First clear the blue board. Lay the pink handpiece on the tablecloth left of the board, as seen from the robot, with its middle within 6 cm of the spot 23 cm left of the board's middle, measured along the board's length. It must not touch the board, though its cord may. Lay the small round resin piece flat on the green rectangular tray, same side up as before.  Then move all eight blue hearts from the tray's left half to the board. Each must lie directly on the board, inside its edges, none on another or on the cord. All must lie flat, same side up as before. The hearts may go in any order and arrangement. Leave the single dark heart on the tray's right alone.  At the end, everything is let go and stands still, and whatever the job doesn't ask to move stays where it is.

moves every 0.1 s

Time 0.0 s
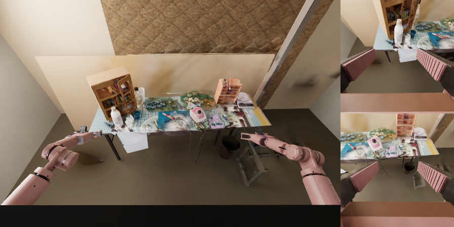C547 R615680381501567575600499500081e616625253 L387678381498566575600500503081e385625252 E500547

L502505494499499500500e501500496 B500500499
L507515477496498500500e504501486
L512528453491496499500e506501473
L515536433488492498500e508499462
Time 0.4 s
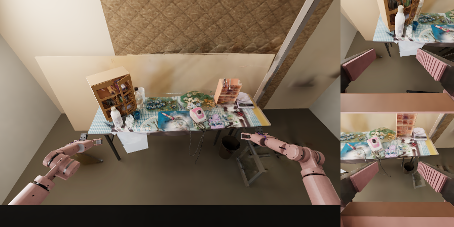C547 R615680381501567575600499500081e616625253 L389686367494572569600499509081e386625244 E500547

L515535420488489499500e511497453
L513529412489486499500e514493448
L510519410490483498500e515488447
L507508416492481497500e516485450
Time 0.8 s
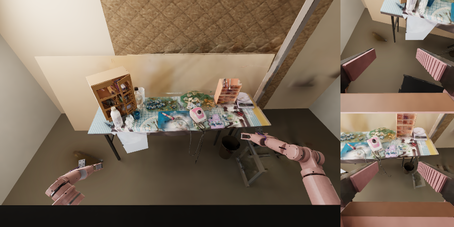C547 R615680381501567575600499500081e616625253 L393696335484581556596500528081e391622226 E500547

L502499425494480498500e517483455
L499493438496482499500e515483463
L498491455498486499500e512485472
L499493474500491499500e508490483
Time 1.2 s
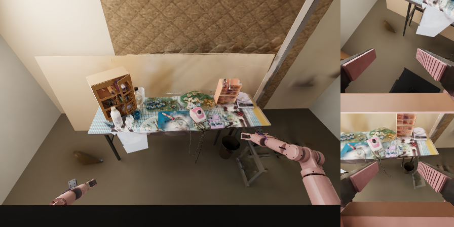C547 R615680381501567575600499500081e616625253 L392694308472585544585500553081e397615210 E500547

L501497491500496500500e504496494
hold
L501498502
L501498502
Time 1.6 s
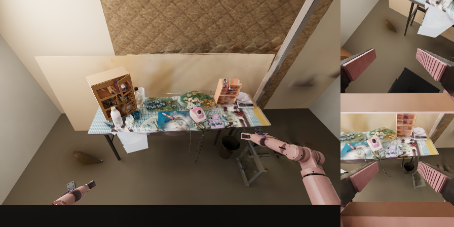C547 R615680381501567575600499500081e616625253 L392694306471585543583501555081e397614209 E500547

L501499502
hold
B505501495
B509502491
B514502487
B517503485
B519503484
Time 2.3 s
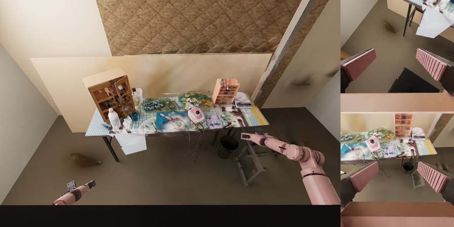C546 R617677386501567575600499499081e617622258 L393690312471585544584501555081e398611214 E500547

B519503484
B519504484
B519504484
B519504484
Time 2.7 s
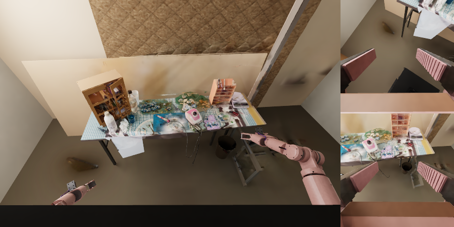C547 R617681380502567575600499499081e616626252 L393694308471585544584501554081e397615210 E500547

B519504484
B519503483
B519503483
B519503484
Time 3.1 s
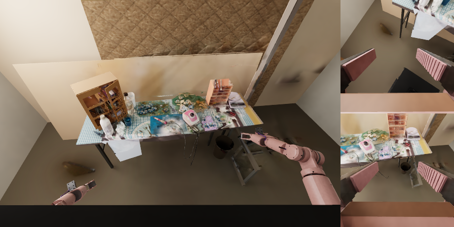C546 R618679382501567575600499499081e618624254 L394693308471585544584501555081e399613210 E500547

B519504483
B518504484
B518504484
B518504484
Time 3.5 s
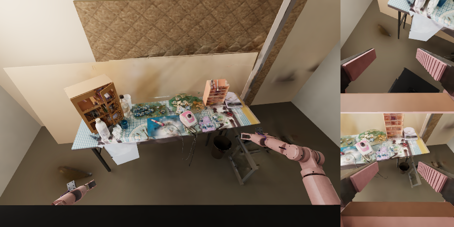C546 R615680384501567575600499499081e615625256 L392693310471585544584501555081e397614213 E500547

B519503484
B519503483
B519503483
B519504483
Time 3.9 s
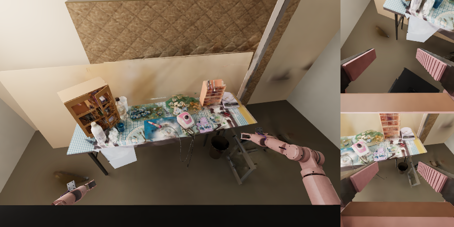C547 R613680382501567575600499499081e613625254 L390693309471585544584501555081e395614211 E500547

B519504484
B519504484
B519504484
B518503483
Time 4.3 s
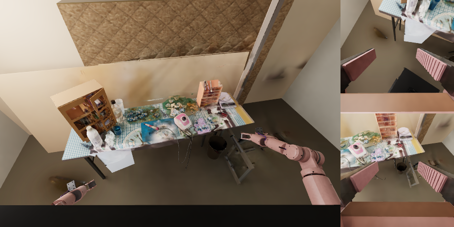C546 R617681382502567575600499499081e617626254 L394695309471585544584501555081e398615211 E500547

B518503483
B518503483
B519503484
B519503484
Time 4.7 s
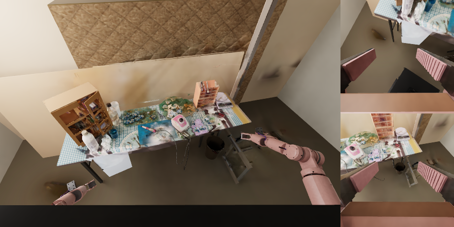C546 R618677385501567575600499499081e618622257 L395690312471585544584501555081e399611214 E500547

B519503484
B519503484
B519502484
B519502484
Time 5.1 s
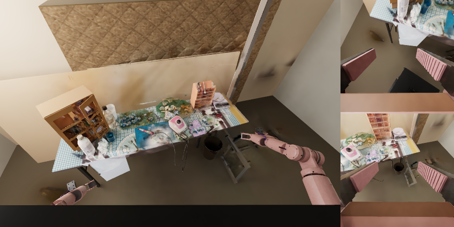C546 R619679386501567575600499499081e619624258 L395693312471585544584501555081e400613214 E500547

B519502484
B519502483
B519502483
B519502483
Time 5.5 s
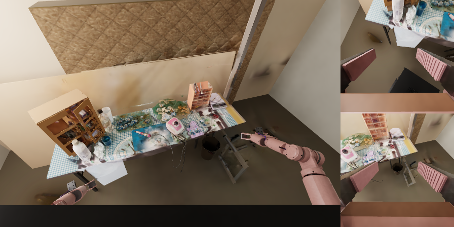C546 R623682382502567575600499499081e622627254 L399695310471585544584501554081e403616212 E500547

B519502484
B519502484
B519502484
B519502484
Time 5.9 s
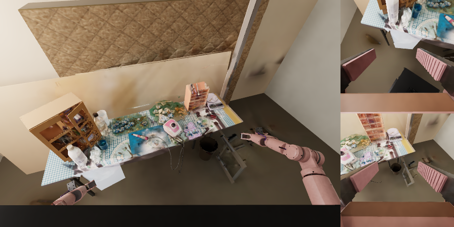C546 R618680382502567575600499499081e617625254 L394694309471585544584501555081e399614211 E500547

B519502484
B519502483
B519502483
B519502483
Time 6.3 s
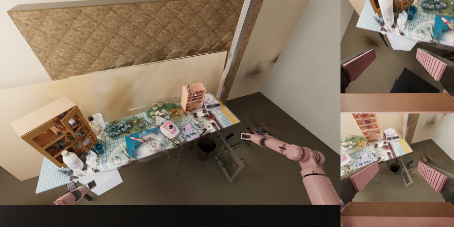C547 R617681380502567575600499498081e615626252 L393694308471585544584501554081e397615211 E500547

B519502484
B519503484
B519503484
B519503484
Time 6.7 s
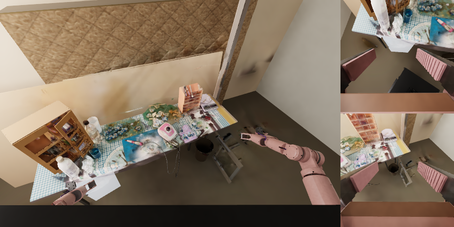C547 R616682375501567575600499500081e616627247 L393695301471585544583501555081e398616203 E500547

B519502483
B519502483
B519502484
B519502484
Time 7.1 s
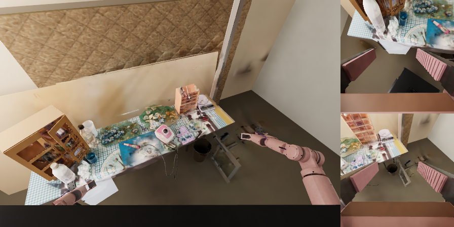C547 R615680382501567575600499500081e616625254 L393694306470585543583501556081e398614209 E500547

B519502484
B519502483
B519502483
B519502484
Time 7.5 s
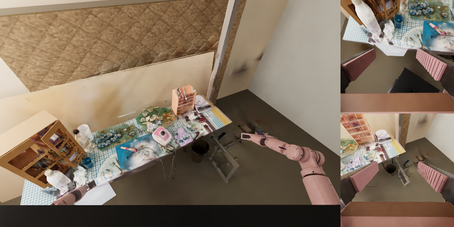C546 R618680383502567575600499499081e617625255 L395693310471585544584501554081e399614213 E500547

B519502484
B519502484
B519502484
B519503484
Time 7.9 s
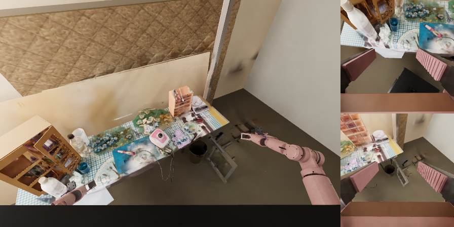C546 R614681382501567575600499500081e615626254 L391694308471585544583501555081e396615210 E500547

B519503484
B519503483
B519502483
B519502483
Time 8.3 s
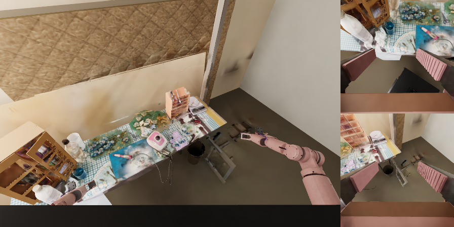C546 R618675380502567575600499499081e617620252 L394689307471585544584501555081e398609209 E500547

B519502483
B519502484
B519502484
B519502484
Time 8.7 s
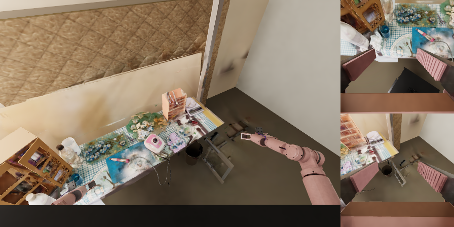C547 R618681381502567575600499499081e617626253 L394694309471585544584501554081e399615211 E500547

B519503484
B519503484
B519503483
B519502483
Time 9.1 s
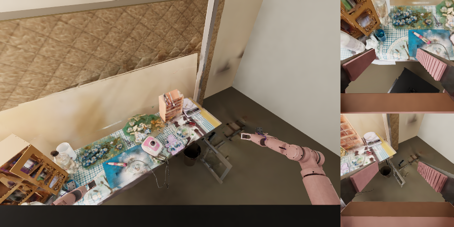C546 R614679380501567575600499500081e615624253 L392693306470585544583501555081e397613208 E500547

B519502483
B519502484
B519502484
B519503484
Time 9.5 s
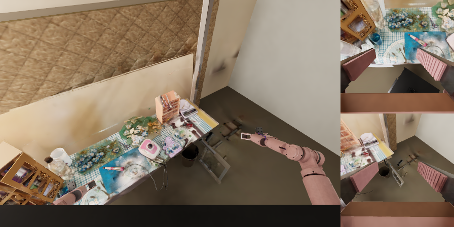C546 R623679382501567575600499500081e624624254 L400693307470585543583501555081e406613209 E500547

B519503484
B519503483
B519502484
B519502484
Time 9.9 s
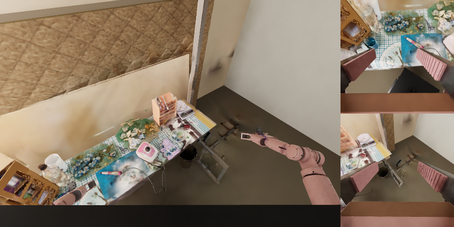C546 R616681383501567575600499500081e616626255 L393694308470585544583501555081e398615210 E500547

B519502484
B519502483
B519503483
B520503483
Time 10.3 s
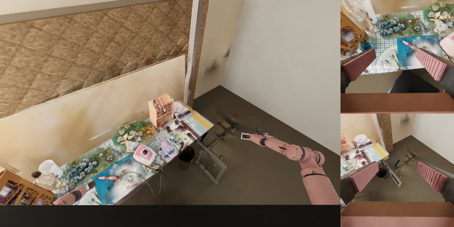C547 R614683380502567575600499498081e613628252 L390697309471585544584501554081e394617211 E500547

B520503483
B520503484
B519502484
B519502484
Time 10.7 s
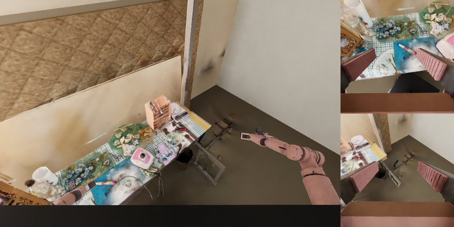C546 R618680381502567575600499499081e617625254 L394693309471585544584501554081e398614212 E500547

B519502484
B519503484
B519503483
B519503483
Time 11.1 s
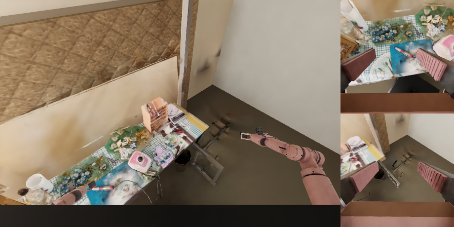C547 R617682382501567575600499500081e618627254 L395696306470585543583501555081e400616209 E500547

B519502483
B519502483
B519502484
B514502489
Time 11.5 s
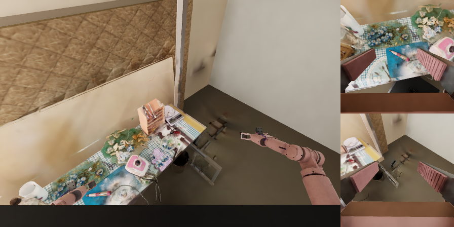C547 R616683380501567575600499500081e616628252 L393696305471585544583501555081e398617208 E500547

B509501493
B505501496
hold
hold
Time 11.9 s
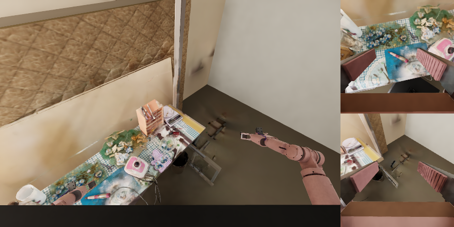C547 R615682380501567575600499500081e615627252 L392696306471585544583501555081e397617209 E500547

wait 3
L503503501500501499500e499501501
L510513503498503499500e500505508
L518525506494506498500e501510518
L525534509492508497500e503514527
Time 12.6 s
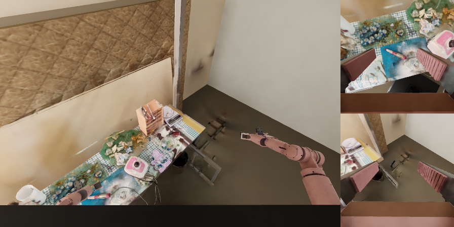C547 R615682380501567575600499500081e615627252 L398704307476588540587501550081e398619214 E500547

L529541510491509497500e504515533
L531545510489509497500e505516540
L530545510487509496500e507515545
L529542509487508495500e508512547
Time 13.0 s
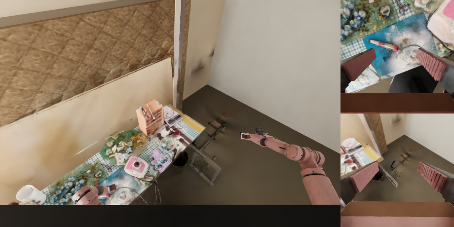C547 R615682380501567575600499500081e615627252 L411723309485596525593504537081e400625230 E500547

L527538508487506495500e508509547
L525532507487505494500e509505547
L523524507488503494500e509502544
L521518505490502495500e508500539
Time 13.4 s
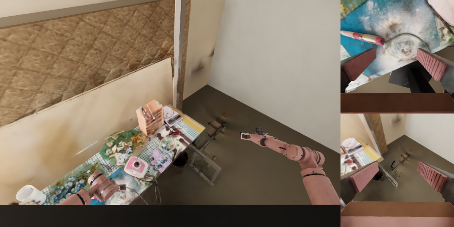C547 R615682380501567575600499500081e615627252 L420736310494599509595503531081e403627247 E500547

L518512505492502495500e507498532
L513507503494501496500e505498524
L508503503497500497500e503498514
L503501502e501499506
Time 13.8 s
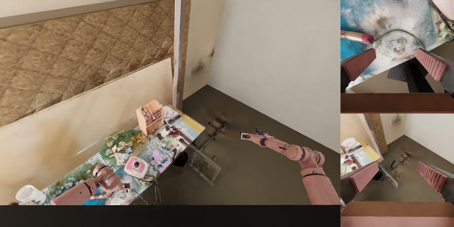C547 R615682380501567575600499500081e615627252 L426739312500600500596500529081e405627257 E500547

hold
hold
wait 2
L500506500500500500495
L500512500500500500495
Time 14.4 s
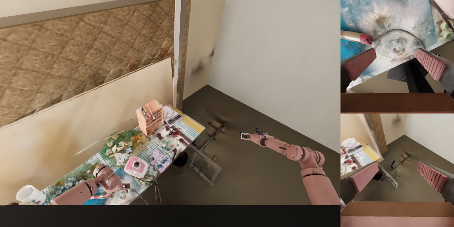C547 R615682380501567575600499500081e615627252 L426741312500600500596500529079e405627258 E500547

L500514501499501500492
L500514501499501501495
L500513502
L500509501
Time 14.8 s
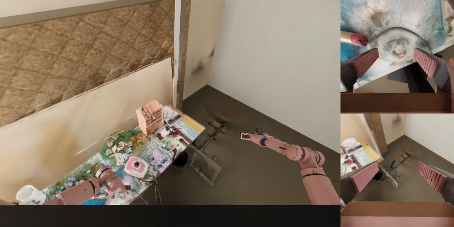C547 R615682380501567575600499500081e615627252 L426747312500600499596501528073e406626263 E500547

L499509501
L500511501
L500508501
L500505500e496500504
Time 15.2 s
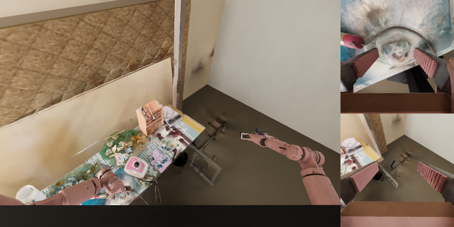C547 R615682380501567575600499500081e615627252 L426751312500600499596501529073e406625267 E500547

L500502500501500500495e495501501
L499501500500501500495
L500500499500500500490
L499500501500500500490
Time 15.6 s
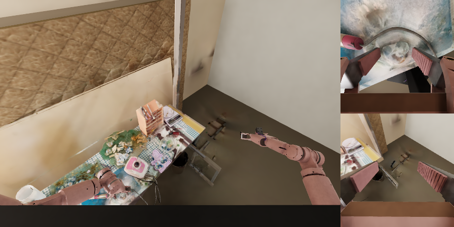C547 R615682380501567575600499500081e615627252 L426751312500600500596500528067e405625267 E500547

L500500500500500500490
L500500500500500500490
L500500500500500500490
L500500500500500500490
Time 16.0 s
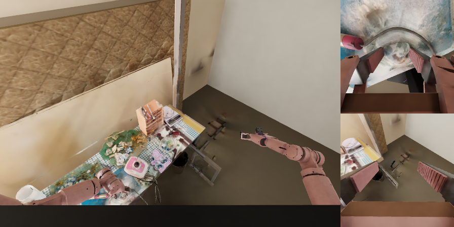C547 R615682380501567575600499500081e615627252 L426751312500600499596500528055e405625267 E500547

L500500500500500500490
L500500500500500500495
L500500500500500500495
L500494500500500500495
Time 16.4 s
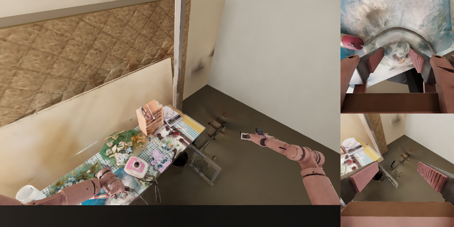C547 R615682380501567575600499500081e615627252 L426750312500600499596500528054e405625267 E500547

L500488500500500500505
L500487499
L500487499
L500486499
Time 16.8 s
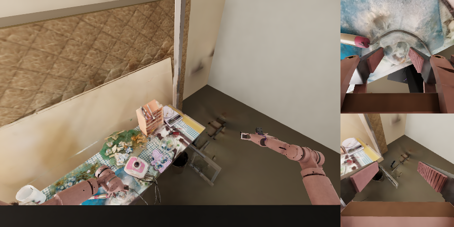C547 R615682380501567575600499500081e615627252 L425745313500600500596501528054e404626262 E500547

L500486499
L500487499
L500489500
L501495500
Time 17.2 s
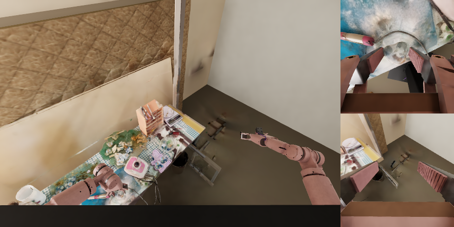C547 R615682380501567575600499500081e615627252 L425740312500600500596501529054e403627259 E500547

hold
hold
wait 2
L486503501499495500500e493500503
L452509506497483501500e478500510
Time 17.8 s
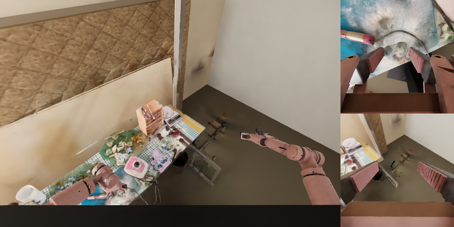C547 R615682380501567575600499500081e615627252 L421741312500600498594501535054e400627260 E500547

L414510515497468503500e461498519
L393502527499458503500e450494525
L391492535502456501500e449489526
L408484537504461500500e457487523
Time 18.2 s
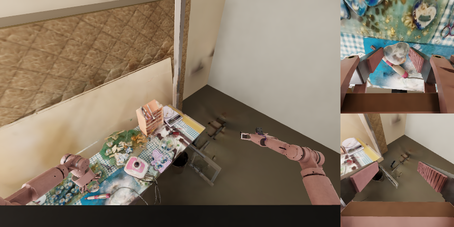C547 R615682380501567575600499500081e615627252 L380740323500600497558503582054e383624269 E500547

L442486527504474500500e473490516
L476493513502490500500e489495507
L496498503
hold
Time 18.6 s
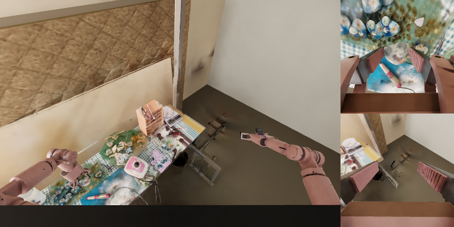C547 R615682380501567575600499500081e615627252 L369738328500600500544500590054e377622272 E500547

hold
hold
L500506500
L501512500
L502514500
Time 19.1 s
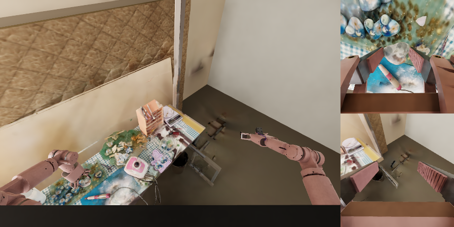C547 R615682380501567575600499500081e615627252 L369741328500600500544500590054e378621274 E500547

L502514501
L501513500
L501513501
L501512501
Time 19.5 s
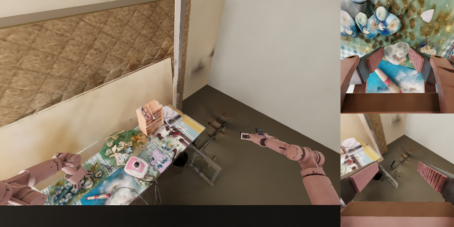C547 R615682380501567575600499500081e615627252 L370747328500600500544500590054e379619280 E500547

L501510502
L500507501
L500504501
L501502501500500500514
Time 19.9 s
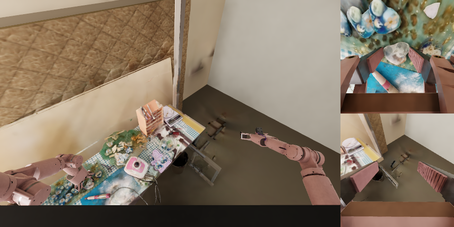C547 R615682380501567575600499500081e615627252 L371750328500600500544500590055e381617286 E500547

L501500501500500500509
L500500501500500500506
hold
hold
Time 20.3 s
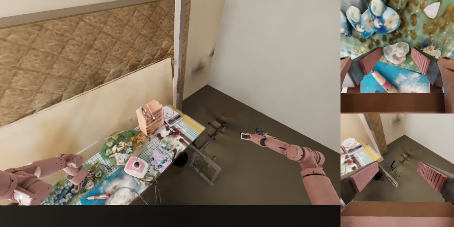C547 R615682380501567575600499500081e615627252 L371750328500600499544500590064e381617287 E500547

hold
L500494500
L500488499
L499487497
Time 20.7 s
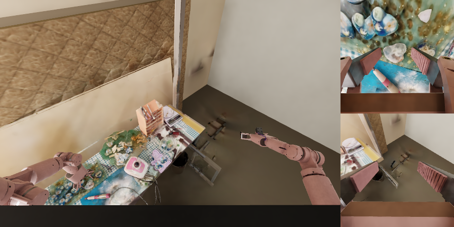C547 R615682380501567575600499500081e615627252 L370746329500600500544500590064e380619281 E500547

L500487498
L500487499
L500487499
L500487500
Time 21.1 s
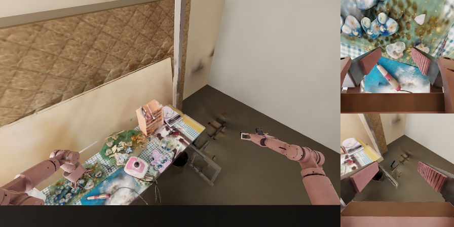C547 R615682380501567575600499500081e615627252 L370740329500600500544500590064e379621275 E500547

L500493500
hold
hold
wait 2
L502500499500499500500e501501497
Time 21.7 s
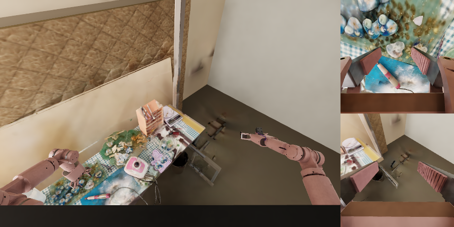C547 R615682380501567575600499500081e615627252 L370739329500600500544500590064e378622274 E500547

L507501494500496500500e502503493
L513502489500493500500e504505487
L519502484499490501500e506506483
L523502481499487501500e508507480
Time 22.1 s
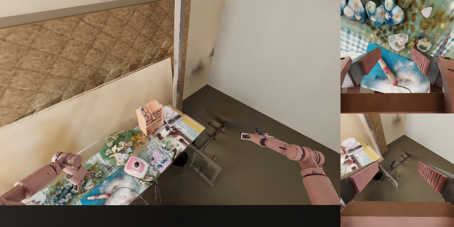C547 R615682380501567575600499500081e615627252 L376740324499600500531501595064e380624268 E500547

L526501479500485500500e509507477
L527499479500484500500e509506476
L527497479500484500500e509505477
L526496481500485499500e509504478
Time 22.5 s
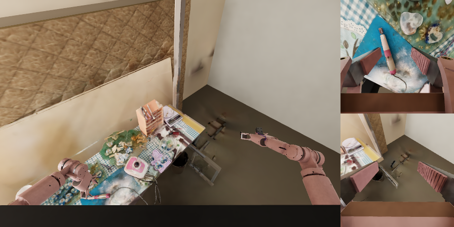C547 R615682380501567575600499500081e615627252 L386739317499600500510500600064e384626259 E500547

L522496483500487499500e508503481
L516496488500489499500e506502485
L510498492500494500500e504501491
L504499497e501500496
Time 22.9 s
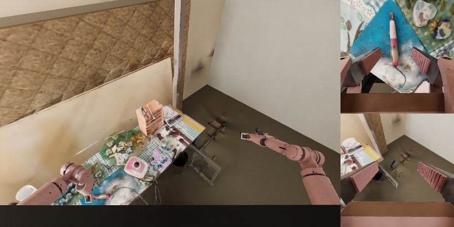C547 R615682380501567575600499500081e615627252 L393737312500600500494500600064e386627253 E500547

hold
hold
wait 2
L500506499500498500492
L499512498500497500492
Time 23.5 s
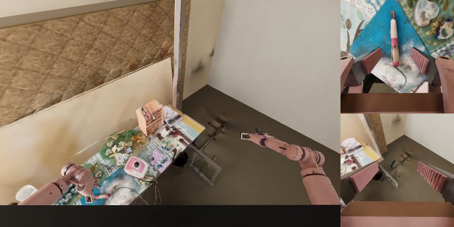C547 R615682380501567575600499500081e615627252 L393738311500600500493500600061e386627253 E500547

L499514498500497500487
L500511498500497500492
L500511499500499500495
L500513500
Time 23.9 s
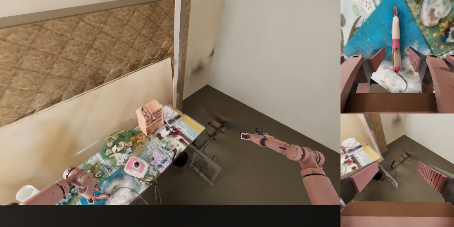C547 R615682380501567575600499500081e615627252 L393744310500600500490500599049e387627255 E500547

L500513500
L500510501
L500507501
L500505501
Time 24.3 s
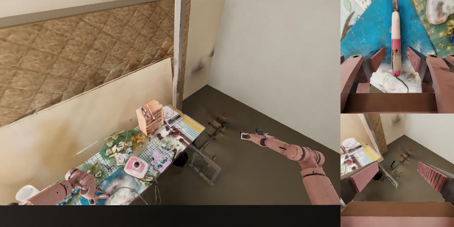C547 R615682380501567575600499500081e615627252 L393748310500600499490500599049e388627258 E500547

L500502500500500500492
L500500500500500500492
L500500500500500500483
L500500500500500500483
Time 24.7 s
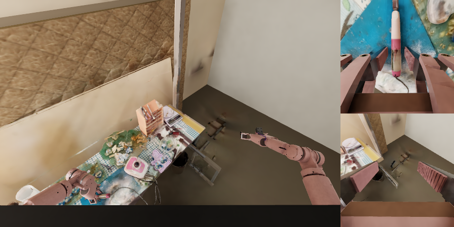C547 R615682380501567575600499500081e615627252 L393749310500600499490501599033e388627258 E500547

L500500500500500500483
L500500500500500500483
L500500500500500500485
L500500500500500500487
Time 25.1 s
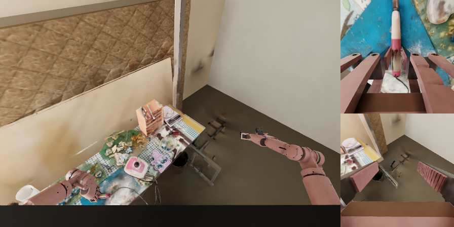C547 R615682380501567575600499500081e615627252 L393749310500600499490501599020e388627258 E500547

L500500500500500500492
L500500500500500500492
L500494500500500500492
L500488500
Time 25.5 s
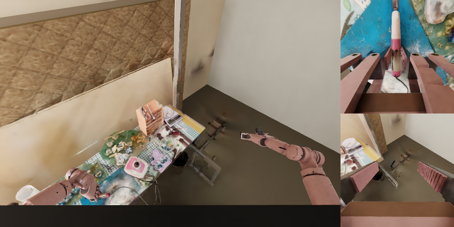C547 R615682380501567575600499500081e615627252 L393748311500600500489500599020e388627258 E500547

L500486500
L500486500
L500486500
L500487500
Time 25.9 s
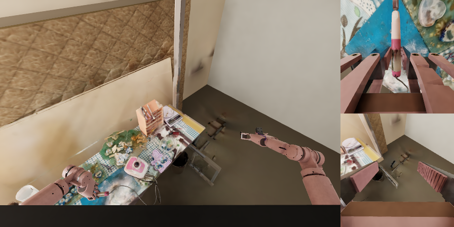C547 R615682380501567575600499500081e615627252 L393741311500600500490500599020e387627254 E500547

L500487500
L500492500
L500498500
hold
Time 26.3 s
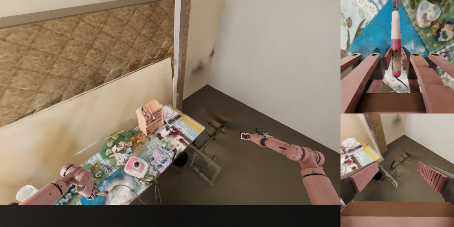C547 R615682380501567575600499500081e615627252 L393738311500600500490500599020e387627252 E500547

hold
hold
L498501495500501499490e498500495
L492503484500505499490e495500485
L484505469500510499490e491498472
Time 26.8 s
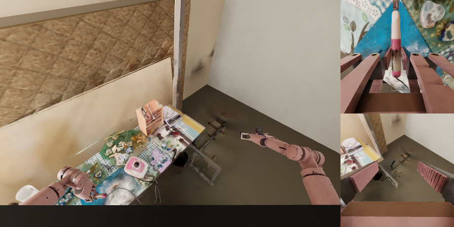C547 R615682380501567575600499500081e615627252 L391739306501600500496500600020e385627247 E500547

L477505456500514499490e487496462
L472504448499516500490e485492456
L469501445499517501490e485489454
L469497448500517501490e486486455
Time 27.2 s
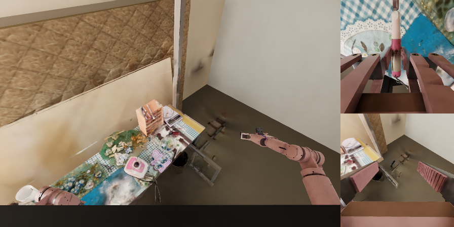C547 R615682380501567575600499500081e615627252 L380740286501600500521500598020e380624231 E500547

L472494452500515501490e488485459
L478493463500512501490e491486469
L487496477499507501490e494491482
L495499491e498497494
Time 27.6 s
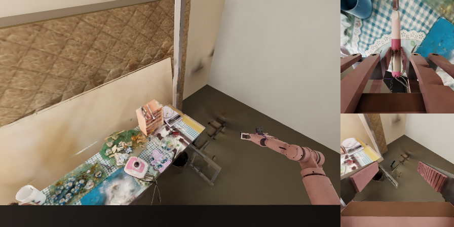C547 R615682380501567575600499500081e615627252 L372737273500600499535501594020e377619219 E500547

hold
hold
hold
hold
L499506500
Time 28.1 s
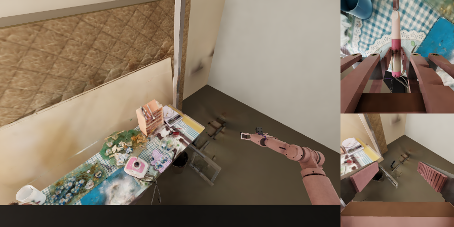C547 R615682380501567575600499500081e615627252 L372738273500600499536501593020e376619219 E500547

L499512500
L499513500
L499513501
L499514501
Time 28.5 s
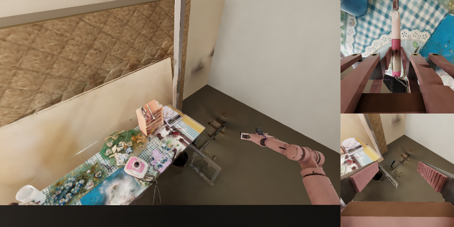C547 R615682380501567575600499500081e615627252 L372743273500600499536501593020e377620222 E500547

L499513501
L499511501
L500510501
L500508500
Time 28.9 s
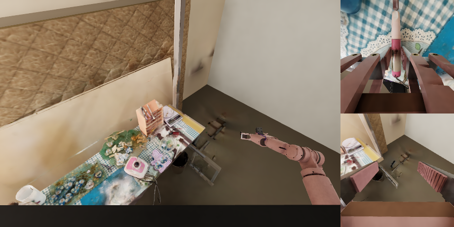C547 R615682380501567575600499500081e615627252 L372748273500600499536501593020e377621225 E500547

L500505500
L500502500500500500516
L500501500500500500516
L500500500500500500513
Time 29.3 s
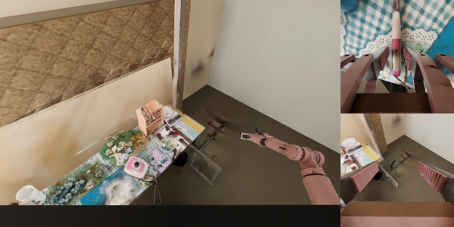C547 R615682380501567575600499500081e615627252 L372749273500600499536501593033e377622226 E500547

hold
hold
hold
hold
L500494500500500500527
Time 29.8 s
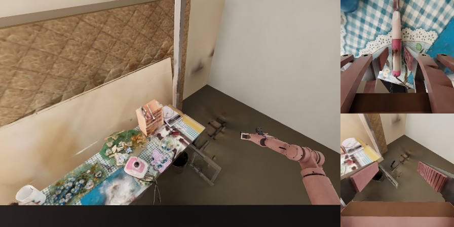C547 R615682380501567575600499500081e615627252 L372749273500600499536501593034e377622226 E500547

L500488500500500500527
L500486500500500500518
L500486500
L500486499
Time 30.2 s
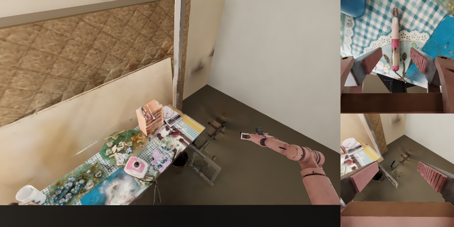C547 R615682380501567575600499500081e615627252 L372743274500600500535500593061e376620222 E500547

L500487499
L500487499
L500492500
L500498500
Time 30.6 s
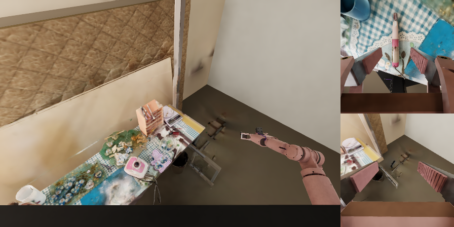C547 R615682380501567575600499500081e615627252 L371738274500600500535500594061e376619220 E500547

hold
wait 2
L499501503500498500500e499501503
L497505515500494500500e497505515
L495509530500488500500e495510531
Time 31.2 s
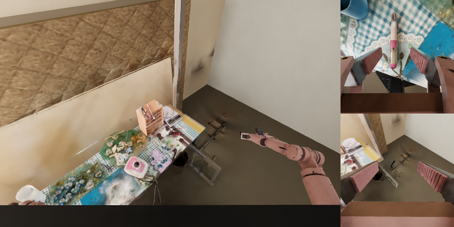C547 R615682380501567575600499500081e615627252 L371740278500600499529501596061e375620225 E500547

L491510546500483500500e493512546
L487508558500479501500e493511557
L484502568500475501500e493507565
L483495572501472501500e494501568
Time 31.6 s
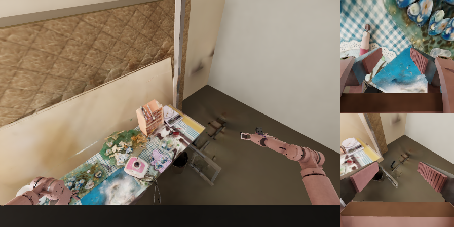C547 R615682380501567575600499500081e615627252 L366743297500600498500502600061e373624245 E500547

L482489572501471501500e495495566
L483484566501473500500e496490561
L486481559502476500500e497488551
L491483544502481500500e498489537
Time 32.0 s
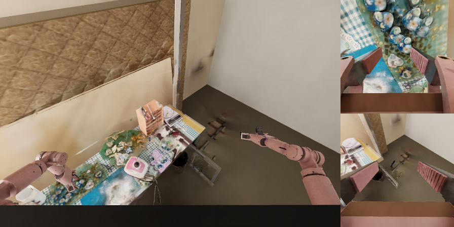C547 R615682380501567575600499500081e615627252 L359737326500600500457500590061e371621270 E500547

L495489527502489499500e499492522
L498496510501496500500e500497509
L500499503
hold
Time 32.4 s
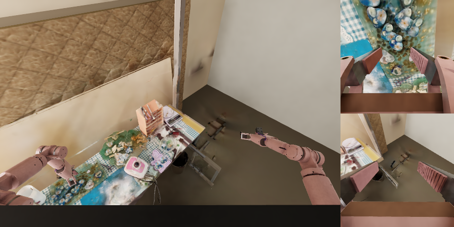C547 R615682380501567575600499500081e615627252 L358735330500600501451499587061e371619275 E500547

hold
hold
L500506500
L500512500
L500513500
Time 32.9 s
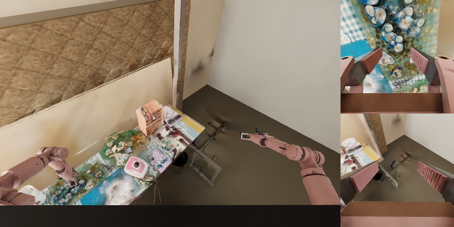C547 R615682380501567575600499500081e615627252 L358738330500600500450499587061e371619277 E500547

L500513500
L500514500
L500513501500499500500
L501513501
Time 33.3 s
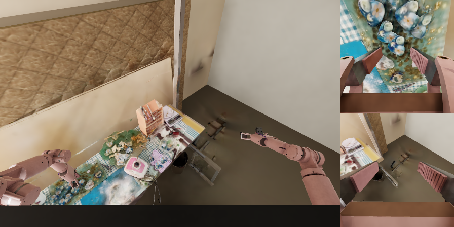C547 R615682380501567575600499500081e615628252 L358744330500600500450499586061e373616284 E500547

L501512501
L500510502e503503513
L499510503e498515498
L499510499
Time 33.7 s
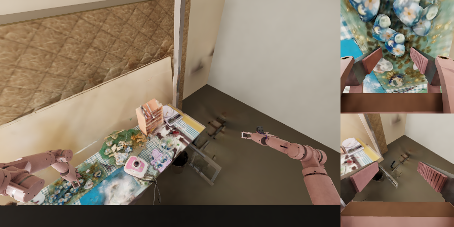C547 R616679383501566575600499500081e617627255 L359745332500600501450499586061e376613292 E500547

L500505499
R500498500 L500504500
R500497500 L500503500499500500495
R500497500 L499501501499500500495
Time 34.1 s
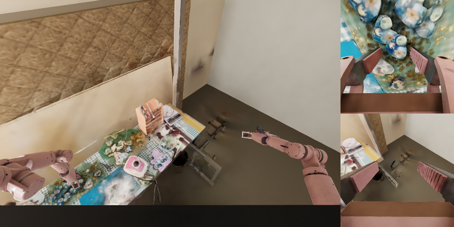C546 R616679383501566575600499500081e617627255 L359746331500600500449500586058e377612293 E500547

L500501501500500500490
L500500500500500500490
L500501500500500500490
L500501500500500500490e497496504
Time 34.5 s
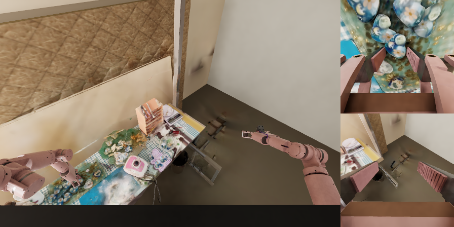C546 R616678383501566575600499500081e617627255 L359746331500600500449500586045e377611294 E500547

L500500500500500500490e497496504
L500500501500500499490e496497502
L500501500500500500495e495497502
L500501499500500500495
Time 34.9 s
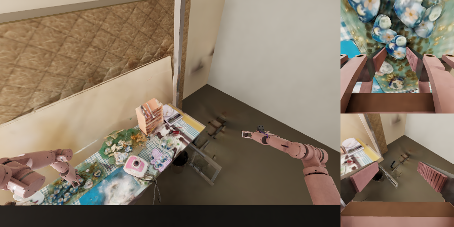C546 R616678383501566575600499500081e617627255 L359745331500600500449500586043e377611294 E500547

L500495500500500500495e495492502
L500489500500500500505e496486502
L497484498
L500484500
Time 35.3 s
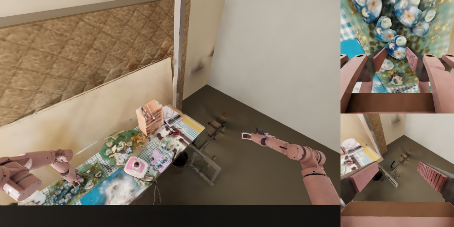C547 R615681380501566575600499499081e615627252 L358745331500600500450500586043e374611293 E500547

R500502499 L500484500
R500504499 L500484500
R500504500 L500484500
R500505500 L500491501
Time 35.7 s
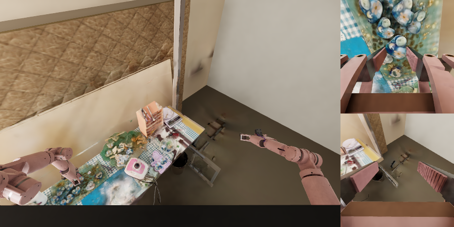C547 R619685383500567575600499500081e620627255 L362743331500600500449500586043e378613289 E500547

R500505500 L496499496
R500504500 Le496500497
R500502500 Le496500497
hold
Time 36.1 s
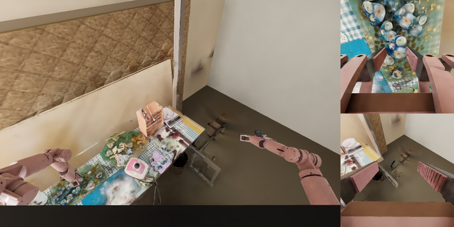C547 R619686383501567575600499500081e620627255 L362743331500600500449500586043e377615286 E500547

hold
hold
hold
hold
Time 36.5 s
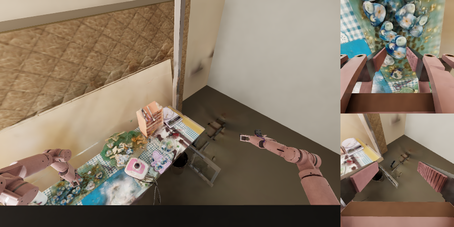C547 R619686383501567575600499500081e620627255 L362743331500600500449500586043e377615286 E500547

hold
hold
L502500498500501500500e499502495
L509502493500505500500e501506488
L517505485499510499500e503510480
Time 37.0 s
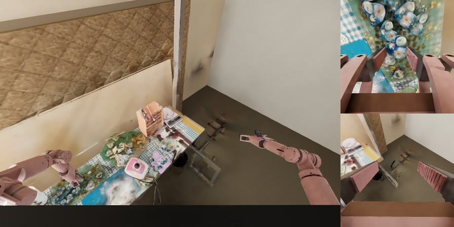C547 R619686383501567575600499500081e620627255 L364744329500600500454500589043e377616282 E500547

L524507477498513499500e504512474
L528506473499515499500e505514467
L530504470499516499500e506514461
L528500468499515500500e507512459
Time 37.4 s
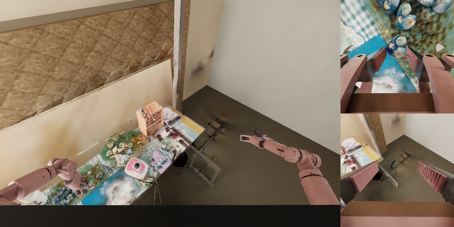C547 R619686383501567575600499500081e620627255 L374746320501600499472502596043e379621271 E500547

L525496470500514500500e507510459
L520494473501511500500e506507461
L515492477501508500500e505504466
L510492482501506500500e504502473
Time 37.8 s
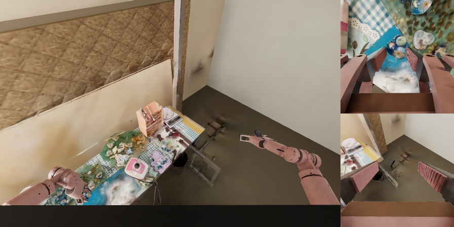C547 R619686383501567575600499500081e620627255 L383743309500600500490500600043e382625255 E500547

L506495489501504500500e503501484
L502498495e501500494
hold
hold
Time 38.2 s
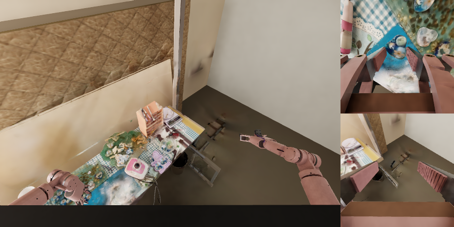C547 R619686383501567575600499500081e620627255 L384742307500600500493500600043e382625251 E500547

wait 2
L501505500
L501511500
L501513500
L501513500
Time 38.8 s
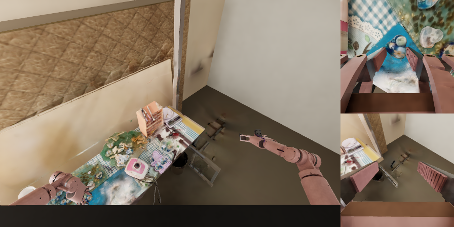C547 R619686383501567575600499500081e620627255 L384747307500600500493500600043e383625254 E500547

L501513500
L501510500
L500509500
L500510500
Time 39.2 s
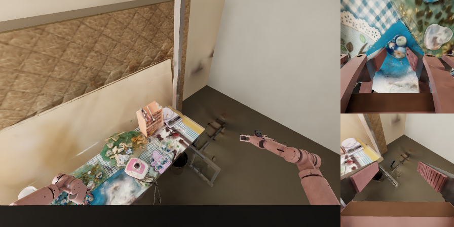C547 R619686383501567575600499500081e620627255 L384752307500600500493500600043e384625257 E500547

L500507501
L500504501
L501501501500500500516
L500500500500500500516
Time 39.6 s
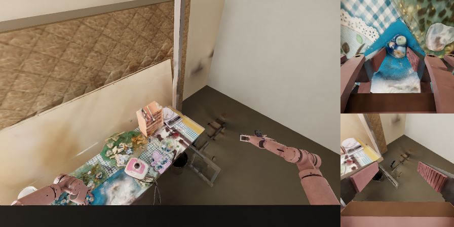C547 R619686383501567575600499500081e620627255 L384753307500600500493500600046e385625259 E500547

L500499500500499500512
L500499500
hold
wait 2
L500494500
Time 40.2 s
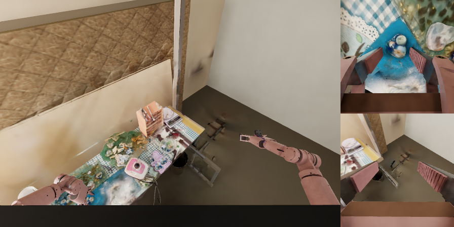C547 R619686383501567575600499500081e620627255 L384753307500600500492500600058e385625259 E500547

L500488500
L500485500
L500485499
L500486499
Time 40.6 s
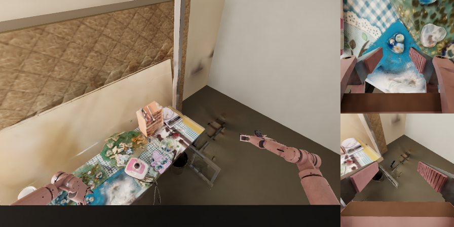C547 R619686383501567575600499500081e620627255 L385747307500600500492500600058e384625254 E500547

L500486500
L500486500
L500492499
L499498499
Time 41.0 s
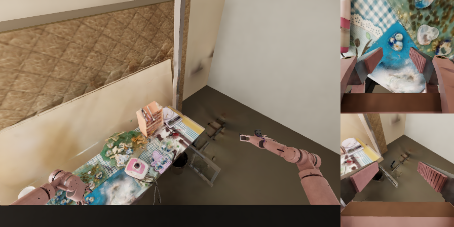C547 R619686383501567575600499500081e620627255 L386743307500600500492500600058e383625252 E500547

hold
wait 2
L490500500499496500500e496498503
L464503501498484501500e486495510
L437503504499471501500e475491517
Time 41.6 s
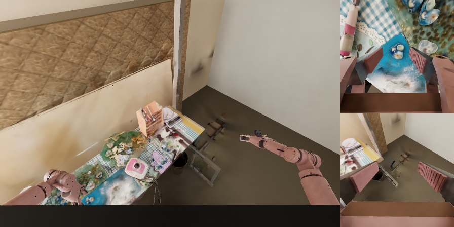C547 R619686383501567575600499500081e620627255 L375744306500600498475502597058e379624254 E500547

L425498509500464501500e470488520
L430493512502465501500e473487520
L453492512502477501500e483490513
L481496505501491500500e493495507
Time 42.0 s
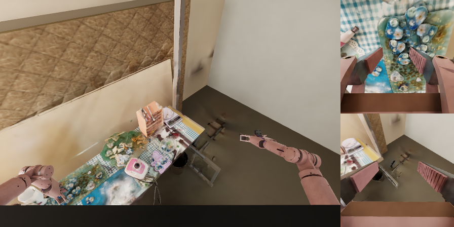C547 R619686383501567575600499500081e620627255 L351742310499600500439500579058e370620260 E500547

L496498502
hold
hold
hold
L500506500500498500500
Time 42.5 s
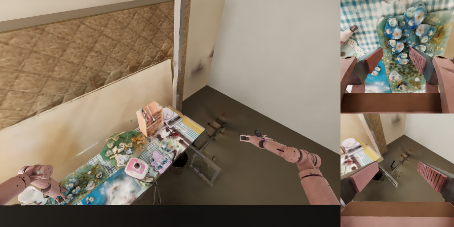C547 R619686383501567575600499500081e620627255 L351743310500600500438500578058e370620261 E500547

L501512501500496500500
L501513501500496500500
L501513502500496500500
L501513502500495500500
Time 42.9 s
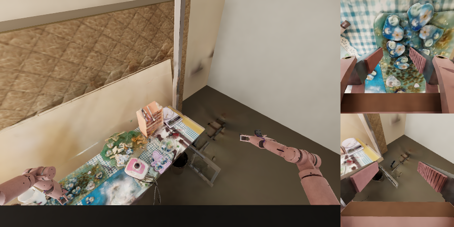C547 R619686383501567575600499500081e620627255 L351749310499600500433499574058e371619268 E500547

L501509501500496500500
L501509501
L500510501
L501505502
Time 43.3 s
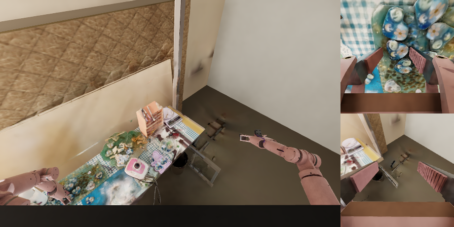C547 R619686383501567575600499500081e620627255 L352753310500600500431500572058e374618276 E500547

L500502502
L500503501
L500501501500500500495
L500500501500500500495
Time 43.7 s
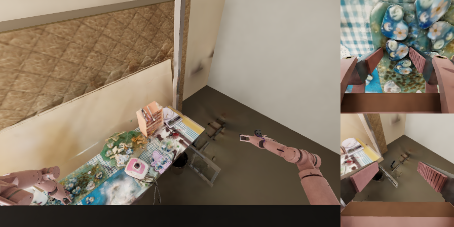C547 R619686383501567575600499500081e620627255 L352754310500600500431500572056e374616281 E500547

L500499501500500500490
L500499500500500500490
L499499500500500500490
L500500500500500500490
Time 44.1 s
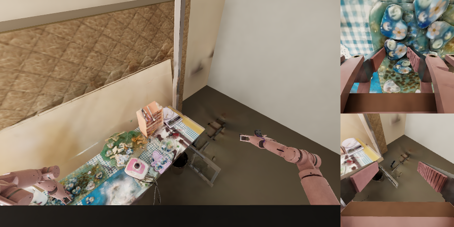C547 R619686383501567575600499500081e620627255 L352754311500600500431500572048e374616281 E500547

L502497500500501500490
L501497499500500500495
L499500497500499500490e500502494
L500500499500500500495
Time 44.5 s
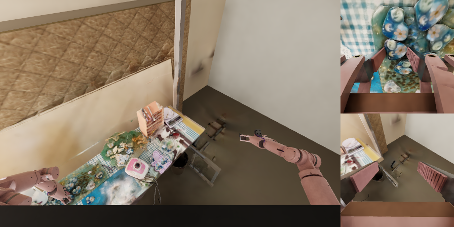C547 R619686383501567575600499500081e620627255 L352753310500600500431500572047e374618277 E500547

L500499501500500500495
L500494500500500500495
L500488500500500500505
L499486498
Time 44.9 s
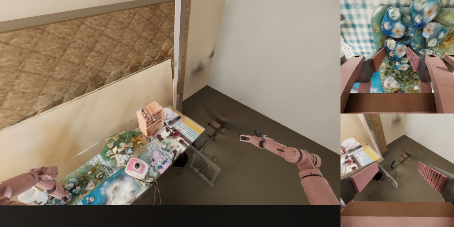C547 R619686383501567575600499500081e620627255 L352751311500600501431499573047e373619272 E500547

L500486498
L499486499
L499486499
L499486499
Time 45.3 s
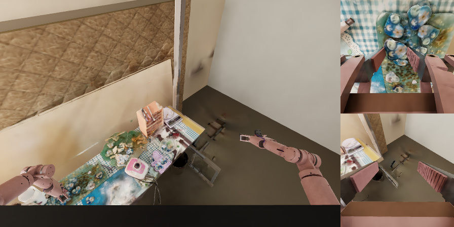C547 R619686383501567575600499500081e620627255 L352745311500600501431500573047e372620264 E500547

L500492499
L500498499
hold
hold
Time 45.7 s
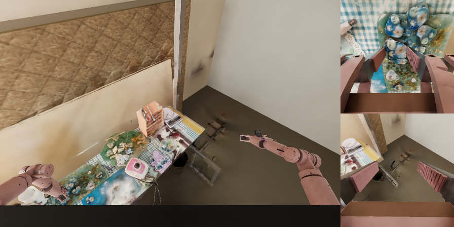C547 R619686383501567575600499500081e620627255 L352743311500600501431499573047e372621262 E500547

hold
L513502501499506500500e505502501
L544505504498521500500e519506502
L578505509498536499500e534511502
L597500516500542498500e542511503
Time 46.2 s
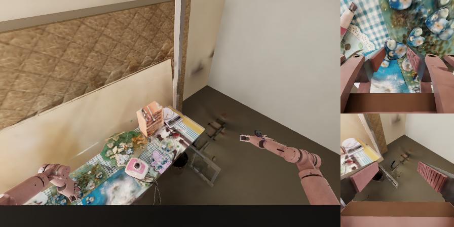C547 R619686383501567575600499500081e620627255 L373744313500600498463502593047e380624262 E500547

L591494521502538499500e540508503
L563493516502525499500e527504503
L527496507501510499500e511501501
L505499502
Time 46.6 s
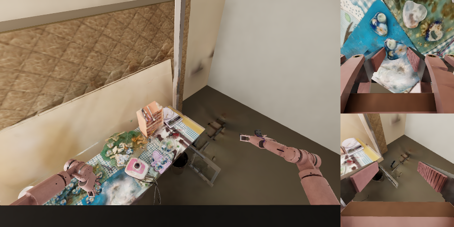C547 R619686383501567575600499500081e620627255 L396742319501600500493500600047e391626263 E500547

hold
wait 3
L500505500
L500511500
L500513500
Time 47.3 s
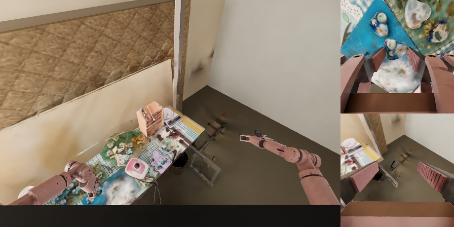C547 R619686383501567575600499500081e620627255 L395746318501600500493500600047e391625265 E500547

L500513500
L501513501
L500509501
L500508501
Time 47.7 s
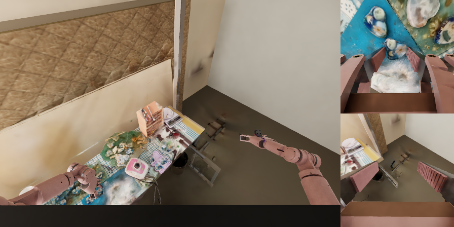C547 R619686383501567575600499500081e620627255 L395751318500600499493501600047e392624269 E500547

L500509501
L500507501
L500504501
L501502501500499500515
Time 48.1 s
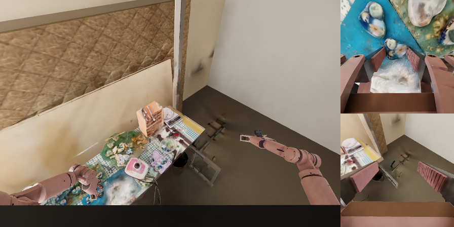C547 R619686383501567575600499500081e620627255 L395754318500600499493501600048e393624272 E500547

L501500501500499500515
L500499501500500500512
hold
hold
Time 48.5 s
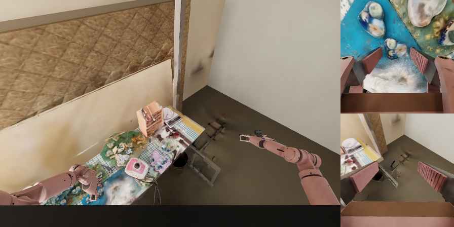C547 R619686383501567575600499500081e620627255 L395754318500600499492501600060e393624272 E500547

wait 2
L500494500
L500488500
L500486499
L500486499
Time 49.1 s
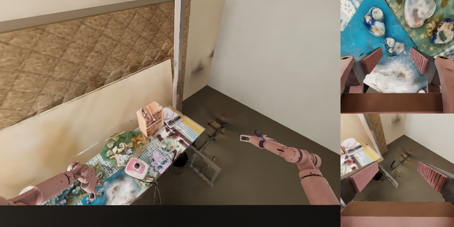C547 R619686383501567575600499500081e620627255 L395749319500600500492500600060e392625268 E500547

L500486499
L500486499
L500486499
L500492500
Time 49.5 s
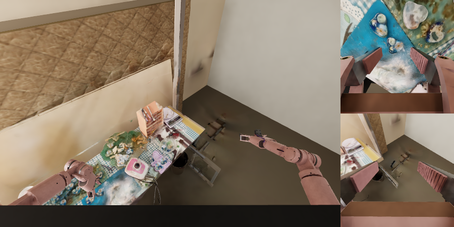C547 R619686383501567575600499500081e620627255 L395743319500600500492500600060e391625264 E500547

hold
hold
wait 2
L489502500500497500500e495499502
L460505501499489501500e483495510
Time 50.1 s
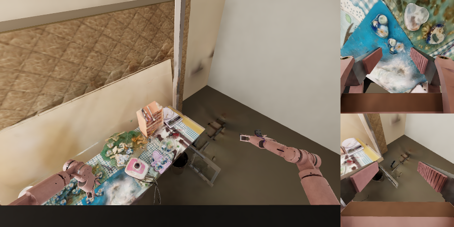C547 R619686383501567575600499500081e620627255 L391744318501600499488501599060e389625265 E500547

L430504503498479501500e470490518
L416498509500473501500e464486523
L422492513502474501500e467485521
L448491511502482500500e478488515
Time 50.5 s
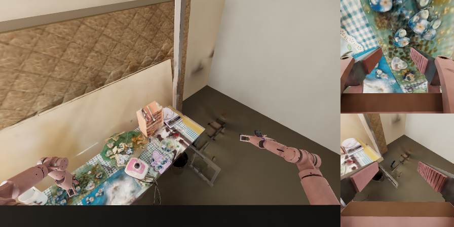C547 R619686383501567575600499500081e620627255 L361743321500600499455501589060e377620271 E500547

L478495506501493500500e491494507
L496499502
hold
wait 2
L500505501
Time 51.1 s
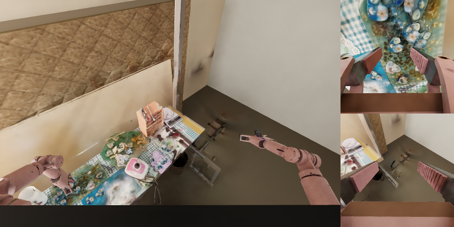C547 R619686383501567575600499500081e620627255 L357743322500600500451500587060e375619274 E500547

L501511501
L501513501500501500500
L501513502
L502513502500502500500
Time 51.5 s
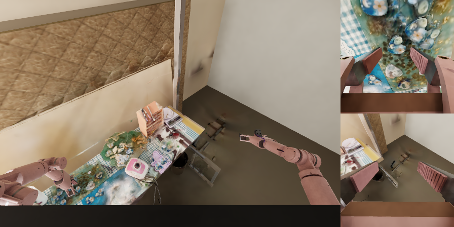C547 R619686383501567575600499500081e620627255 L358748321500600500452500588060e377617281 E500547

L501509503
L499508503
L500513501
L500509500
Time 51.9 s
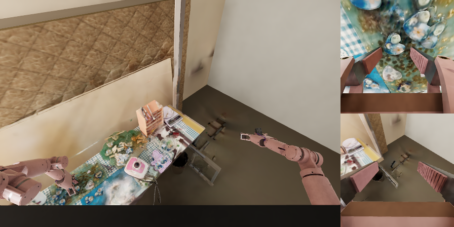C547 R615684381501566575600499500081e615628252 L354750323500600501454500589060e374614288 E500547

L500505500
R500497500 L500504500
R500498500 L499503500500500500495
L499502500500500500495
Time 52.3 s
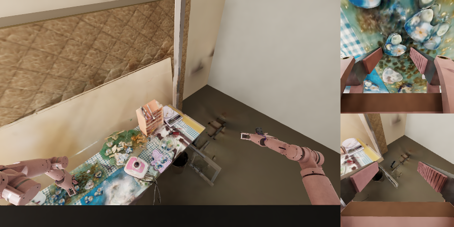C547 R615682381501566575600499500081e615627253 L354750322500600501454500589058e373614288 E500547

L500501500500500500490
L500500500500500500490
L500500500500500500490
L500501500500500500490
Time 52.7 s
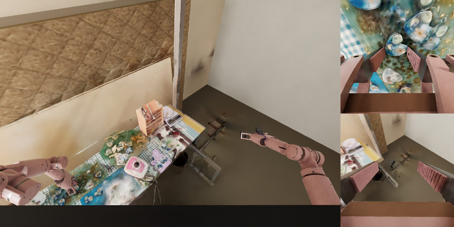C547 R615682381501566575600499500081e615627253 L354750322500600500454500589048e373614288 E500547

L500501499500500500490
L500500500500500500495
L499500500500500500495
L500495500500500500495
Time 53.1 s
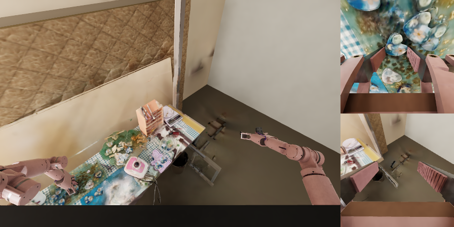C547 R615682381501566575600499500081e615627253 L354749323500600500455500589048e373614287 E500547

L500489500500500500505
Re500494500 L497487498e498504478
Re500494500 L498487498e498500485
L499484500
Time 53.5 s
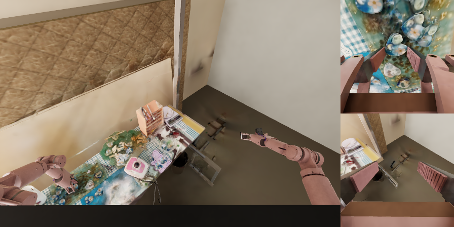C547 R616683381501566575600499499081e615627253 L354745323501600501455500589048e372619277 E500547

L498486498
L498486498
L498491499
L497497500
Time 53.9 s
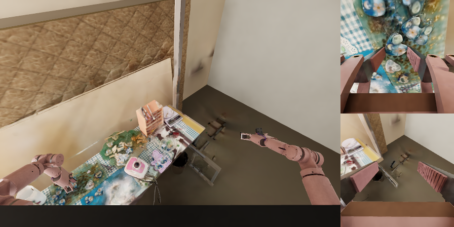C547 R615683381501566575600499499081e615627253 L355741323501600501455500589048e371620272 E500547

L497499500
L498498500
L498498500
L497499500
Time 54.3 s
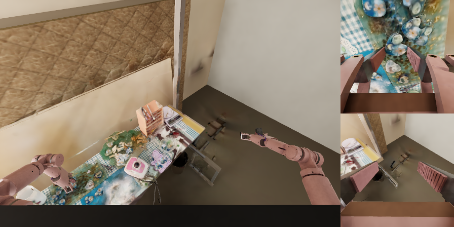C547 R615684380501566575600499499081e615627252 L354741323501600501455500589048e371620272 E500547

L498499500
hold
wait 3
L515501500499503500500e507502501
L551505502497512500500e523506501
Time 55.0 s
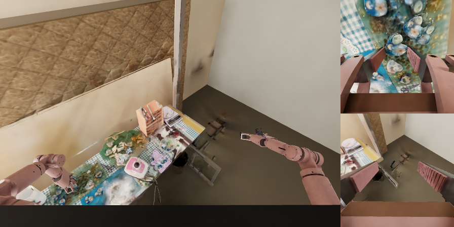C547 R615684380501566575600499499081e615627252 L355741322500600500456500590048e372621271 E500547

L590505506497522500500e540509502
L611497512500526499500e549509501
L605490516503523499500e547506500
L573489513503515499500e533502501
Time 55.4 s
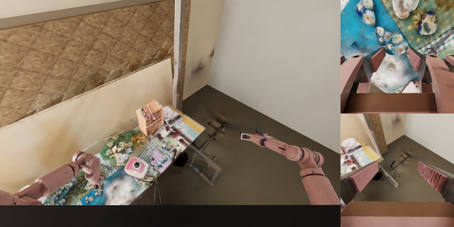C547 R615684380501566575600499499081e615627252 L399741327500600499490501600048e391624272 E500547

L531494505501506499500e514500501
L506498501
hold
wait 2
L500505500
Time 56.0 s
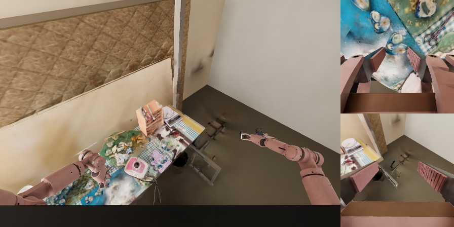C547 R615684380501566575600499499081e615627252 L404740328500600500493500600048e394624273 E500547

L500511500
L500513500
L500513500
L500513501
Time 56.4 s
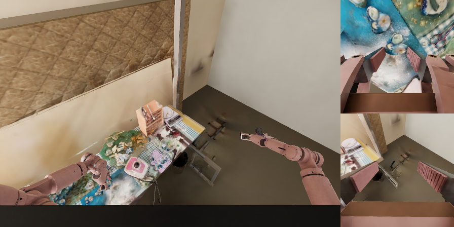C547 R615684380501566575600499499081e615627252 L404745327500600500493500600048e395623276 E500547

L500508501
L500506501
L500509500
L500507501
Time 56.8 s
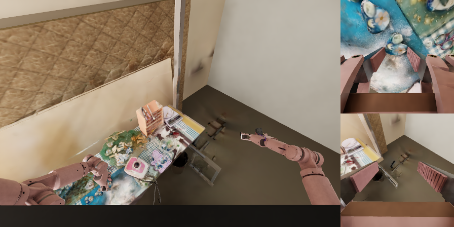C547 R615684380501566575600499499081e615627252 L404750327500600500493501600048e396621281 E500547

L500503501
L500501501500500500514
L500500500500500500514
L500499501500500500511
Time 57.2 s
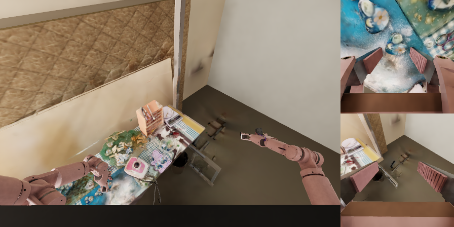C547 R615684380501566575600499499081e615627252 L404751327500600499493501600060e397620283 E500547

hold
hold
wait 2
L500493500
L500487500
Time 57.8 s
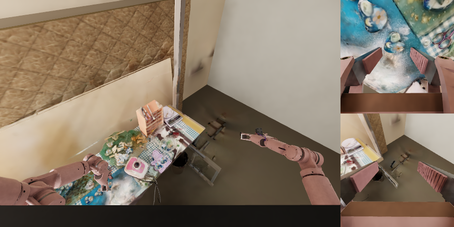C547 R615684380501566575600499499081e615627252 L404749328500600500493500600061e396621281 E500547

L499487499
L499487499
L500486499
L500486499
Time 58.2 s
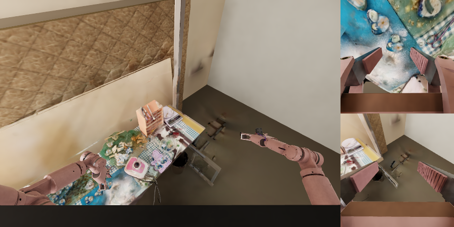C547 R615684380501566575600499499081e615627252 L404743328500600500493500600061e394623275 E500547

L500486499
L500492499
L500498500
hold
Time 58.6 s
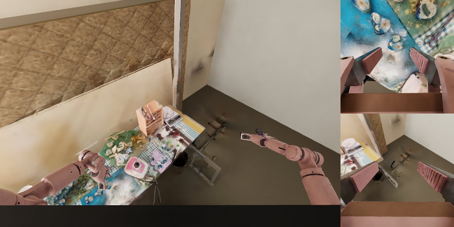C547 R615684380501566575600499499081e615627252 L403740328500600500493500600061e394624273 E500547

hold
hold
L490501497499498500500e495499500
L460507491497493501500e482498502
L424510485495486502500e465494506
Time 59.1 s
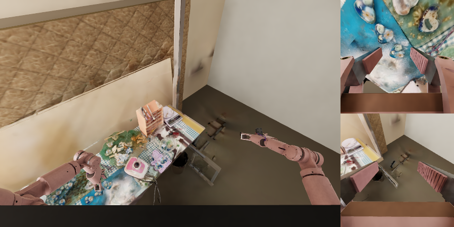C547 R615684380501566575600499499081e615627252 L397742326500600498489502599061e391624273 E500547

L397505484495479502500e453489509
L385496488498474502500e447484510
L386486495502472501500e447480509
L397478501504474501500e453478508
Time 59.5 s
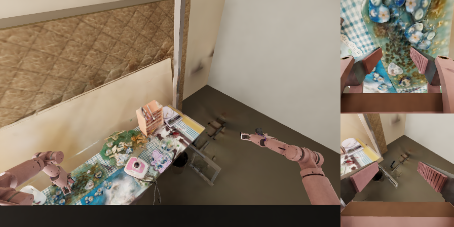C547 R615684380501566575600499499081e615627253 L347740321501600495450505587061e369617277 E500547

L418476505505478501500e463479507
L450483505504486501500e478487503
L480492502502495501500e492495499
L497498501
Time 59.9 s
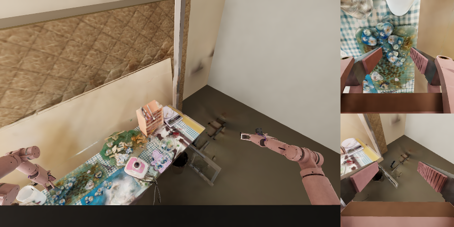C547 R615684380501566575600499499081e615627252 L329734323500600500437499577061e359612279 E500547

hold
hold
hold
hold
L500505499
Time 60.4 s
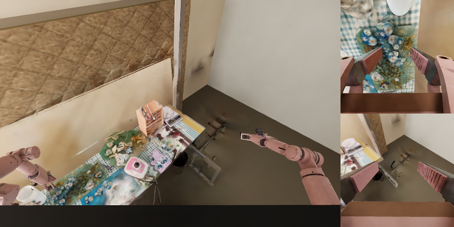C547 R615684380501566575600499499081e615628252 L329735322500600500437500577061e360612280 E500547

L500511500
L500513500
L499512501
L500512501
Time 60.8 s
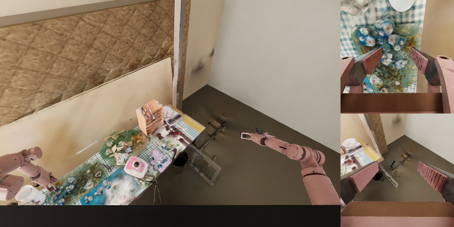C547 R616681383501566575600499500081e616627255 L331738323500600500436500577061e362609287 E500547

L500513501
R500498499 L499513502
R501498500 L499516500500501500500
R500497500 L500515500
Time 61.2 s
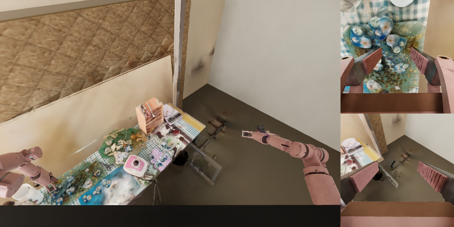C546 R616676384500566575600499501081e618627256 L332737322500600500436500577061e363608288 E500547

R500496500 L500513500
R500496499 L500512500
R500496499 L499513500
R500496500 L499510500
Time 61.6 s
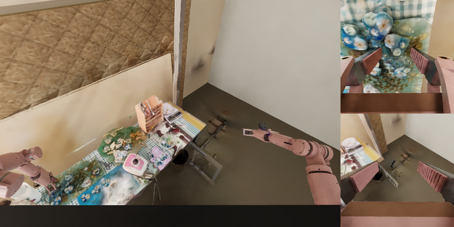C546 R614669384501567575600499499081e615624256 L329734327500600500437500578061e360604292 E500547

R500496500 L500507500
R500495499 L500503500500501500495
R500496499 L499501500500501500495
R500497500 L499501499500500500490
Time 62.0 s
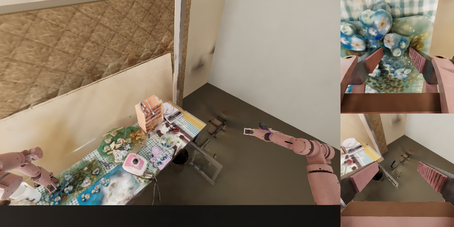C546 R614668384501566575600499499081e615624257 L330735327500600501438500578057e360604293 E500547

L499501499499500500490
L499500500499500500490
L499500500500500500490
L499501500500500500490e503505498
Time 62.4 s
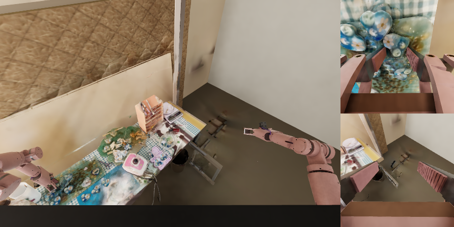C546 R614667383501567575600499499081e615624257 L328734327499600500438499578045e359603293 E500547

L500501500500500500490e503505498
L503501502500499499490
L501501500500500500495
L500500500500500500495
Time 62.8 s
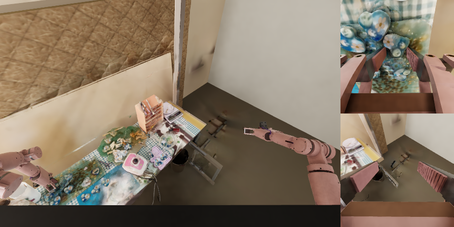C546 R614667384501567575600499499081e615623257 L329734327500600500438500578045e360604292 E500547

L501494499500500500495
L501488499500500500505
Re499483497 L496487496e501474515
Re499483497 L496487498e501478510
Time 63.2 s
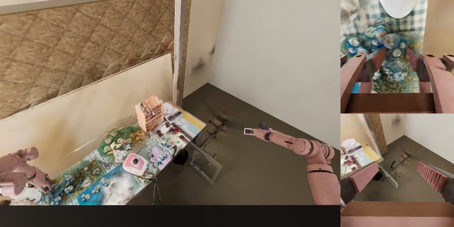C546 R615668384502566575600499499081e615624257 L325732325497600500438498579044e362607287 E500547

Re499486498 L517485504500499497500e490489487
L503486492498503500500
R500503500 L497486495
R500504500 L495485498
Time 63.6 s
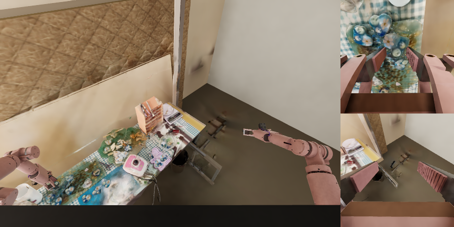C546 R616672383500566575600499501081e618626256 L332731323501600501438500578044e361612276 E500547

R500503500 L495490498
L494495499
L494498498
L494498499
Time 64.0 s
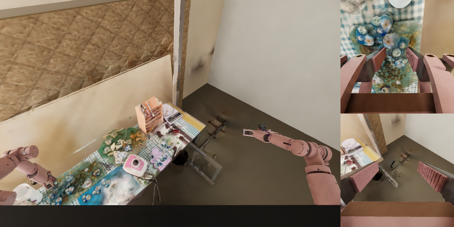C546 R617673384501566575600499500081e618626256 L333730323501600501438500578044e361612274 E500547

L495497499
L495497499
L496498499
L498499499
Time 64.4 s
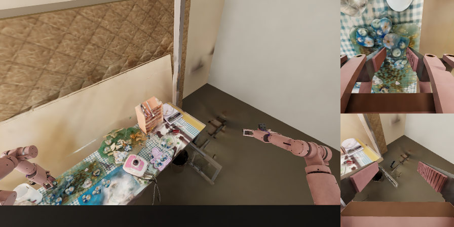C546 R617673384501566575600499500081e618626256 L331729322500600501437499578044e361612274 E500547

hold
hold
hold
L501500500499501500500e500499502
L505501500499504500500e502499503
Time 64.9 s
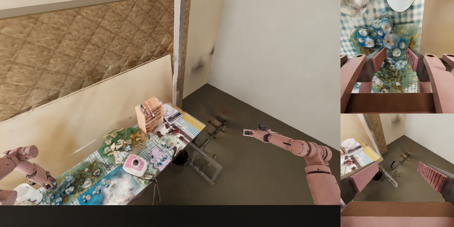C546 R617673384501566575600499500081e618626256 L332729322500600500438500579044e362613275 E500547

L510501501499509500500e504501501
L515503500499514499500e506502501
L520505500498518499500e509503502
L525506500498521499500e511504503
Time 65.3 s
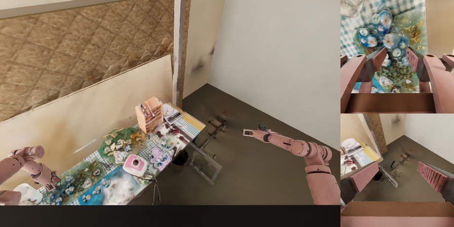C546 R617673384501566575600499500081e618626256 L337731322500600498454502589044e364614275 E500547

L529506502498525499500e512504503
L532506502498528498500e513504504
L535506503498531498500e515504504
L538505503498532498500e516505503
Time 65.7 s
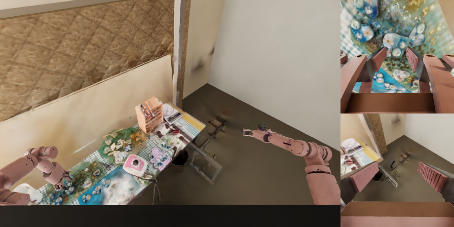C546 R617673384501566575600499500081e618626256 L352734323501600495500505600044e371616276 E500547

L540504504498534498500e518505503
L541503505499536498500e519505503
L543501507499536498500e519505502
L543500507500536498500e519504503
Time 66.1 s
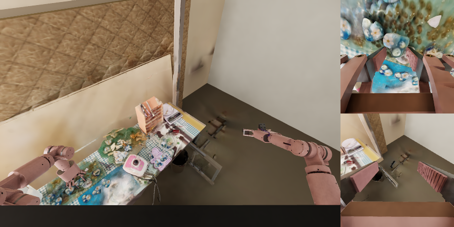C546 R617673384501566575600499500081e618626256 L369735326500600493552506585043e378619277 E500547

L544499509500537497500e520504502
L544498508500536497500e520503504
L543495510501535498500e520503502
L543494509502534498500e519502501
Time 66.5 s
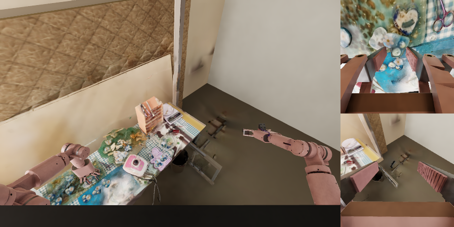C546 R617673383501566575600499500081e618626256 L387734330500600494589503546043e387620278 E500547

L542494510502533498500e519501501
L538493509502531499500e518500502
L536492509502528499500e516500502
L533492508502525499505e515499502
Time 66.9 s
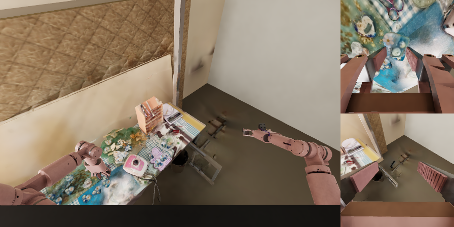C546 R617673383501566575600499500081e618626256 L402731334499600497600501502043e393621278 E500547

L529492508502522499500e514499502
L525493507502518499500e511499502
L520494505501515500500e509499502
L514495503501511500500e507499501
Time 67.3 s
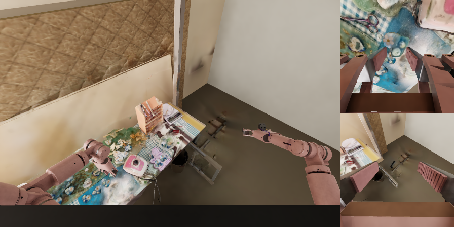C546 R617673383501566575600499500081e618626256 L411729337500600499598500479043e398621278 E500547

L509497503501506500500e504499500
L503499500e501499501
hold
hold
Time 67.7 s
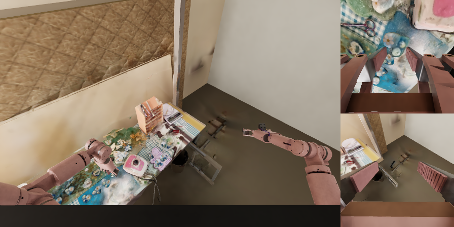C546 R617673383501566575600499500081e618626256 L414728337500600500596500474043e399621278 E500547

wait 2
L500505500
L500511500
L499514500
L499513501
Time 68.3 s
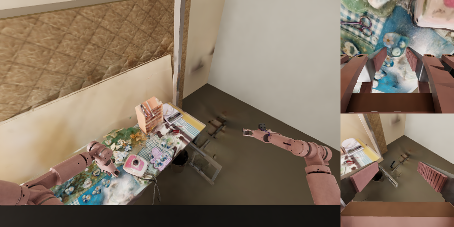C546 R617673383501566575600499500081e618626256 L414733337500600500596500473042e399620281 E500547

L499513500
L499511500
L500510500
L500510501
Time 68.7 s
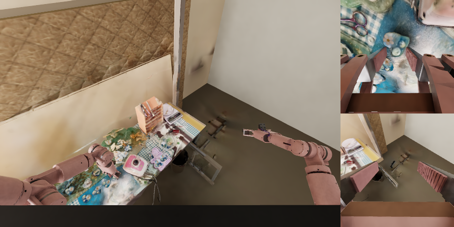C546 R617673383501566575600499500081e618626256 L413738337500600500596500473042e400619284 E500547

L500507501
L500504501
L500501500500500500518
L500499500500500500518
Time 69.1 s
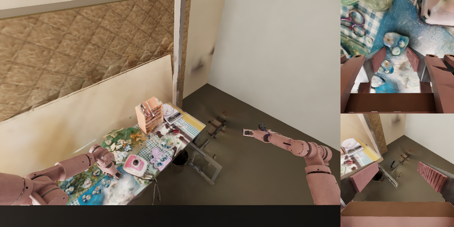C546 R617673383501566575600499500081e618626256 L413740337500600500596500473052e401618286 E500547

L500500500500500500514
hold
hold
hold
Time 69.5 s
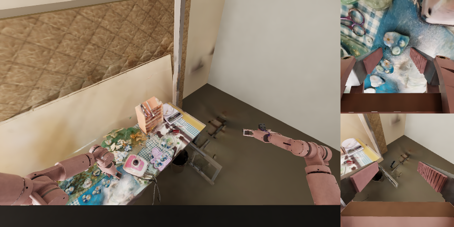C546 R617673383501566575600499500081e618626256 L413740337499600499596500473059e401618286 E500547

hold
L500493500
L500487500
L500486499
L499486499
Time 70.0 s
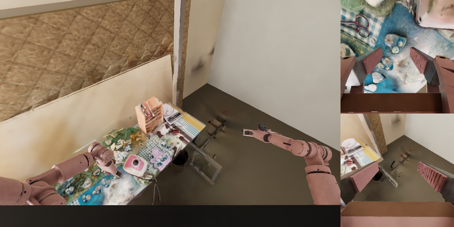C546 R617673383501566575600499500081e618626256 L414735337500600500596500473059e400619282 E500547

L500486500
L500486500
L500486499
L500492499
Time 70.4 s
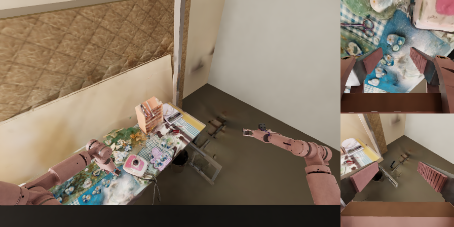C546 R617673383501566575600499500081e618626256 L414729337500600500596500473059e399621279 E500547

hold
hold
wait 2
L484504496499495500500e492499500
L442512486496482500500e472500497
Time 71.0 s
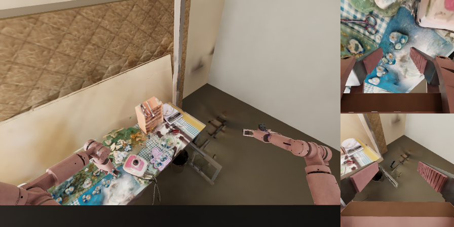C546 R617673383501566575600499500081e618626256 L412730337500600499597500475059e398621279 E500547

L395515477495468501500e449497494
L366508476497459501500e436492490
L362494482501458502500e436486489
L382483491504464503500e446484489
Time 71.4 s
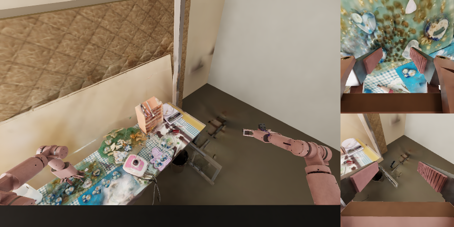C546 R616673384501566575600499500081e618626256 L356732326501600497593500536059e373618274 E500547

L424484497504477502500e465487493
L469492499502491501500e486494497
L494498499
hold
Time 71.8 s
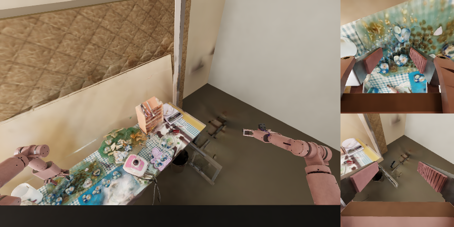C546 R617673383501566575600499500081e618626256 L343729326500600500587500549059e365615273 E500547

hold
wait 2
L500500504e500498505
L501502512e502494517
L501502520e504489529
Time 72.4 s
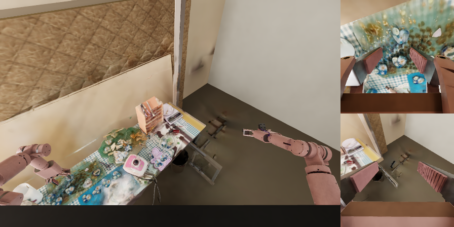C546 R617673383501566575600499500081e618626256 L343730328500600499587500549059e366614277 E500547

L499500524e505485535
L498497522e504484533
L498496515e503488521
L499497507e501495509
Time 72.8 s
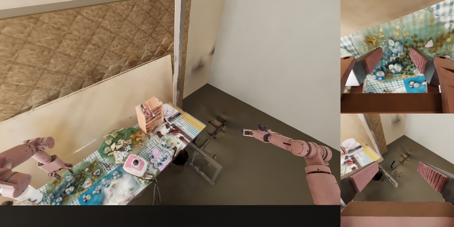C546 R617673383501566575600499500081e618626256 L343730336500600500587500549059e367609288 E500547

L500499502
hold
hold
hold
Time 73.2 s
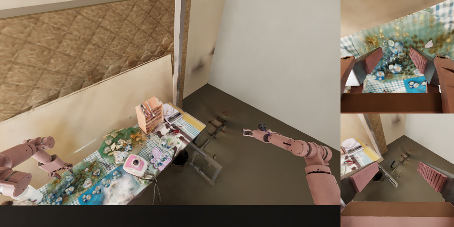C546 R617673383501566575600499500081e618626256 L342730336500600500587500549059e367608290 E500547

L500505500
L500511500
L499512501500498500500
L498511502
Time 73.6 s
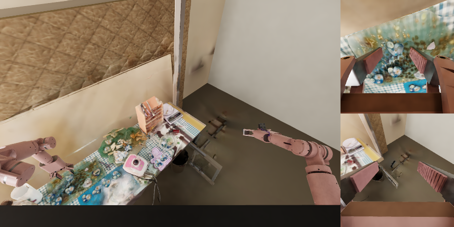C547 R612672381501567575600499499081e612626254 L338733339500600500588500548059e363605298 E500547

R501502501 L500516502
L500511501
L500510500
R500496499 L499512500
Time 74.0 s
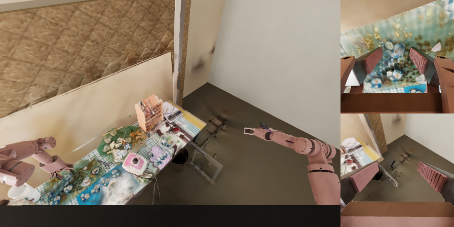C546 R615669383500567575600499500081e617626256 L341733337500600500587500550059e367604297 E500547

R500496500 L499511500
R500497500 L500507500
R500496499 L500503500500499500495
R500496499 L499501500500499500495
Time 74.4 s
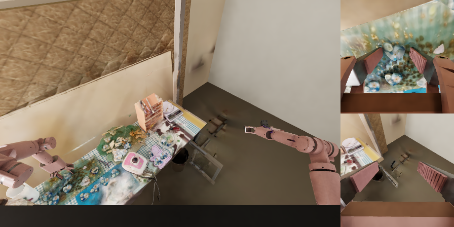C547 R614670381500566575600499500081e616630255 L341737335500600500586500550057e366608295 E500547

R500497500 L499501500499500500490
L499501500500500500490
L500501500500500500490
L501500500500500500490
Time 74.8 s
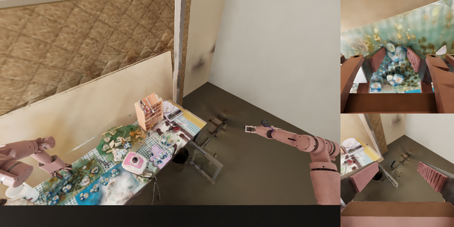C547 R614669381500566575600499500081e616630255 L340736335500600500586500551048e366607295 E500547

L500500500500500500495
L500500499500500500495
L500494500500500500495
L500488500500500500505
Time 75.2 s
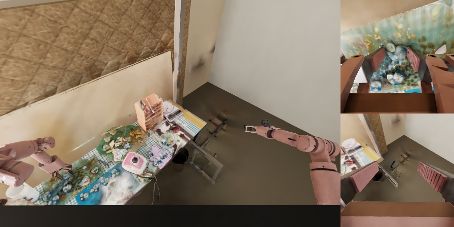C547 R615669381501566575600499500081e616629255 L340735335500600500586500551048e366607295 E500547

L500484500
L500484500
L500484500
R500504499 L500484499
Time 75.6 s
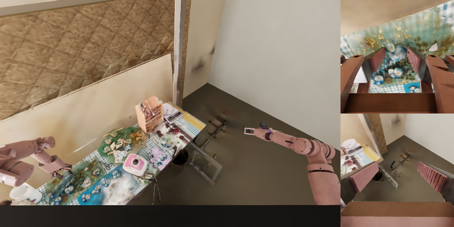C547 R613669381502566575600499499081e612625255 L337731339500600500587500550048e363603298 E500547

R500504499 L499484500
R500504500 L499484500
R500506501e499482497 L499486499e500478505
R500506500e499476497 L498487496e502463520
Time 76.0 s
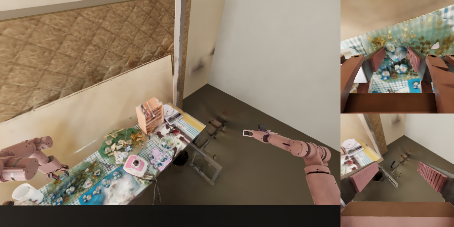C546 R617674384501566575600499500081e618625256 L340729335499600500586501551048e370605294 E500547

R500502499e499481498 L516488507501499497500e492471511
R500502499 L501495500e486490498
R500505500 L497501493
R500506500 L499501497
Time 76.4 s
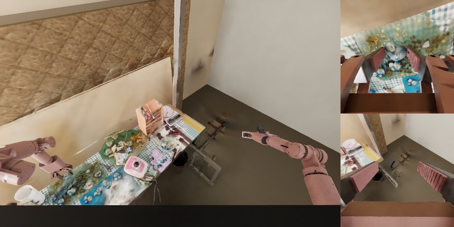C547 R616678383501566575600499500081e616627255 L342733337500600500586500550048e368604298 E500547

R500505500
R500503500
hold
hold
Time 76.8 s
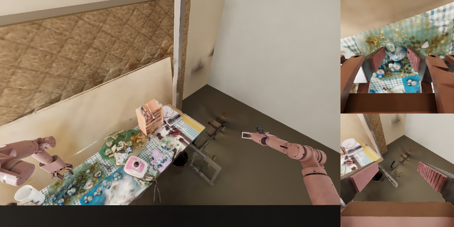C547 R616679383501566575600499500081e616627255 L342733338500600500587500550048e368604298 E500547

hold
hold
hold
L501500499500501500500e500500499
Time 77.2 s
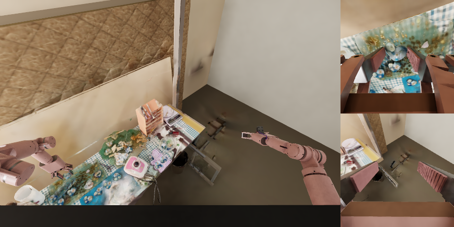C547 R616680383501566575600499500081e616627255 L341733338500600500587500550048e367604298 E500547

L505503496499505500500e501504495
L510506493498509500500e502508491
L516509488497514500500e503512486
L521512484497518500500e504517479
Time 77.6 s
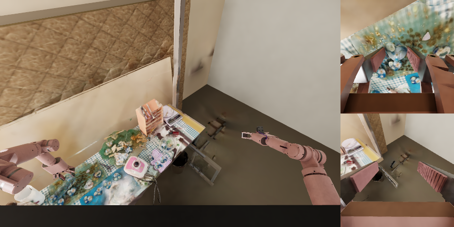C547 R616680383501566575600499500081e616627255 L346736335499600497594502535048e368608293 E500547

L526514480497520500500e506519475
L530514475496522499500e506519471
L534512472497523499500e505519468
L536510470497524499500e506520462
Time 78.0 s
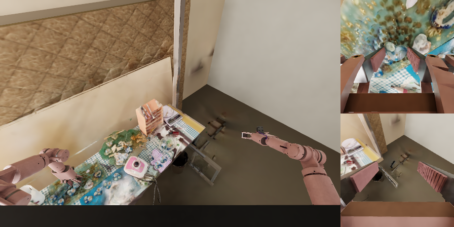C547 R616680383501566575600499500081e616627255 L357740327498600494600502507048e370615283 E500547

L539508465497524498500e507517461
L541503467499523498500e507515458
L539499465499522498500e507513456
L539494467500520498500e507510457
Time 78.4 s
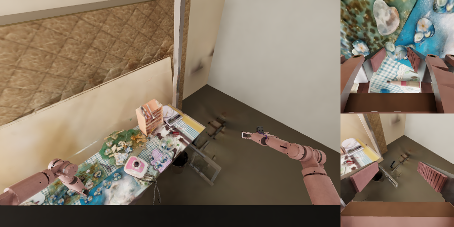C547 R616680383501566575600499500081e616627255 L375741312498600492595500469047e373622264 E500547

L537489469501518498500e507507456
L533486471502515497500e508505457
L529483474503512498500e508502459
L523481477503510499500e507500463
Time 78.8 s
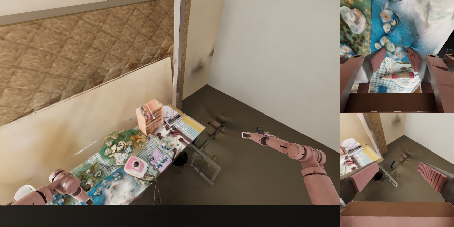C547 R616680383501566575600499500081e616627255 L388735302499600496586499449047e377624247 E500547

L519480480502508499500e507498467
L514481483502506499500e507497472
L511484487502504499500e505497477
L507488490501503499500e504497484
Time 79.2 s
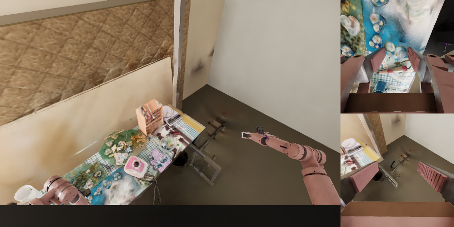C547 R616680383501566575600499500081e616627255 L393728296499600499581500442047e379624237 E500547

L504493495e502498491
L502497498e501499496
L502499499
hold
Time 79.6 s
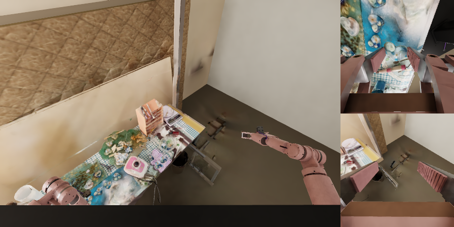C547 R616680383501566575600499500081e616627255 L394727295500600499581500441047e380624235 E500547

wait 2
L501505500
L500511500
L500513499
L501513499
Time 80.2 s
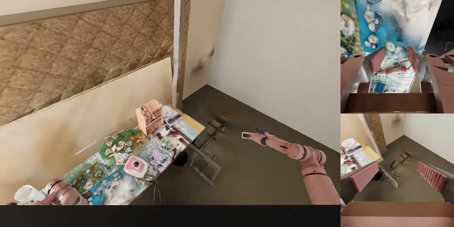C547 R616680383501566575600499500081e616627255 L394731294500600499580500441047e380624236 E500547

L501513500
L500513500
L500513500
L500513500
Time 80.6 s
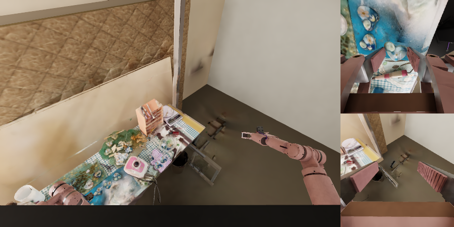C547 R616680383501566575600499500081e616627255 L394737294500600499580500441047e381624238 E500547

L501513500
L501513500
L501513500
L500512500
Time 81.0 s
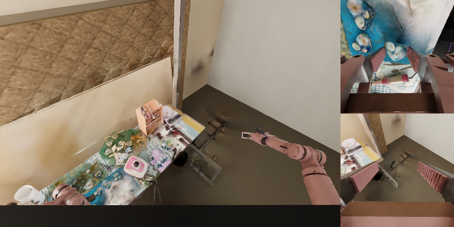C547 R616680383501566575600499500081e616627255 L394743294500600499580500441047e382625241 E500547

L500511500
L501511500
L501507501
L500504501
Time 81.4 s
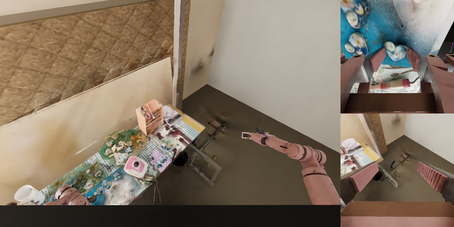C547 R616680383501566575600499500081e616627255 L394747294500600499580500441047e382625243 E500547

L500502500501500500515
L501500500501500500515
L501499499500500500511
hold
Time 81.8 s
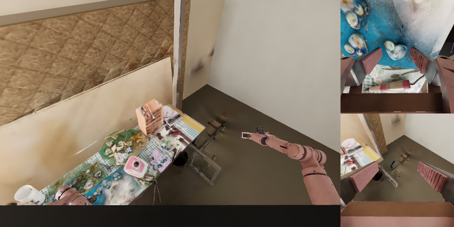C547 R616680383501566575600499500081e616627255 L394747294500600500580500441061e383625242 E500547

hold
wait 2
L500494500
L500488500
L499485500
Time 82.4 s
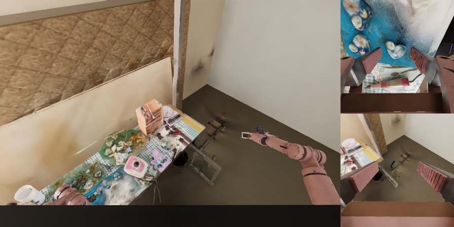C547 R616680383501566575600499500081e616627255 L394744294500600500581500441061e382625241 E500547

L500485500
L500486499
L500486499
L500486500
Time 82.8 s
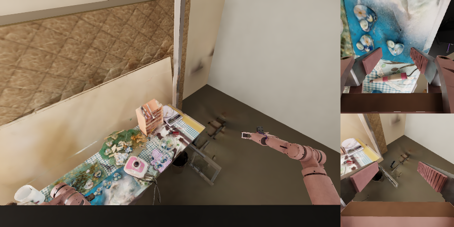C547 R616680383501566575600499500081e616627255 L395738294500600500581500441061e382625238 E500547

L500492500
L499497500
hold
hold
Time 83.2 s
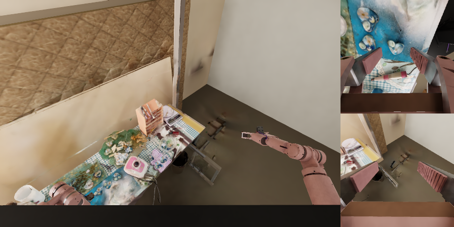C547 R616680383501566575600499500081e616627255 L394737294500600500581500441061e381624238 E500547

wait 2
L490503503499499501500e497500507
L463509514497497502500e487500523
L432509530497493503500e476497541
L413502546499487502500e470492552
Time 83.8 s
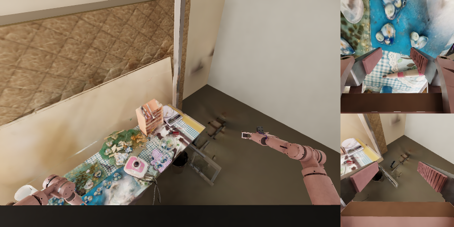C547 R616680383501566575600499500081e616627255 L375740301498600495585499448061e375624249 E500547

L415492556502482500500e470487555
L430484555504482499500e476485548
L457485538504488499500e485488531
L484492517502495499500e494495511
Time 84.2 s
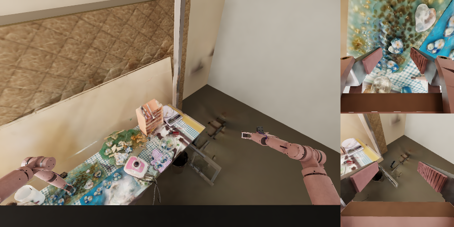C547 R616680383501566575600499500081e616627255 L350736319499600500594500466061e366619265 E500547

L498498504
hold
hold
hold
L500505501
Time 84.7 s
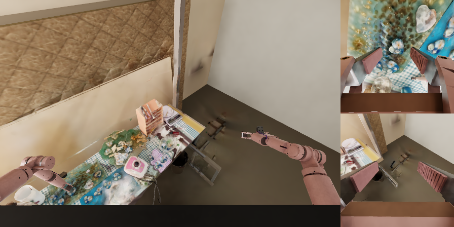C547 R616680383501566575600499500081e616627255 L350736319500600499594500466061e365619266 E500547

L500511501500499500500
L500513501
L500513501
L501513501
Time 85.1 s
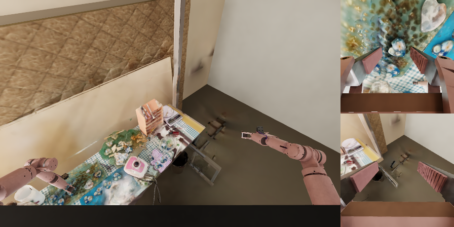C547 R616680383501566575600499500081e616627255 L349742319500600499595500467061e367618271 E500547

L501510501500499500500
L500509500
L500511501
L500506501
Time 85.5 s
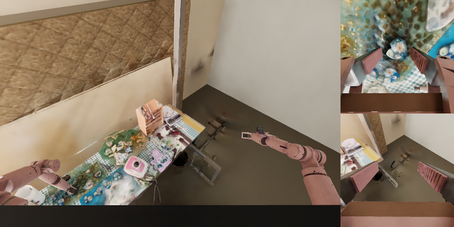C547 R616680383501566575600499500081e616627255 L350747319500600499595500468061e369617277 E500547

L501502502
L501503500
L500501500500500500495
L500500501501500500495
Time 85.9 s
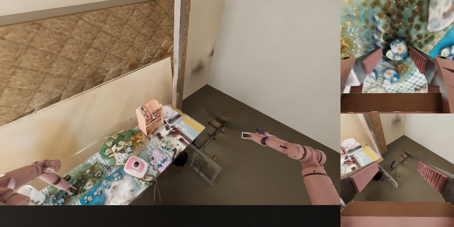C547 R616680383501566575600499500081e616627255 L350747320500600500595500468058e369617279 E500547

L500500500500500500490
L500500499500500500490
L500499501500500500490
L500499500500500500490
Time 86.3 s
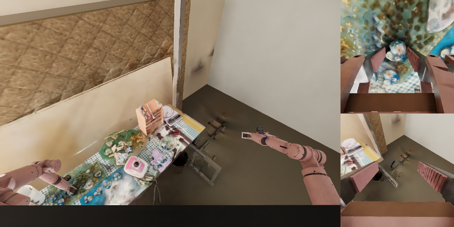C547 R616680383501566575600499500081e616627255 L350748320500600500595500468047e369617279 E500547

L500499501500500500490
L500500500500500500490
L500499500500500500495
L500499500500500500495
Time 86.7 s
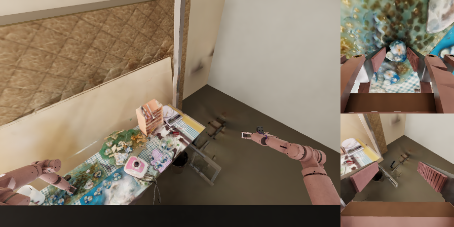C547 R616680383501566575600499500081e616627255 L350748320500600500595500468046e369617278 E500547

L500494500500500500495
L500487500500500500505
L499486499
L499486499
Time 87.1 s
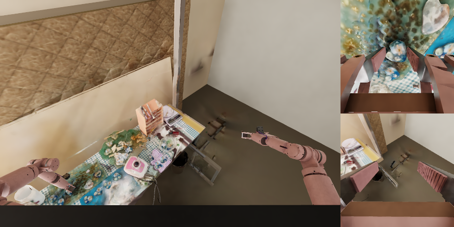C547 R616680383501566575600499500081e616627255 L350743320500600500595500468046e367618272 E500547

L500486499
L499486499
L500486499
L500491500
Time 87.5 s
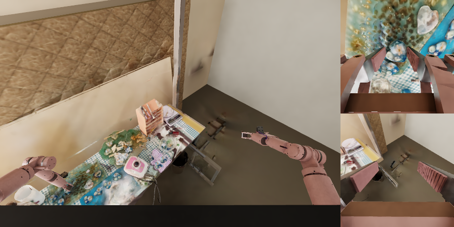C547 R616680383501566575600499500081e616627255 L350737320500600500595500468046e366619267 E500547

L499497500
L499499500
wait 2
L507501496499503501500e504502497
L527506487497512501500e512506490
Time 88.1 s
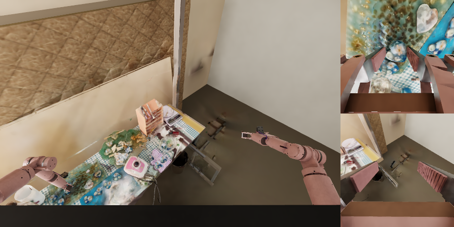C547 R616680383501566575600499500081e616627255 L352738319499600499593501464046e368620265 E500547

L552511477496521500500e521511481
L571510471497527500500e530514474
L584504472498529499500e535513469
L588497477500527498500e537510471
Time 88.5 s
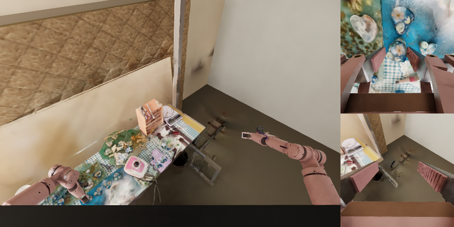C547 R616680383501566575600499500081e616627255 L378741309498600495575499434046e378625257 E500547

L581490484503522498500e535507473
L566487490503516498500e529504477
L541490495502510498500e518501487
L515495498501504499500e507500494
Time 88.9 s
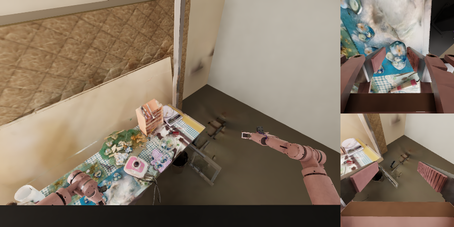C547 R616680383501566575600499500081e616627255 L406736305500600500556500417046e390627248 E500547

L503498499
hold
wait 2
L500506500
L500512500
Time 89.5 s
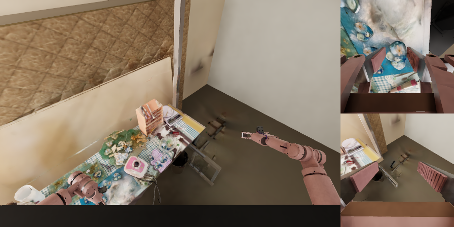C547 R616680383501566575600499500081e616627255 L406738305499600499555500417046e390627248 E500547

L500513500
L500513501
L500513501
L500508500
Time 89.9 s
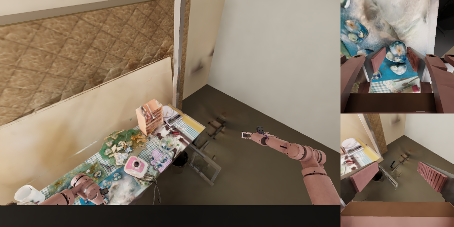C547 R616680383501566575600499500081e616627255 L406744305499600499555500417046e391627251 E500547

L500507500
L501510500
L500508501
L500504500
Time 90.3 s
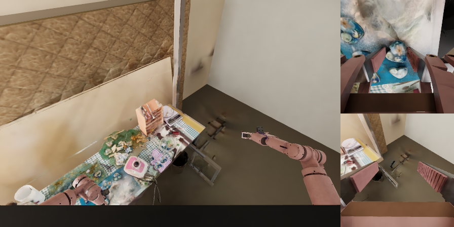C547 R616680383501566575600499500081e616627255 L406747305499600499555500417046e392627253 E500547

L500501500500500500515
L500500500500500500515
L500500501500500500512
hold
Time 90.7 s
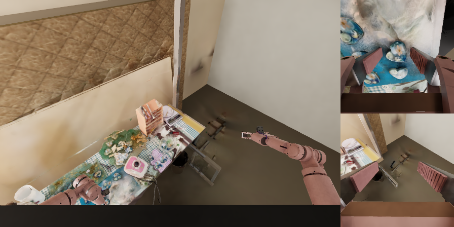C547 R616680383501566575600499500081e616627255 L406747305499600499555500417060e392627253 E500547

hold
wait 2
L500493499
L500487500
L500486500
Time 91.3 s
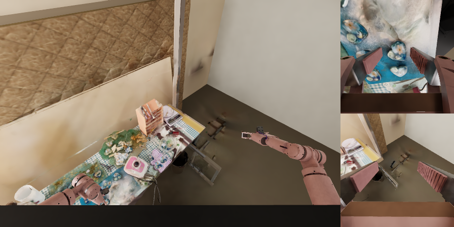C547 R616680383501566575600499500081e616627255 L406744305500600500556500417060e391627252 E500547

L500486500
L500486499
L500486499
L500486500
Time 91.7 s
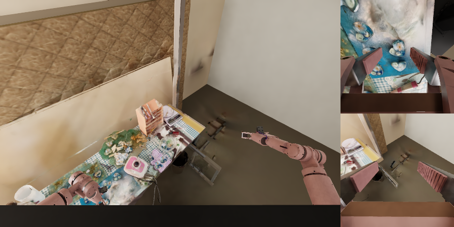C547 R616680383501566575600499500081e616627255 L406738305499600500556500417060e391627249 E500547

L500492500
L500497500
hold
hold
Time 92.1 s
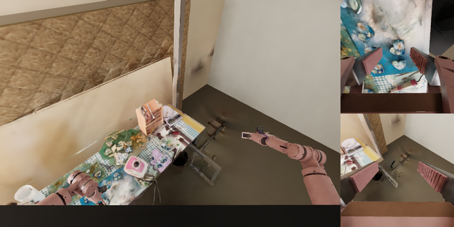C547 R616680383501566575600499500081e616627255 L405737305499600500556500417060e390627248 E500547

hold
L496501499e498499500
L483504496498502500500e492499501
L467508492497504500500e485498502
L452509491497506501500e478496502
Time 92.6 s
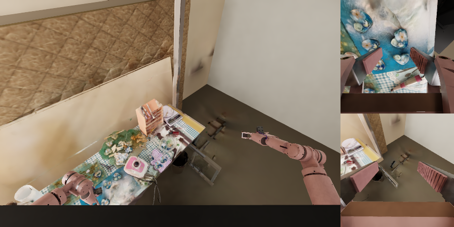C547 R616680383501566575600499500081e616627255 L397739303500600497551497414060e386626248 E500547

L441508490496506501500e473495503
L434505493497506500500e469493505
L430501498499506499500e468491504
L429496501501505500500e468490504
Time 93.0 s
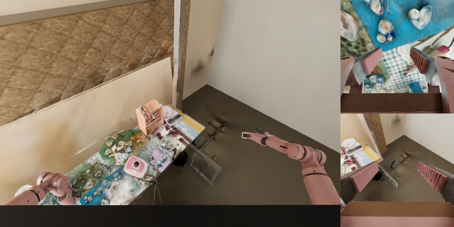C547 R616680383501566575600499500081e616627255 L373741300500600493543494410060e375624250 E500547

L433492505502504500500e470489504
L439489507503503500500e474489505
L448488510504502500500e478490503
L461489509504502501500e483492503
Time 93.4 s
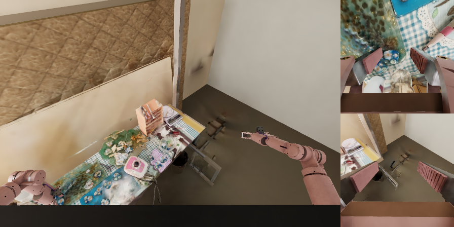C547 R616680383501566575600499500081e616627255 L346737303500600498538498407060e364619252 E500547

L477492506e490495501
L491497503e496498501
L498499502
hold
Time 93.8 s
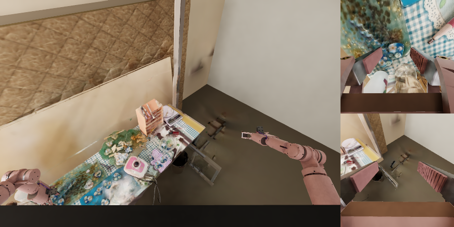C547 R616680383501566575600499500081e616627255 L342736304499600499537500407060e361618252 E500547

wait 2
L500505500
L499511500500501500500
L499513500
L499513500500502500500
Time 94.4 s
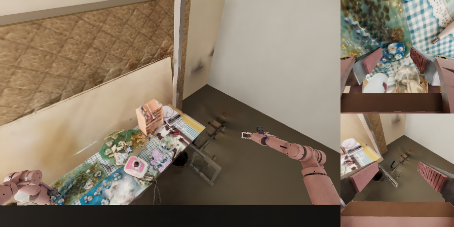C547 R616680383501566575600499500081e616627255 L341741304499600500536500407060e362619255 E500547

L498513500
L498511500
L500510501
L500511501
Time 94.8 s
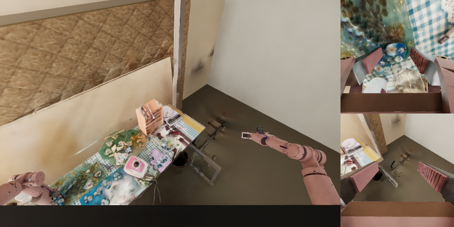C547 R616680383501566575600499500081e616627255 L341746304499600500535500406060e363619260 E500547

L500508501
L500504501
L500501500500500500495
L500500500500500500495
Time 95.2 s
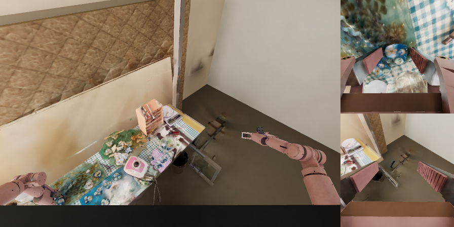C547 R616680383501566575600499500081e616627255 L341748304499600499535500406060e363618263 E500547

L500500500500500500490
L500499500500500500490
L500499500500500500490
L500500500500500500490
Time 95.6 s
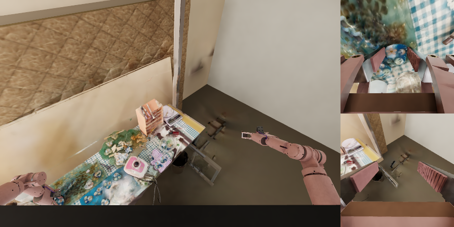C547 R616680383501566575600499500081e616627255 L341748304499600500535500406048e363618263 E500547

L500499500500500500490
L500499500500500500495
L500500500500500500495
L500494500500500500495
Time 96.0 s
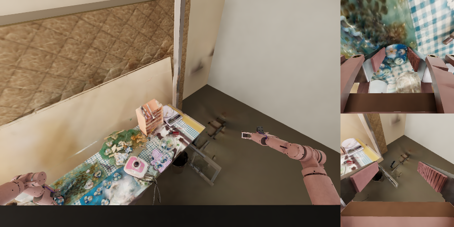C547 R616680383501566575600499500081e616627255 L341747304499600500535500406047e363618262 E500547

L500487500500500500505
L500485499
L500486499
L499486499
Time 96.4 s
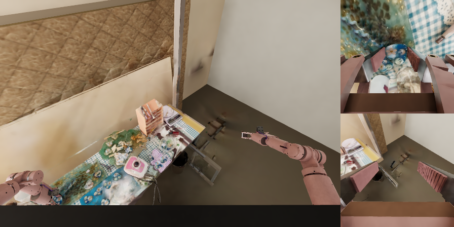C547 R616680383501566575600499500081e616627255 L341742305499600500535500406047e362618257 E500547

L499485499
L499485500
L499490500
L500496500
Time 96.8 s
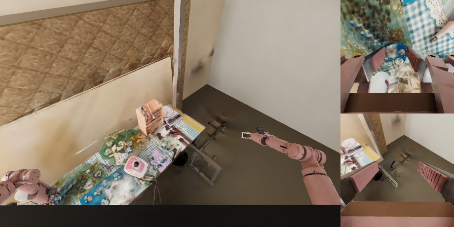C547 R616680383501566575600499500081e616627255 L341737304500600500535500406047e361618253 E500547

hold
hold
hold
L508502499499501499500e503501500
L531508496497502499500e513506501
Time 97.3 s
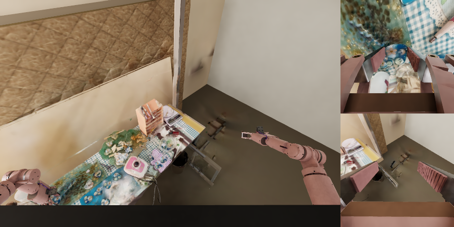C547 R616680383501566575600499500081e616627255 L343738304499600498534499406047e363619253 E500547

L561513496495503499500e526512503
L586514499495504498500e538515505
L601509507497505499500e547515507
L608500516500506500500e551513509
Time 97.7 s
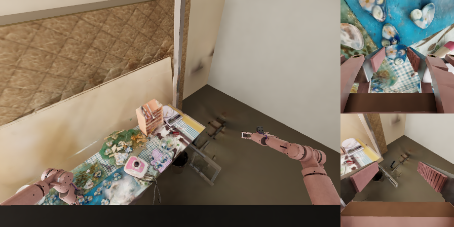C547 R616680383501566575600499500081e616627255 L379742305499600492529493405047e378624256 E500547

L606490523503506500500e551509510
L595483527505504499500e547505509
L576481525506503499500e538501507
L546485517504501500500e523500504
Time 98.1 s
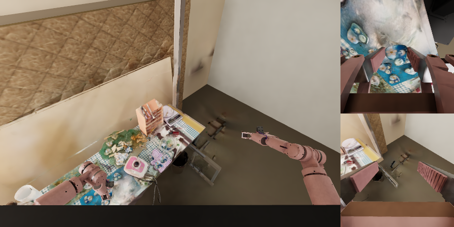C547 R616680383501566575600499500081e616627255 L414736315500600499524499403047e395627259 E500547

L519493506e508499502
L504498501
hold
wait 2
L500506500
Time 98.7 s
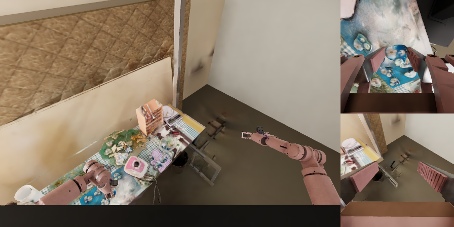C547 R616680383501566575600499500081e616627255 L417736315500600499524500403047e397627260 E500547

L501512500
L501513500
L501513501
L501513500
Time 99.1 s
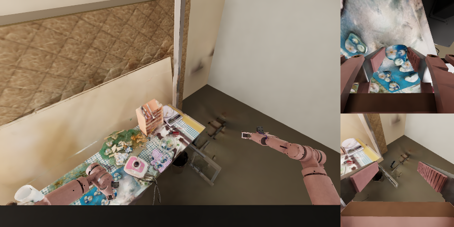C547 R616680383501566575600499500081e616627255 L418742315499600499524499403047e398626263 E500547

L500512500
L500511500
L500510501
L500507501
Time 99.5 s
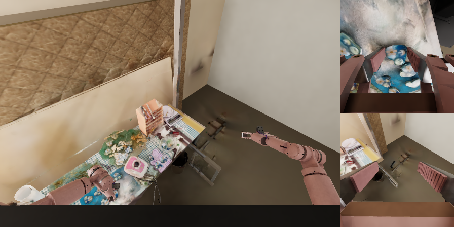C547 R616680383501566575600499500081e616627255 L418747315499600499524499403047e399626265 E500547

L500504501
L500502500500500500514
L500500500500500500514
L500499500500500500511
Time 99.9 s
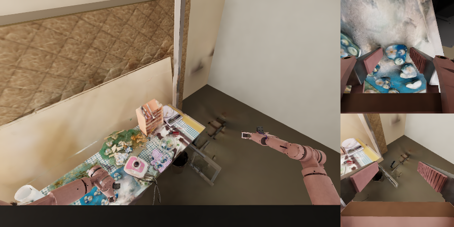C547 R616680383501566575600499500081e616627255 L418747315499600499524499403059e399626266 E500547

hold
hold
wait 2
L500494500
L500488500
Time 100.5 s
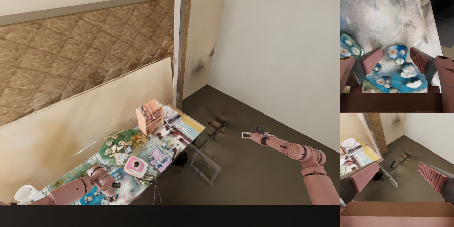C547 R616680383501566575600499500081e616627255 L418746316499600499524500403060e399626265 E500547

L500486500
L500486499
L500490500
L500490500
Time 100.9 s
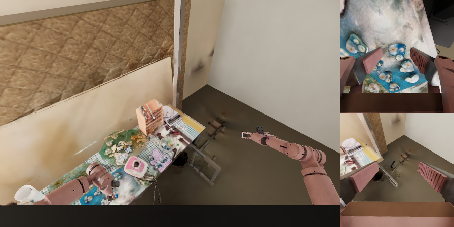C547 R616680383501566575600499500081e616627255 L418741316499600499525500403060e398626262 E500547

L500487500
L500486499
L500486500
L500491500
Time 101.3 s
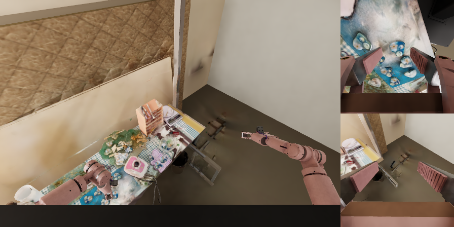C547 R616680383501566575600499500081e616627255 L417735316499600499525500403060e397627260 E500547

L500496500
hold
hold
hold
L493503498e496500499
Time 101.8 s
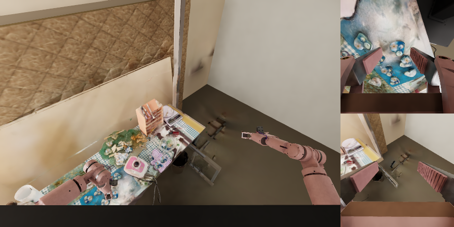C547 R616680383501566575600499500081e616627255 L417735315499600499524500403060e396627260 E500547

L472509492497497500500e486499501
L445516485494493501500e475498503
L421518483493489502500e465496505
L405514484494485502500e457493507
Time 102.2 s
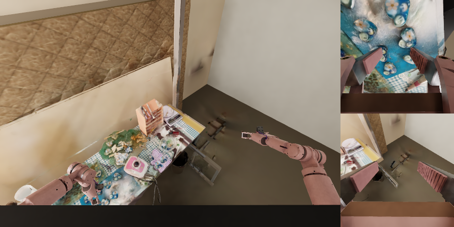C547 R616680383501566575600499500081e616627255 L392742309499600491536492407060e385625260 E500547

L396506489496482502500e453489507
L394497496499480502500e453486508
L398489504503480502500e455483507
L407482510506480502500e459482506
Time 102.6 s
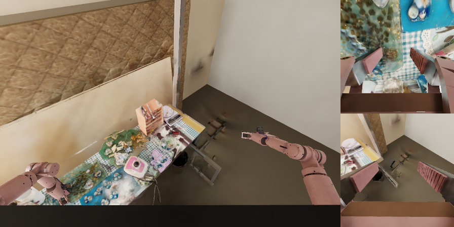C547 R616680383501566575600499500081e616627255 L355741307500600490558492419060e368621263 E500547

L421478513507482501500e466482505
L440480513507487501500e475485504
L464486510505492501500e485491502
L486494504502497500500e494496501
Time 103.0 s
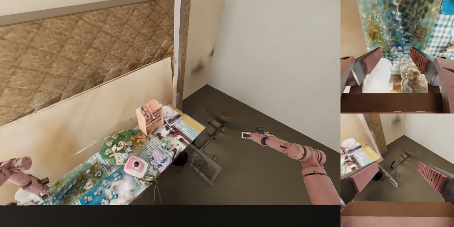C547 R616680383501566575600499500081e616627255 L329733312500600500573500432060e357615265 E500547

L497498500
hold
hold
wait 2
L500506500
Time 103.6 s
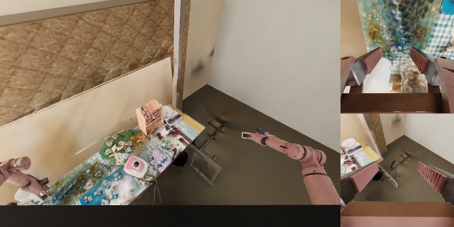C547 R616680383501566575600499500081e616627255 L328734312500600500574500432060e357614266 E500547

L500512500500501500500
L500513500
L500513500500501500500
L501513500
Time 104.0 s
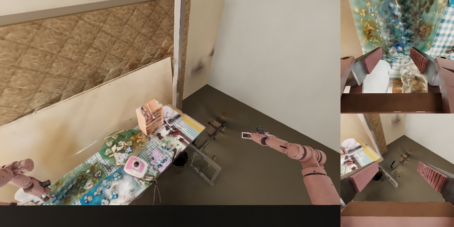C547 R616680383501566575600499500081e616627255 L328740311500600500573500431060e358613272 E500547

L501513501500501500500
L500513500
L500508501500501500500
L499507503
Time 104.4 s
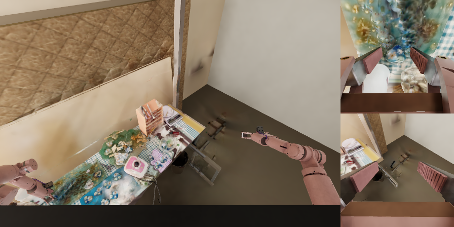C547 R616680383501566575600499500081e616627255 L329744311500600500572500431060e360610283 E500547

L500511502e500514498
R501502500 L500511500e502511499
L500507500
R500498500 L500503501500500500495
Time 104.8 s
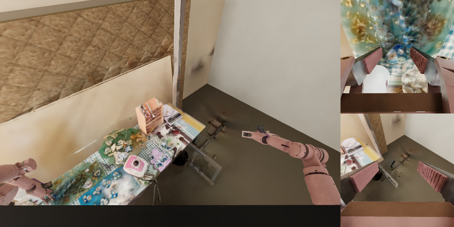C546 R616677383501566575600499500081e617627255 L328744310500600500572500430060e361611282 E500547

R500497500 L500502501500500500495
R500497500 L500500501500500500490
L500500500500500500490
L500501500500500500490
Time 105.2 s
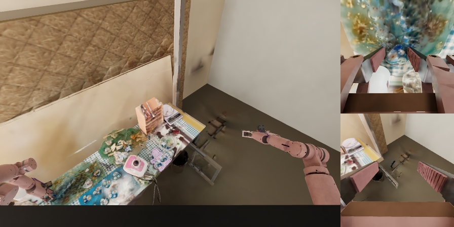C546 R616675383500566575600499501081e618626256 L329743310500600500572500431047e361609282 E500547

L500501500500500500490
L500500500500500500490
L500501500500500500490
L500501500500500500495
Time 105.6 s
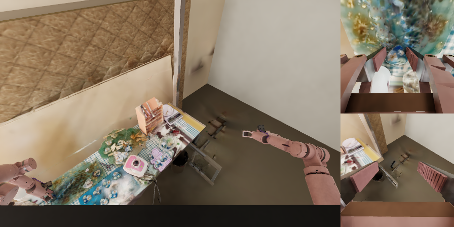C546 R616675383500566575600499501081e618626256 L329743310500600500572500431044e361610281 E500547

L500500500500500500495
L500494500500500500495
L500489500500500500505
L497487498
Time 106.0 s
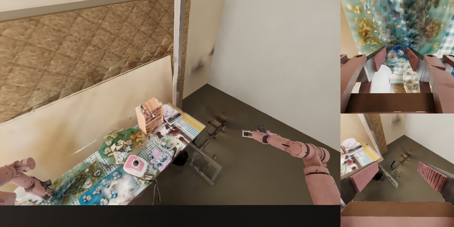C546 R616675383500566575600499501081e618626256 L329739311500600500572500430044e361613273 E500547

L500488498
L500487498
L500493499e494500488
L499493499e493499490
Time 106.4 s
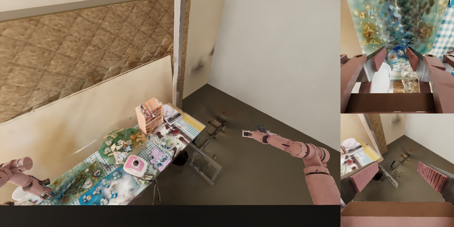C546 R616675383500566575600499501081e618626256 L330735311500600500572500431044e360614266 E500547

L499489498
L499487499
L500487499
L500486500
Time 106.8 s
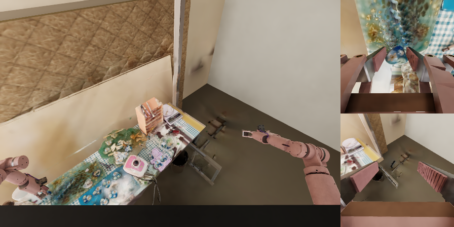C546 R616675383500566575600499501081e618626256 L329730310500600500572500430044e359614261 E500547

L500492500
hold
hold
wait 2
L511505498498501500500e505504500
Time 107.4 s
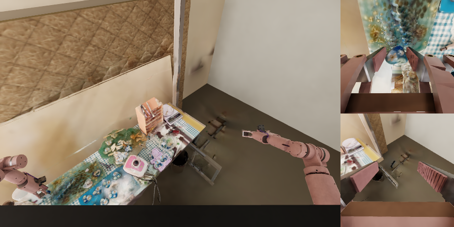C546 R616675383500566575600499501081e618626256 L330728310500600500572500430044e360615260 E500547

L541515494495504499500e518510503
L580524494492509498500e534517505
L612525499491513497500e548520509
L632516509494516498500e560519512
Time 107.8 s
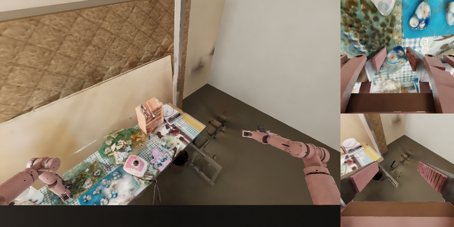C546 R616675383500566575600499501081e618626256 L365736309501599488561490422044e375621263 E500547

L642500521500517499500e567515511
L641484531505516499500e567509511
L629473535508513499500e561503511
L602469533510509499500e549499509
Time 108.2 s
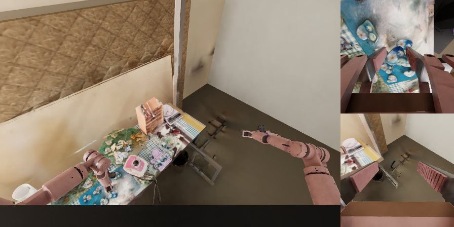C546 R616675383500566575600499501081e618626256 L420729322499600495544496410043e399624267 E500547

L563477521507505498500e530498504
L525491508503502499500e511499502
L505499502
hold
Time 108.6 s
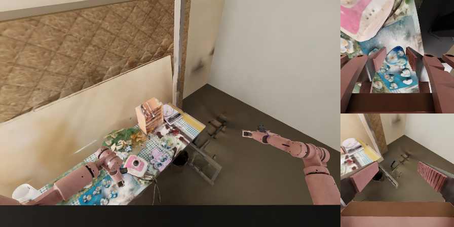C546 R616675383500566575600499501081e618626256 L431725326500600500542500409043e406624268 E500547

hold
hold
L500506500
L500512500
L500514500
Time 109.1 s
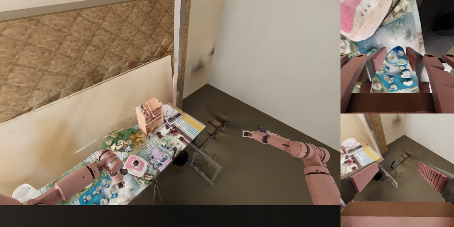C546 R616675383500566575600499501081e618626256 L431727325500600500541500409043e406624269 E500547

L500514500
L500513500
L501513501
L501513501
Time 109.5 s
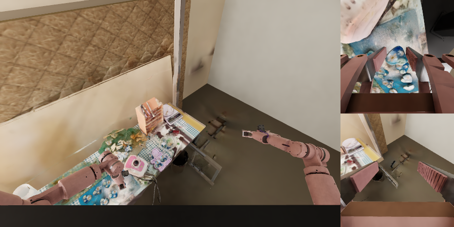C546 R616675383500566575600499501081e618626256 L431734325500600500541500409043e406623272 E500547

L500514500
L501514500
L501512501
L500511501
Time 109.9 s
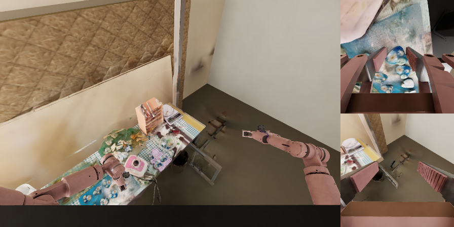C546 R616675383500566575600499501081e618626256 L431739325500600500541500409043e407622275 E500547

L500511501
L500508501
L500505501
L500503500500500500517
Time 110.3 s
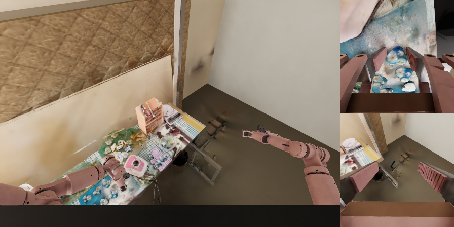C546 R616675383500566575600499501081e618626256 L431742325499600500542500409045e408621277 E500547

L500501500500500500517
L500500500500500500513
hold
hold
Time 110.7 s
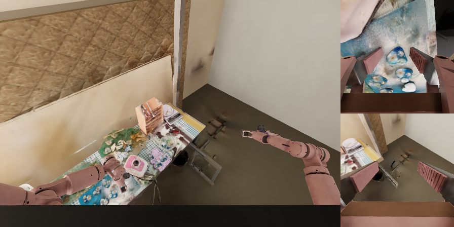C546 R616675383500566575600499501081e618626256 L431742326500600500542500409059e408621277 E500547

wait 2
L500495500
L500489500
L501487500
L500487499
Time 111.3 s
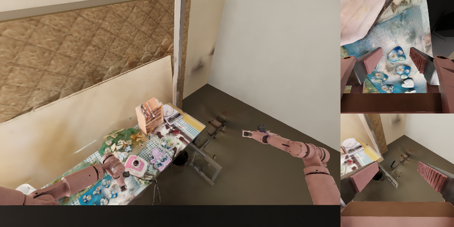C546 R616675383500566575600499501081e618626256 L432737326500600500541500409059e407622274 E500547

L500487500
L500487499
L500487499
L500493499
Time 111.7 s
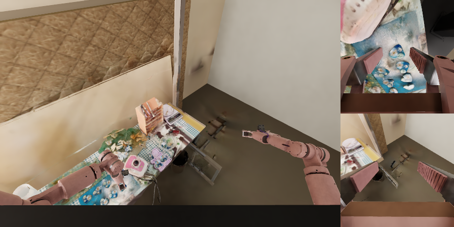C546 R616675383500566575600499501081e618626256 L431732326500600500542500409059e406623271 E500547

hold
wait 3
Le499501500
L499497500500498498500e497502497
L497493501501495497500e493504491
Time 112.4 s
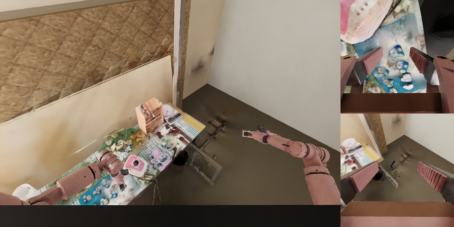C546 R616675383500566575600499501081e618626256 L432731326501600500542500409059e406623270 E500547

L495489500501493496500e490505486
L493485499502492494500e487506482
L490481499503491493500e484506478
L487478498503491494500e483505476
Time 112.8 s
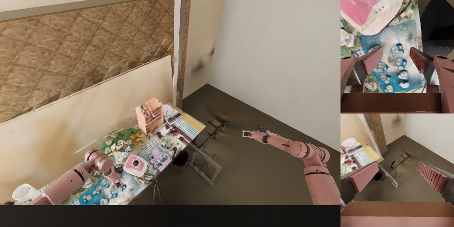C546 R616675383500566575600499501081e618626256 L429724326509600504553499415059e401625263 E500547

L484474498503491494500e483504475
L482470498504491493500e483503474
L480469497505492494500e483502473
L480469496505493495500e484500475
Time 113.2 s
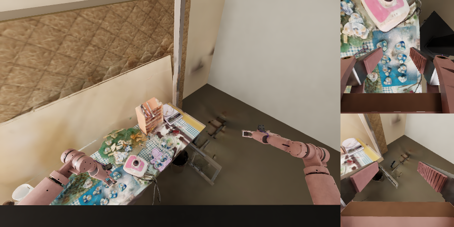C546 R616675383500566575600499501081e618626256 L422711326517598512563499422059e394626252 E500547

L481469495504494495500e485499477
L483471494504495496500e487499480
L485475495504496497500e489498483
L490482496503498498500e492499488
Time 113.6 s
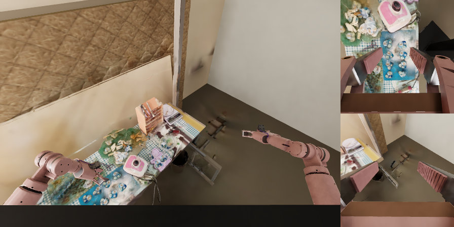C546 R616675383500566575600499501081e618626256 L414698324522595520569500427059e388626243 E500547

L494490498e495499494
L498497498e498500498
hold
hold
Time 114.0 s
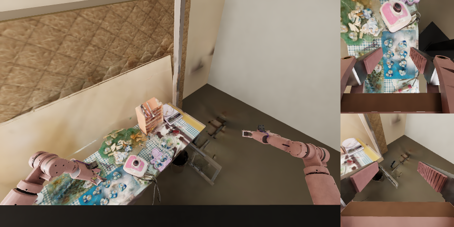C546 R616675383500566575600499501081e618626256 L413696323522595521569500427059e387625242 E500547

hold
hold
hold
hold
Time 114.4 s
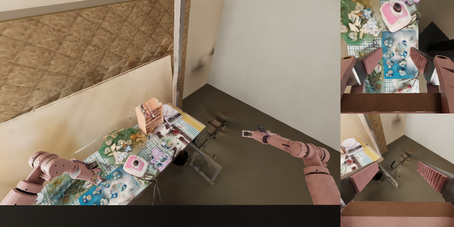C546 R616675383500566575600499501081e618626256 L413696323522595521569500427059e387625242 E500547

hold
hold
hold
hold
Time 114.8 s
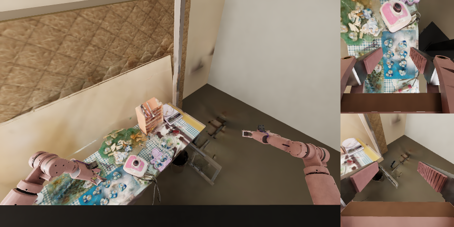C546 R616675383500566575600499501081e618626256 L413696323522595521569500427059e387625242 E500547

hold
hold
hold
hold
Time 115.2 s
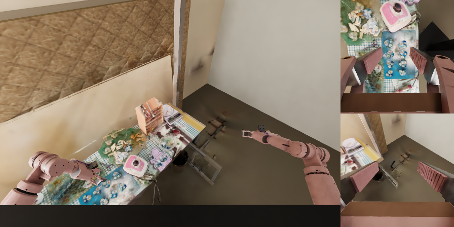C546 R616675383500566575600499501081e618626256 L413696323522595521569500427059e387625242 E500547

done
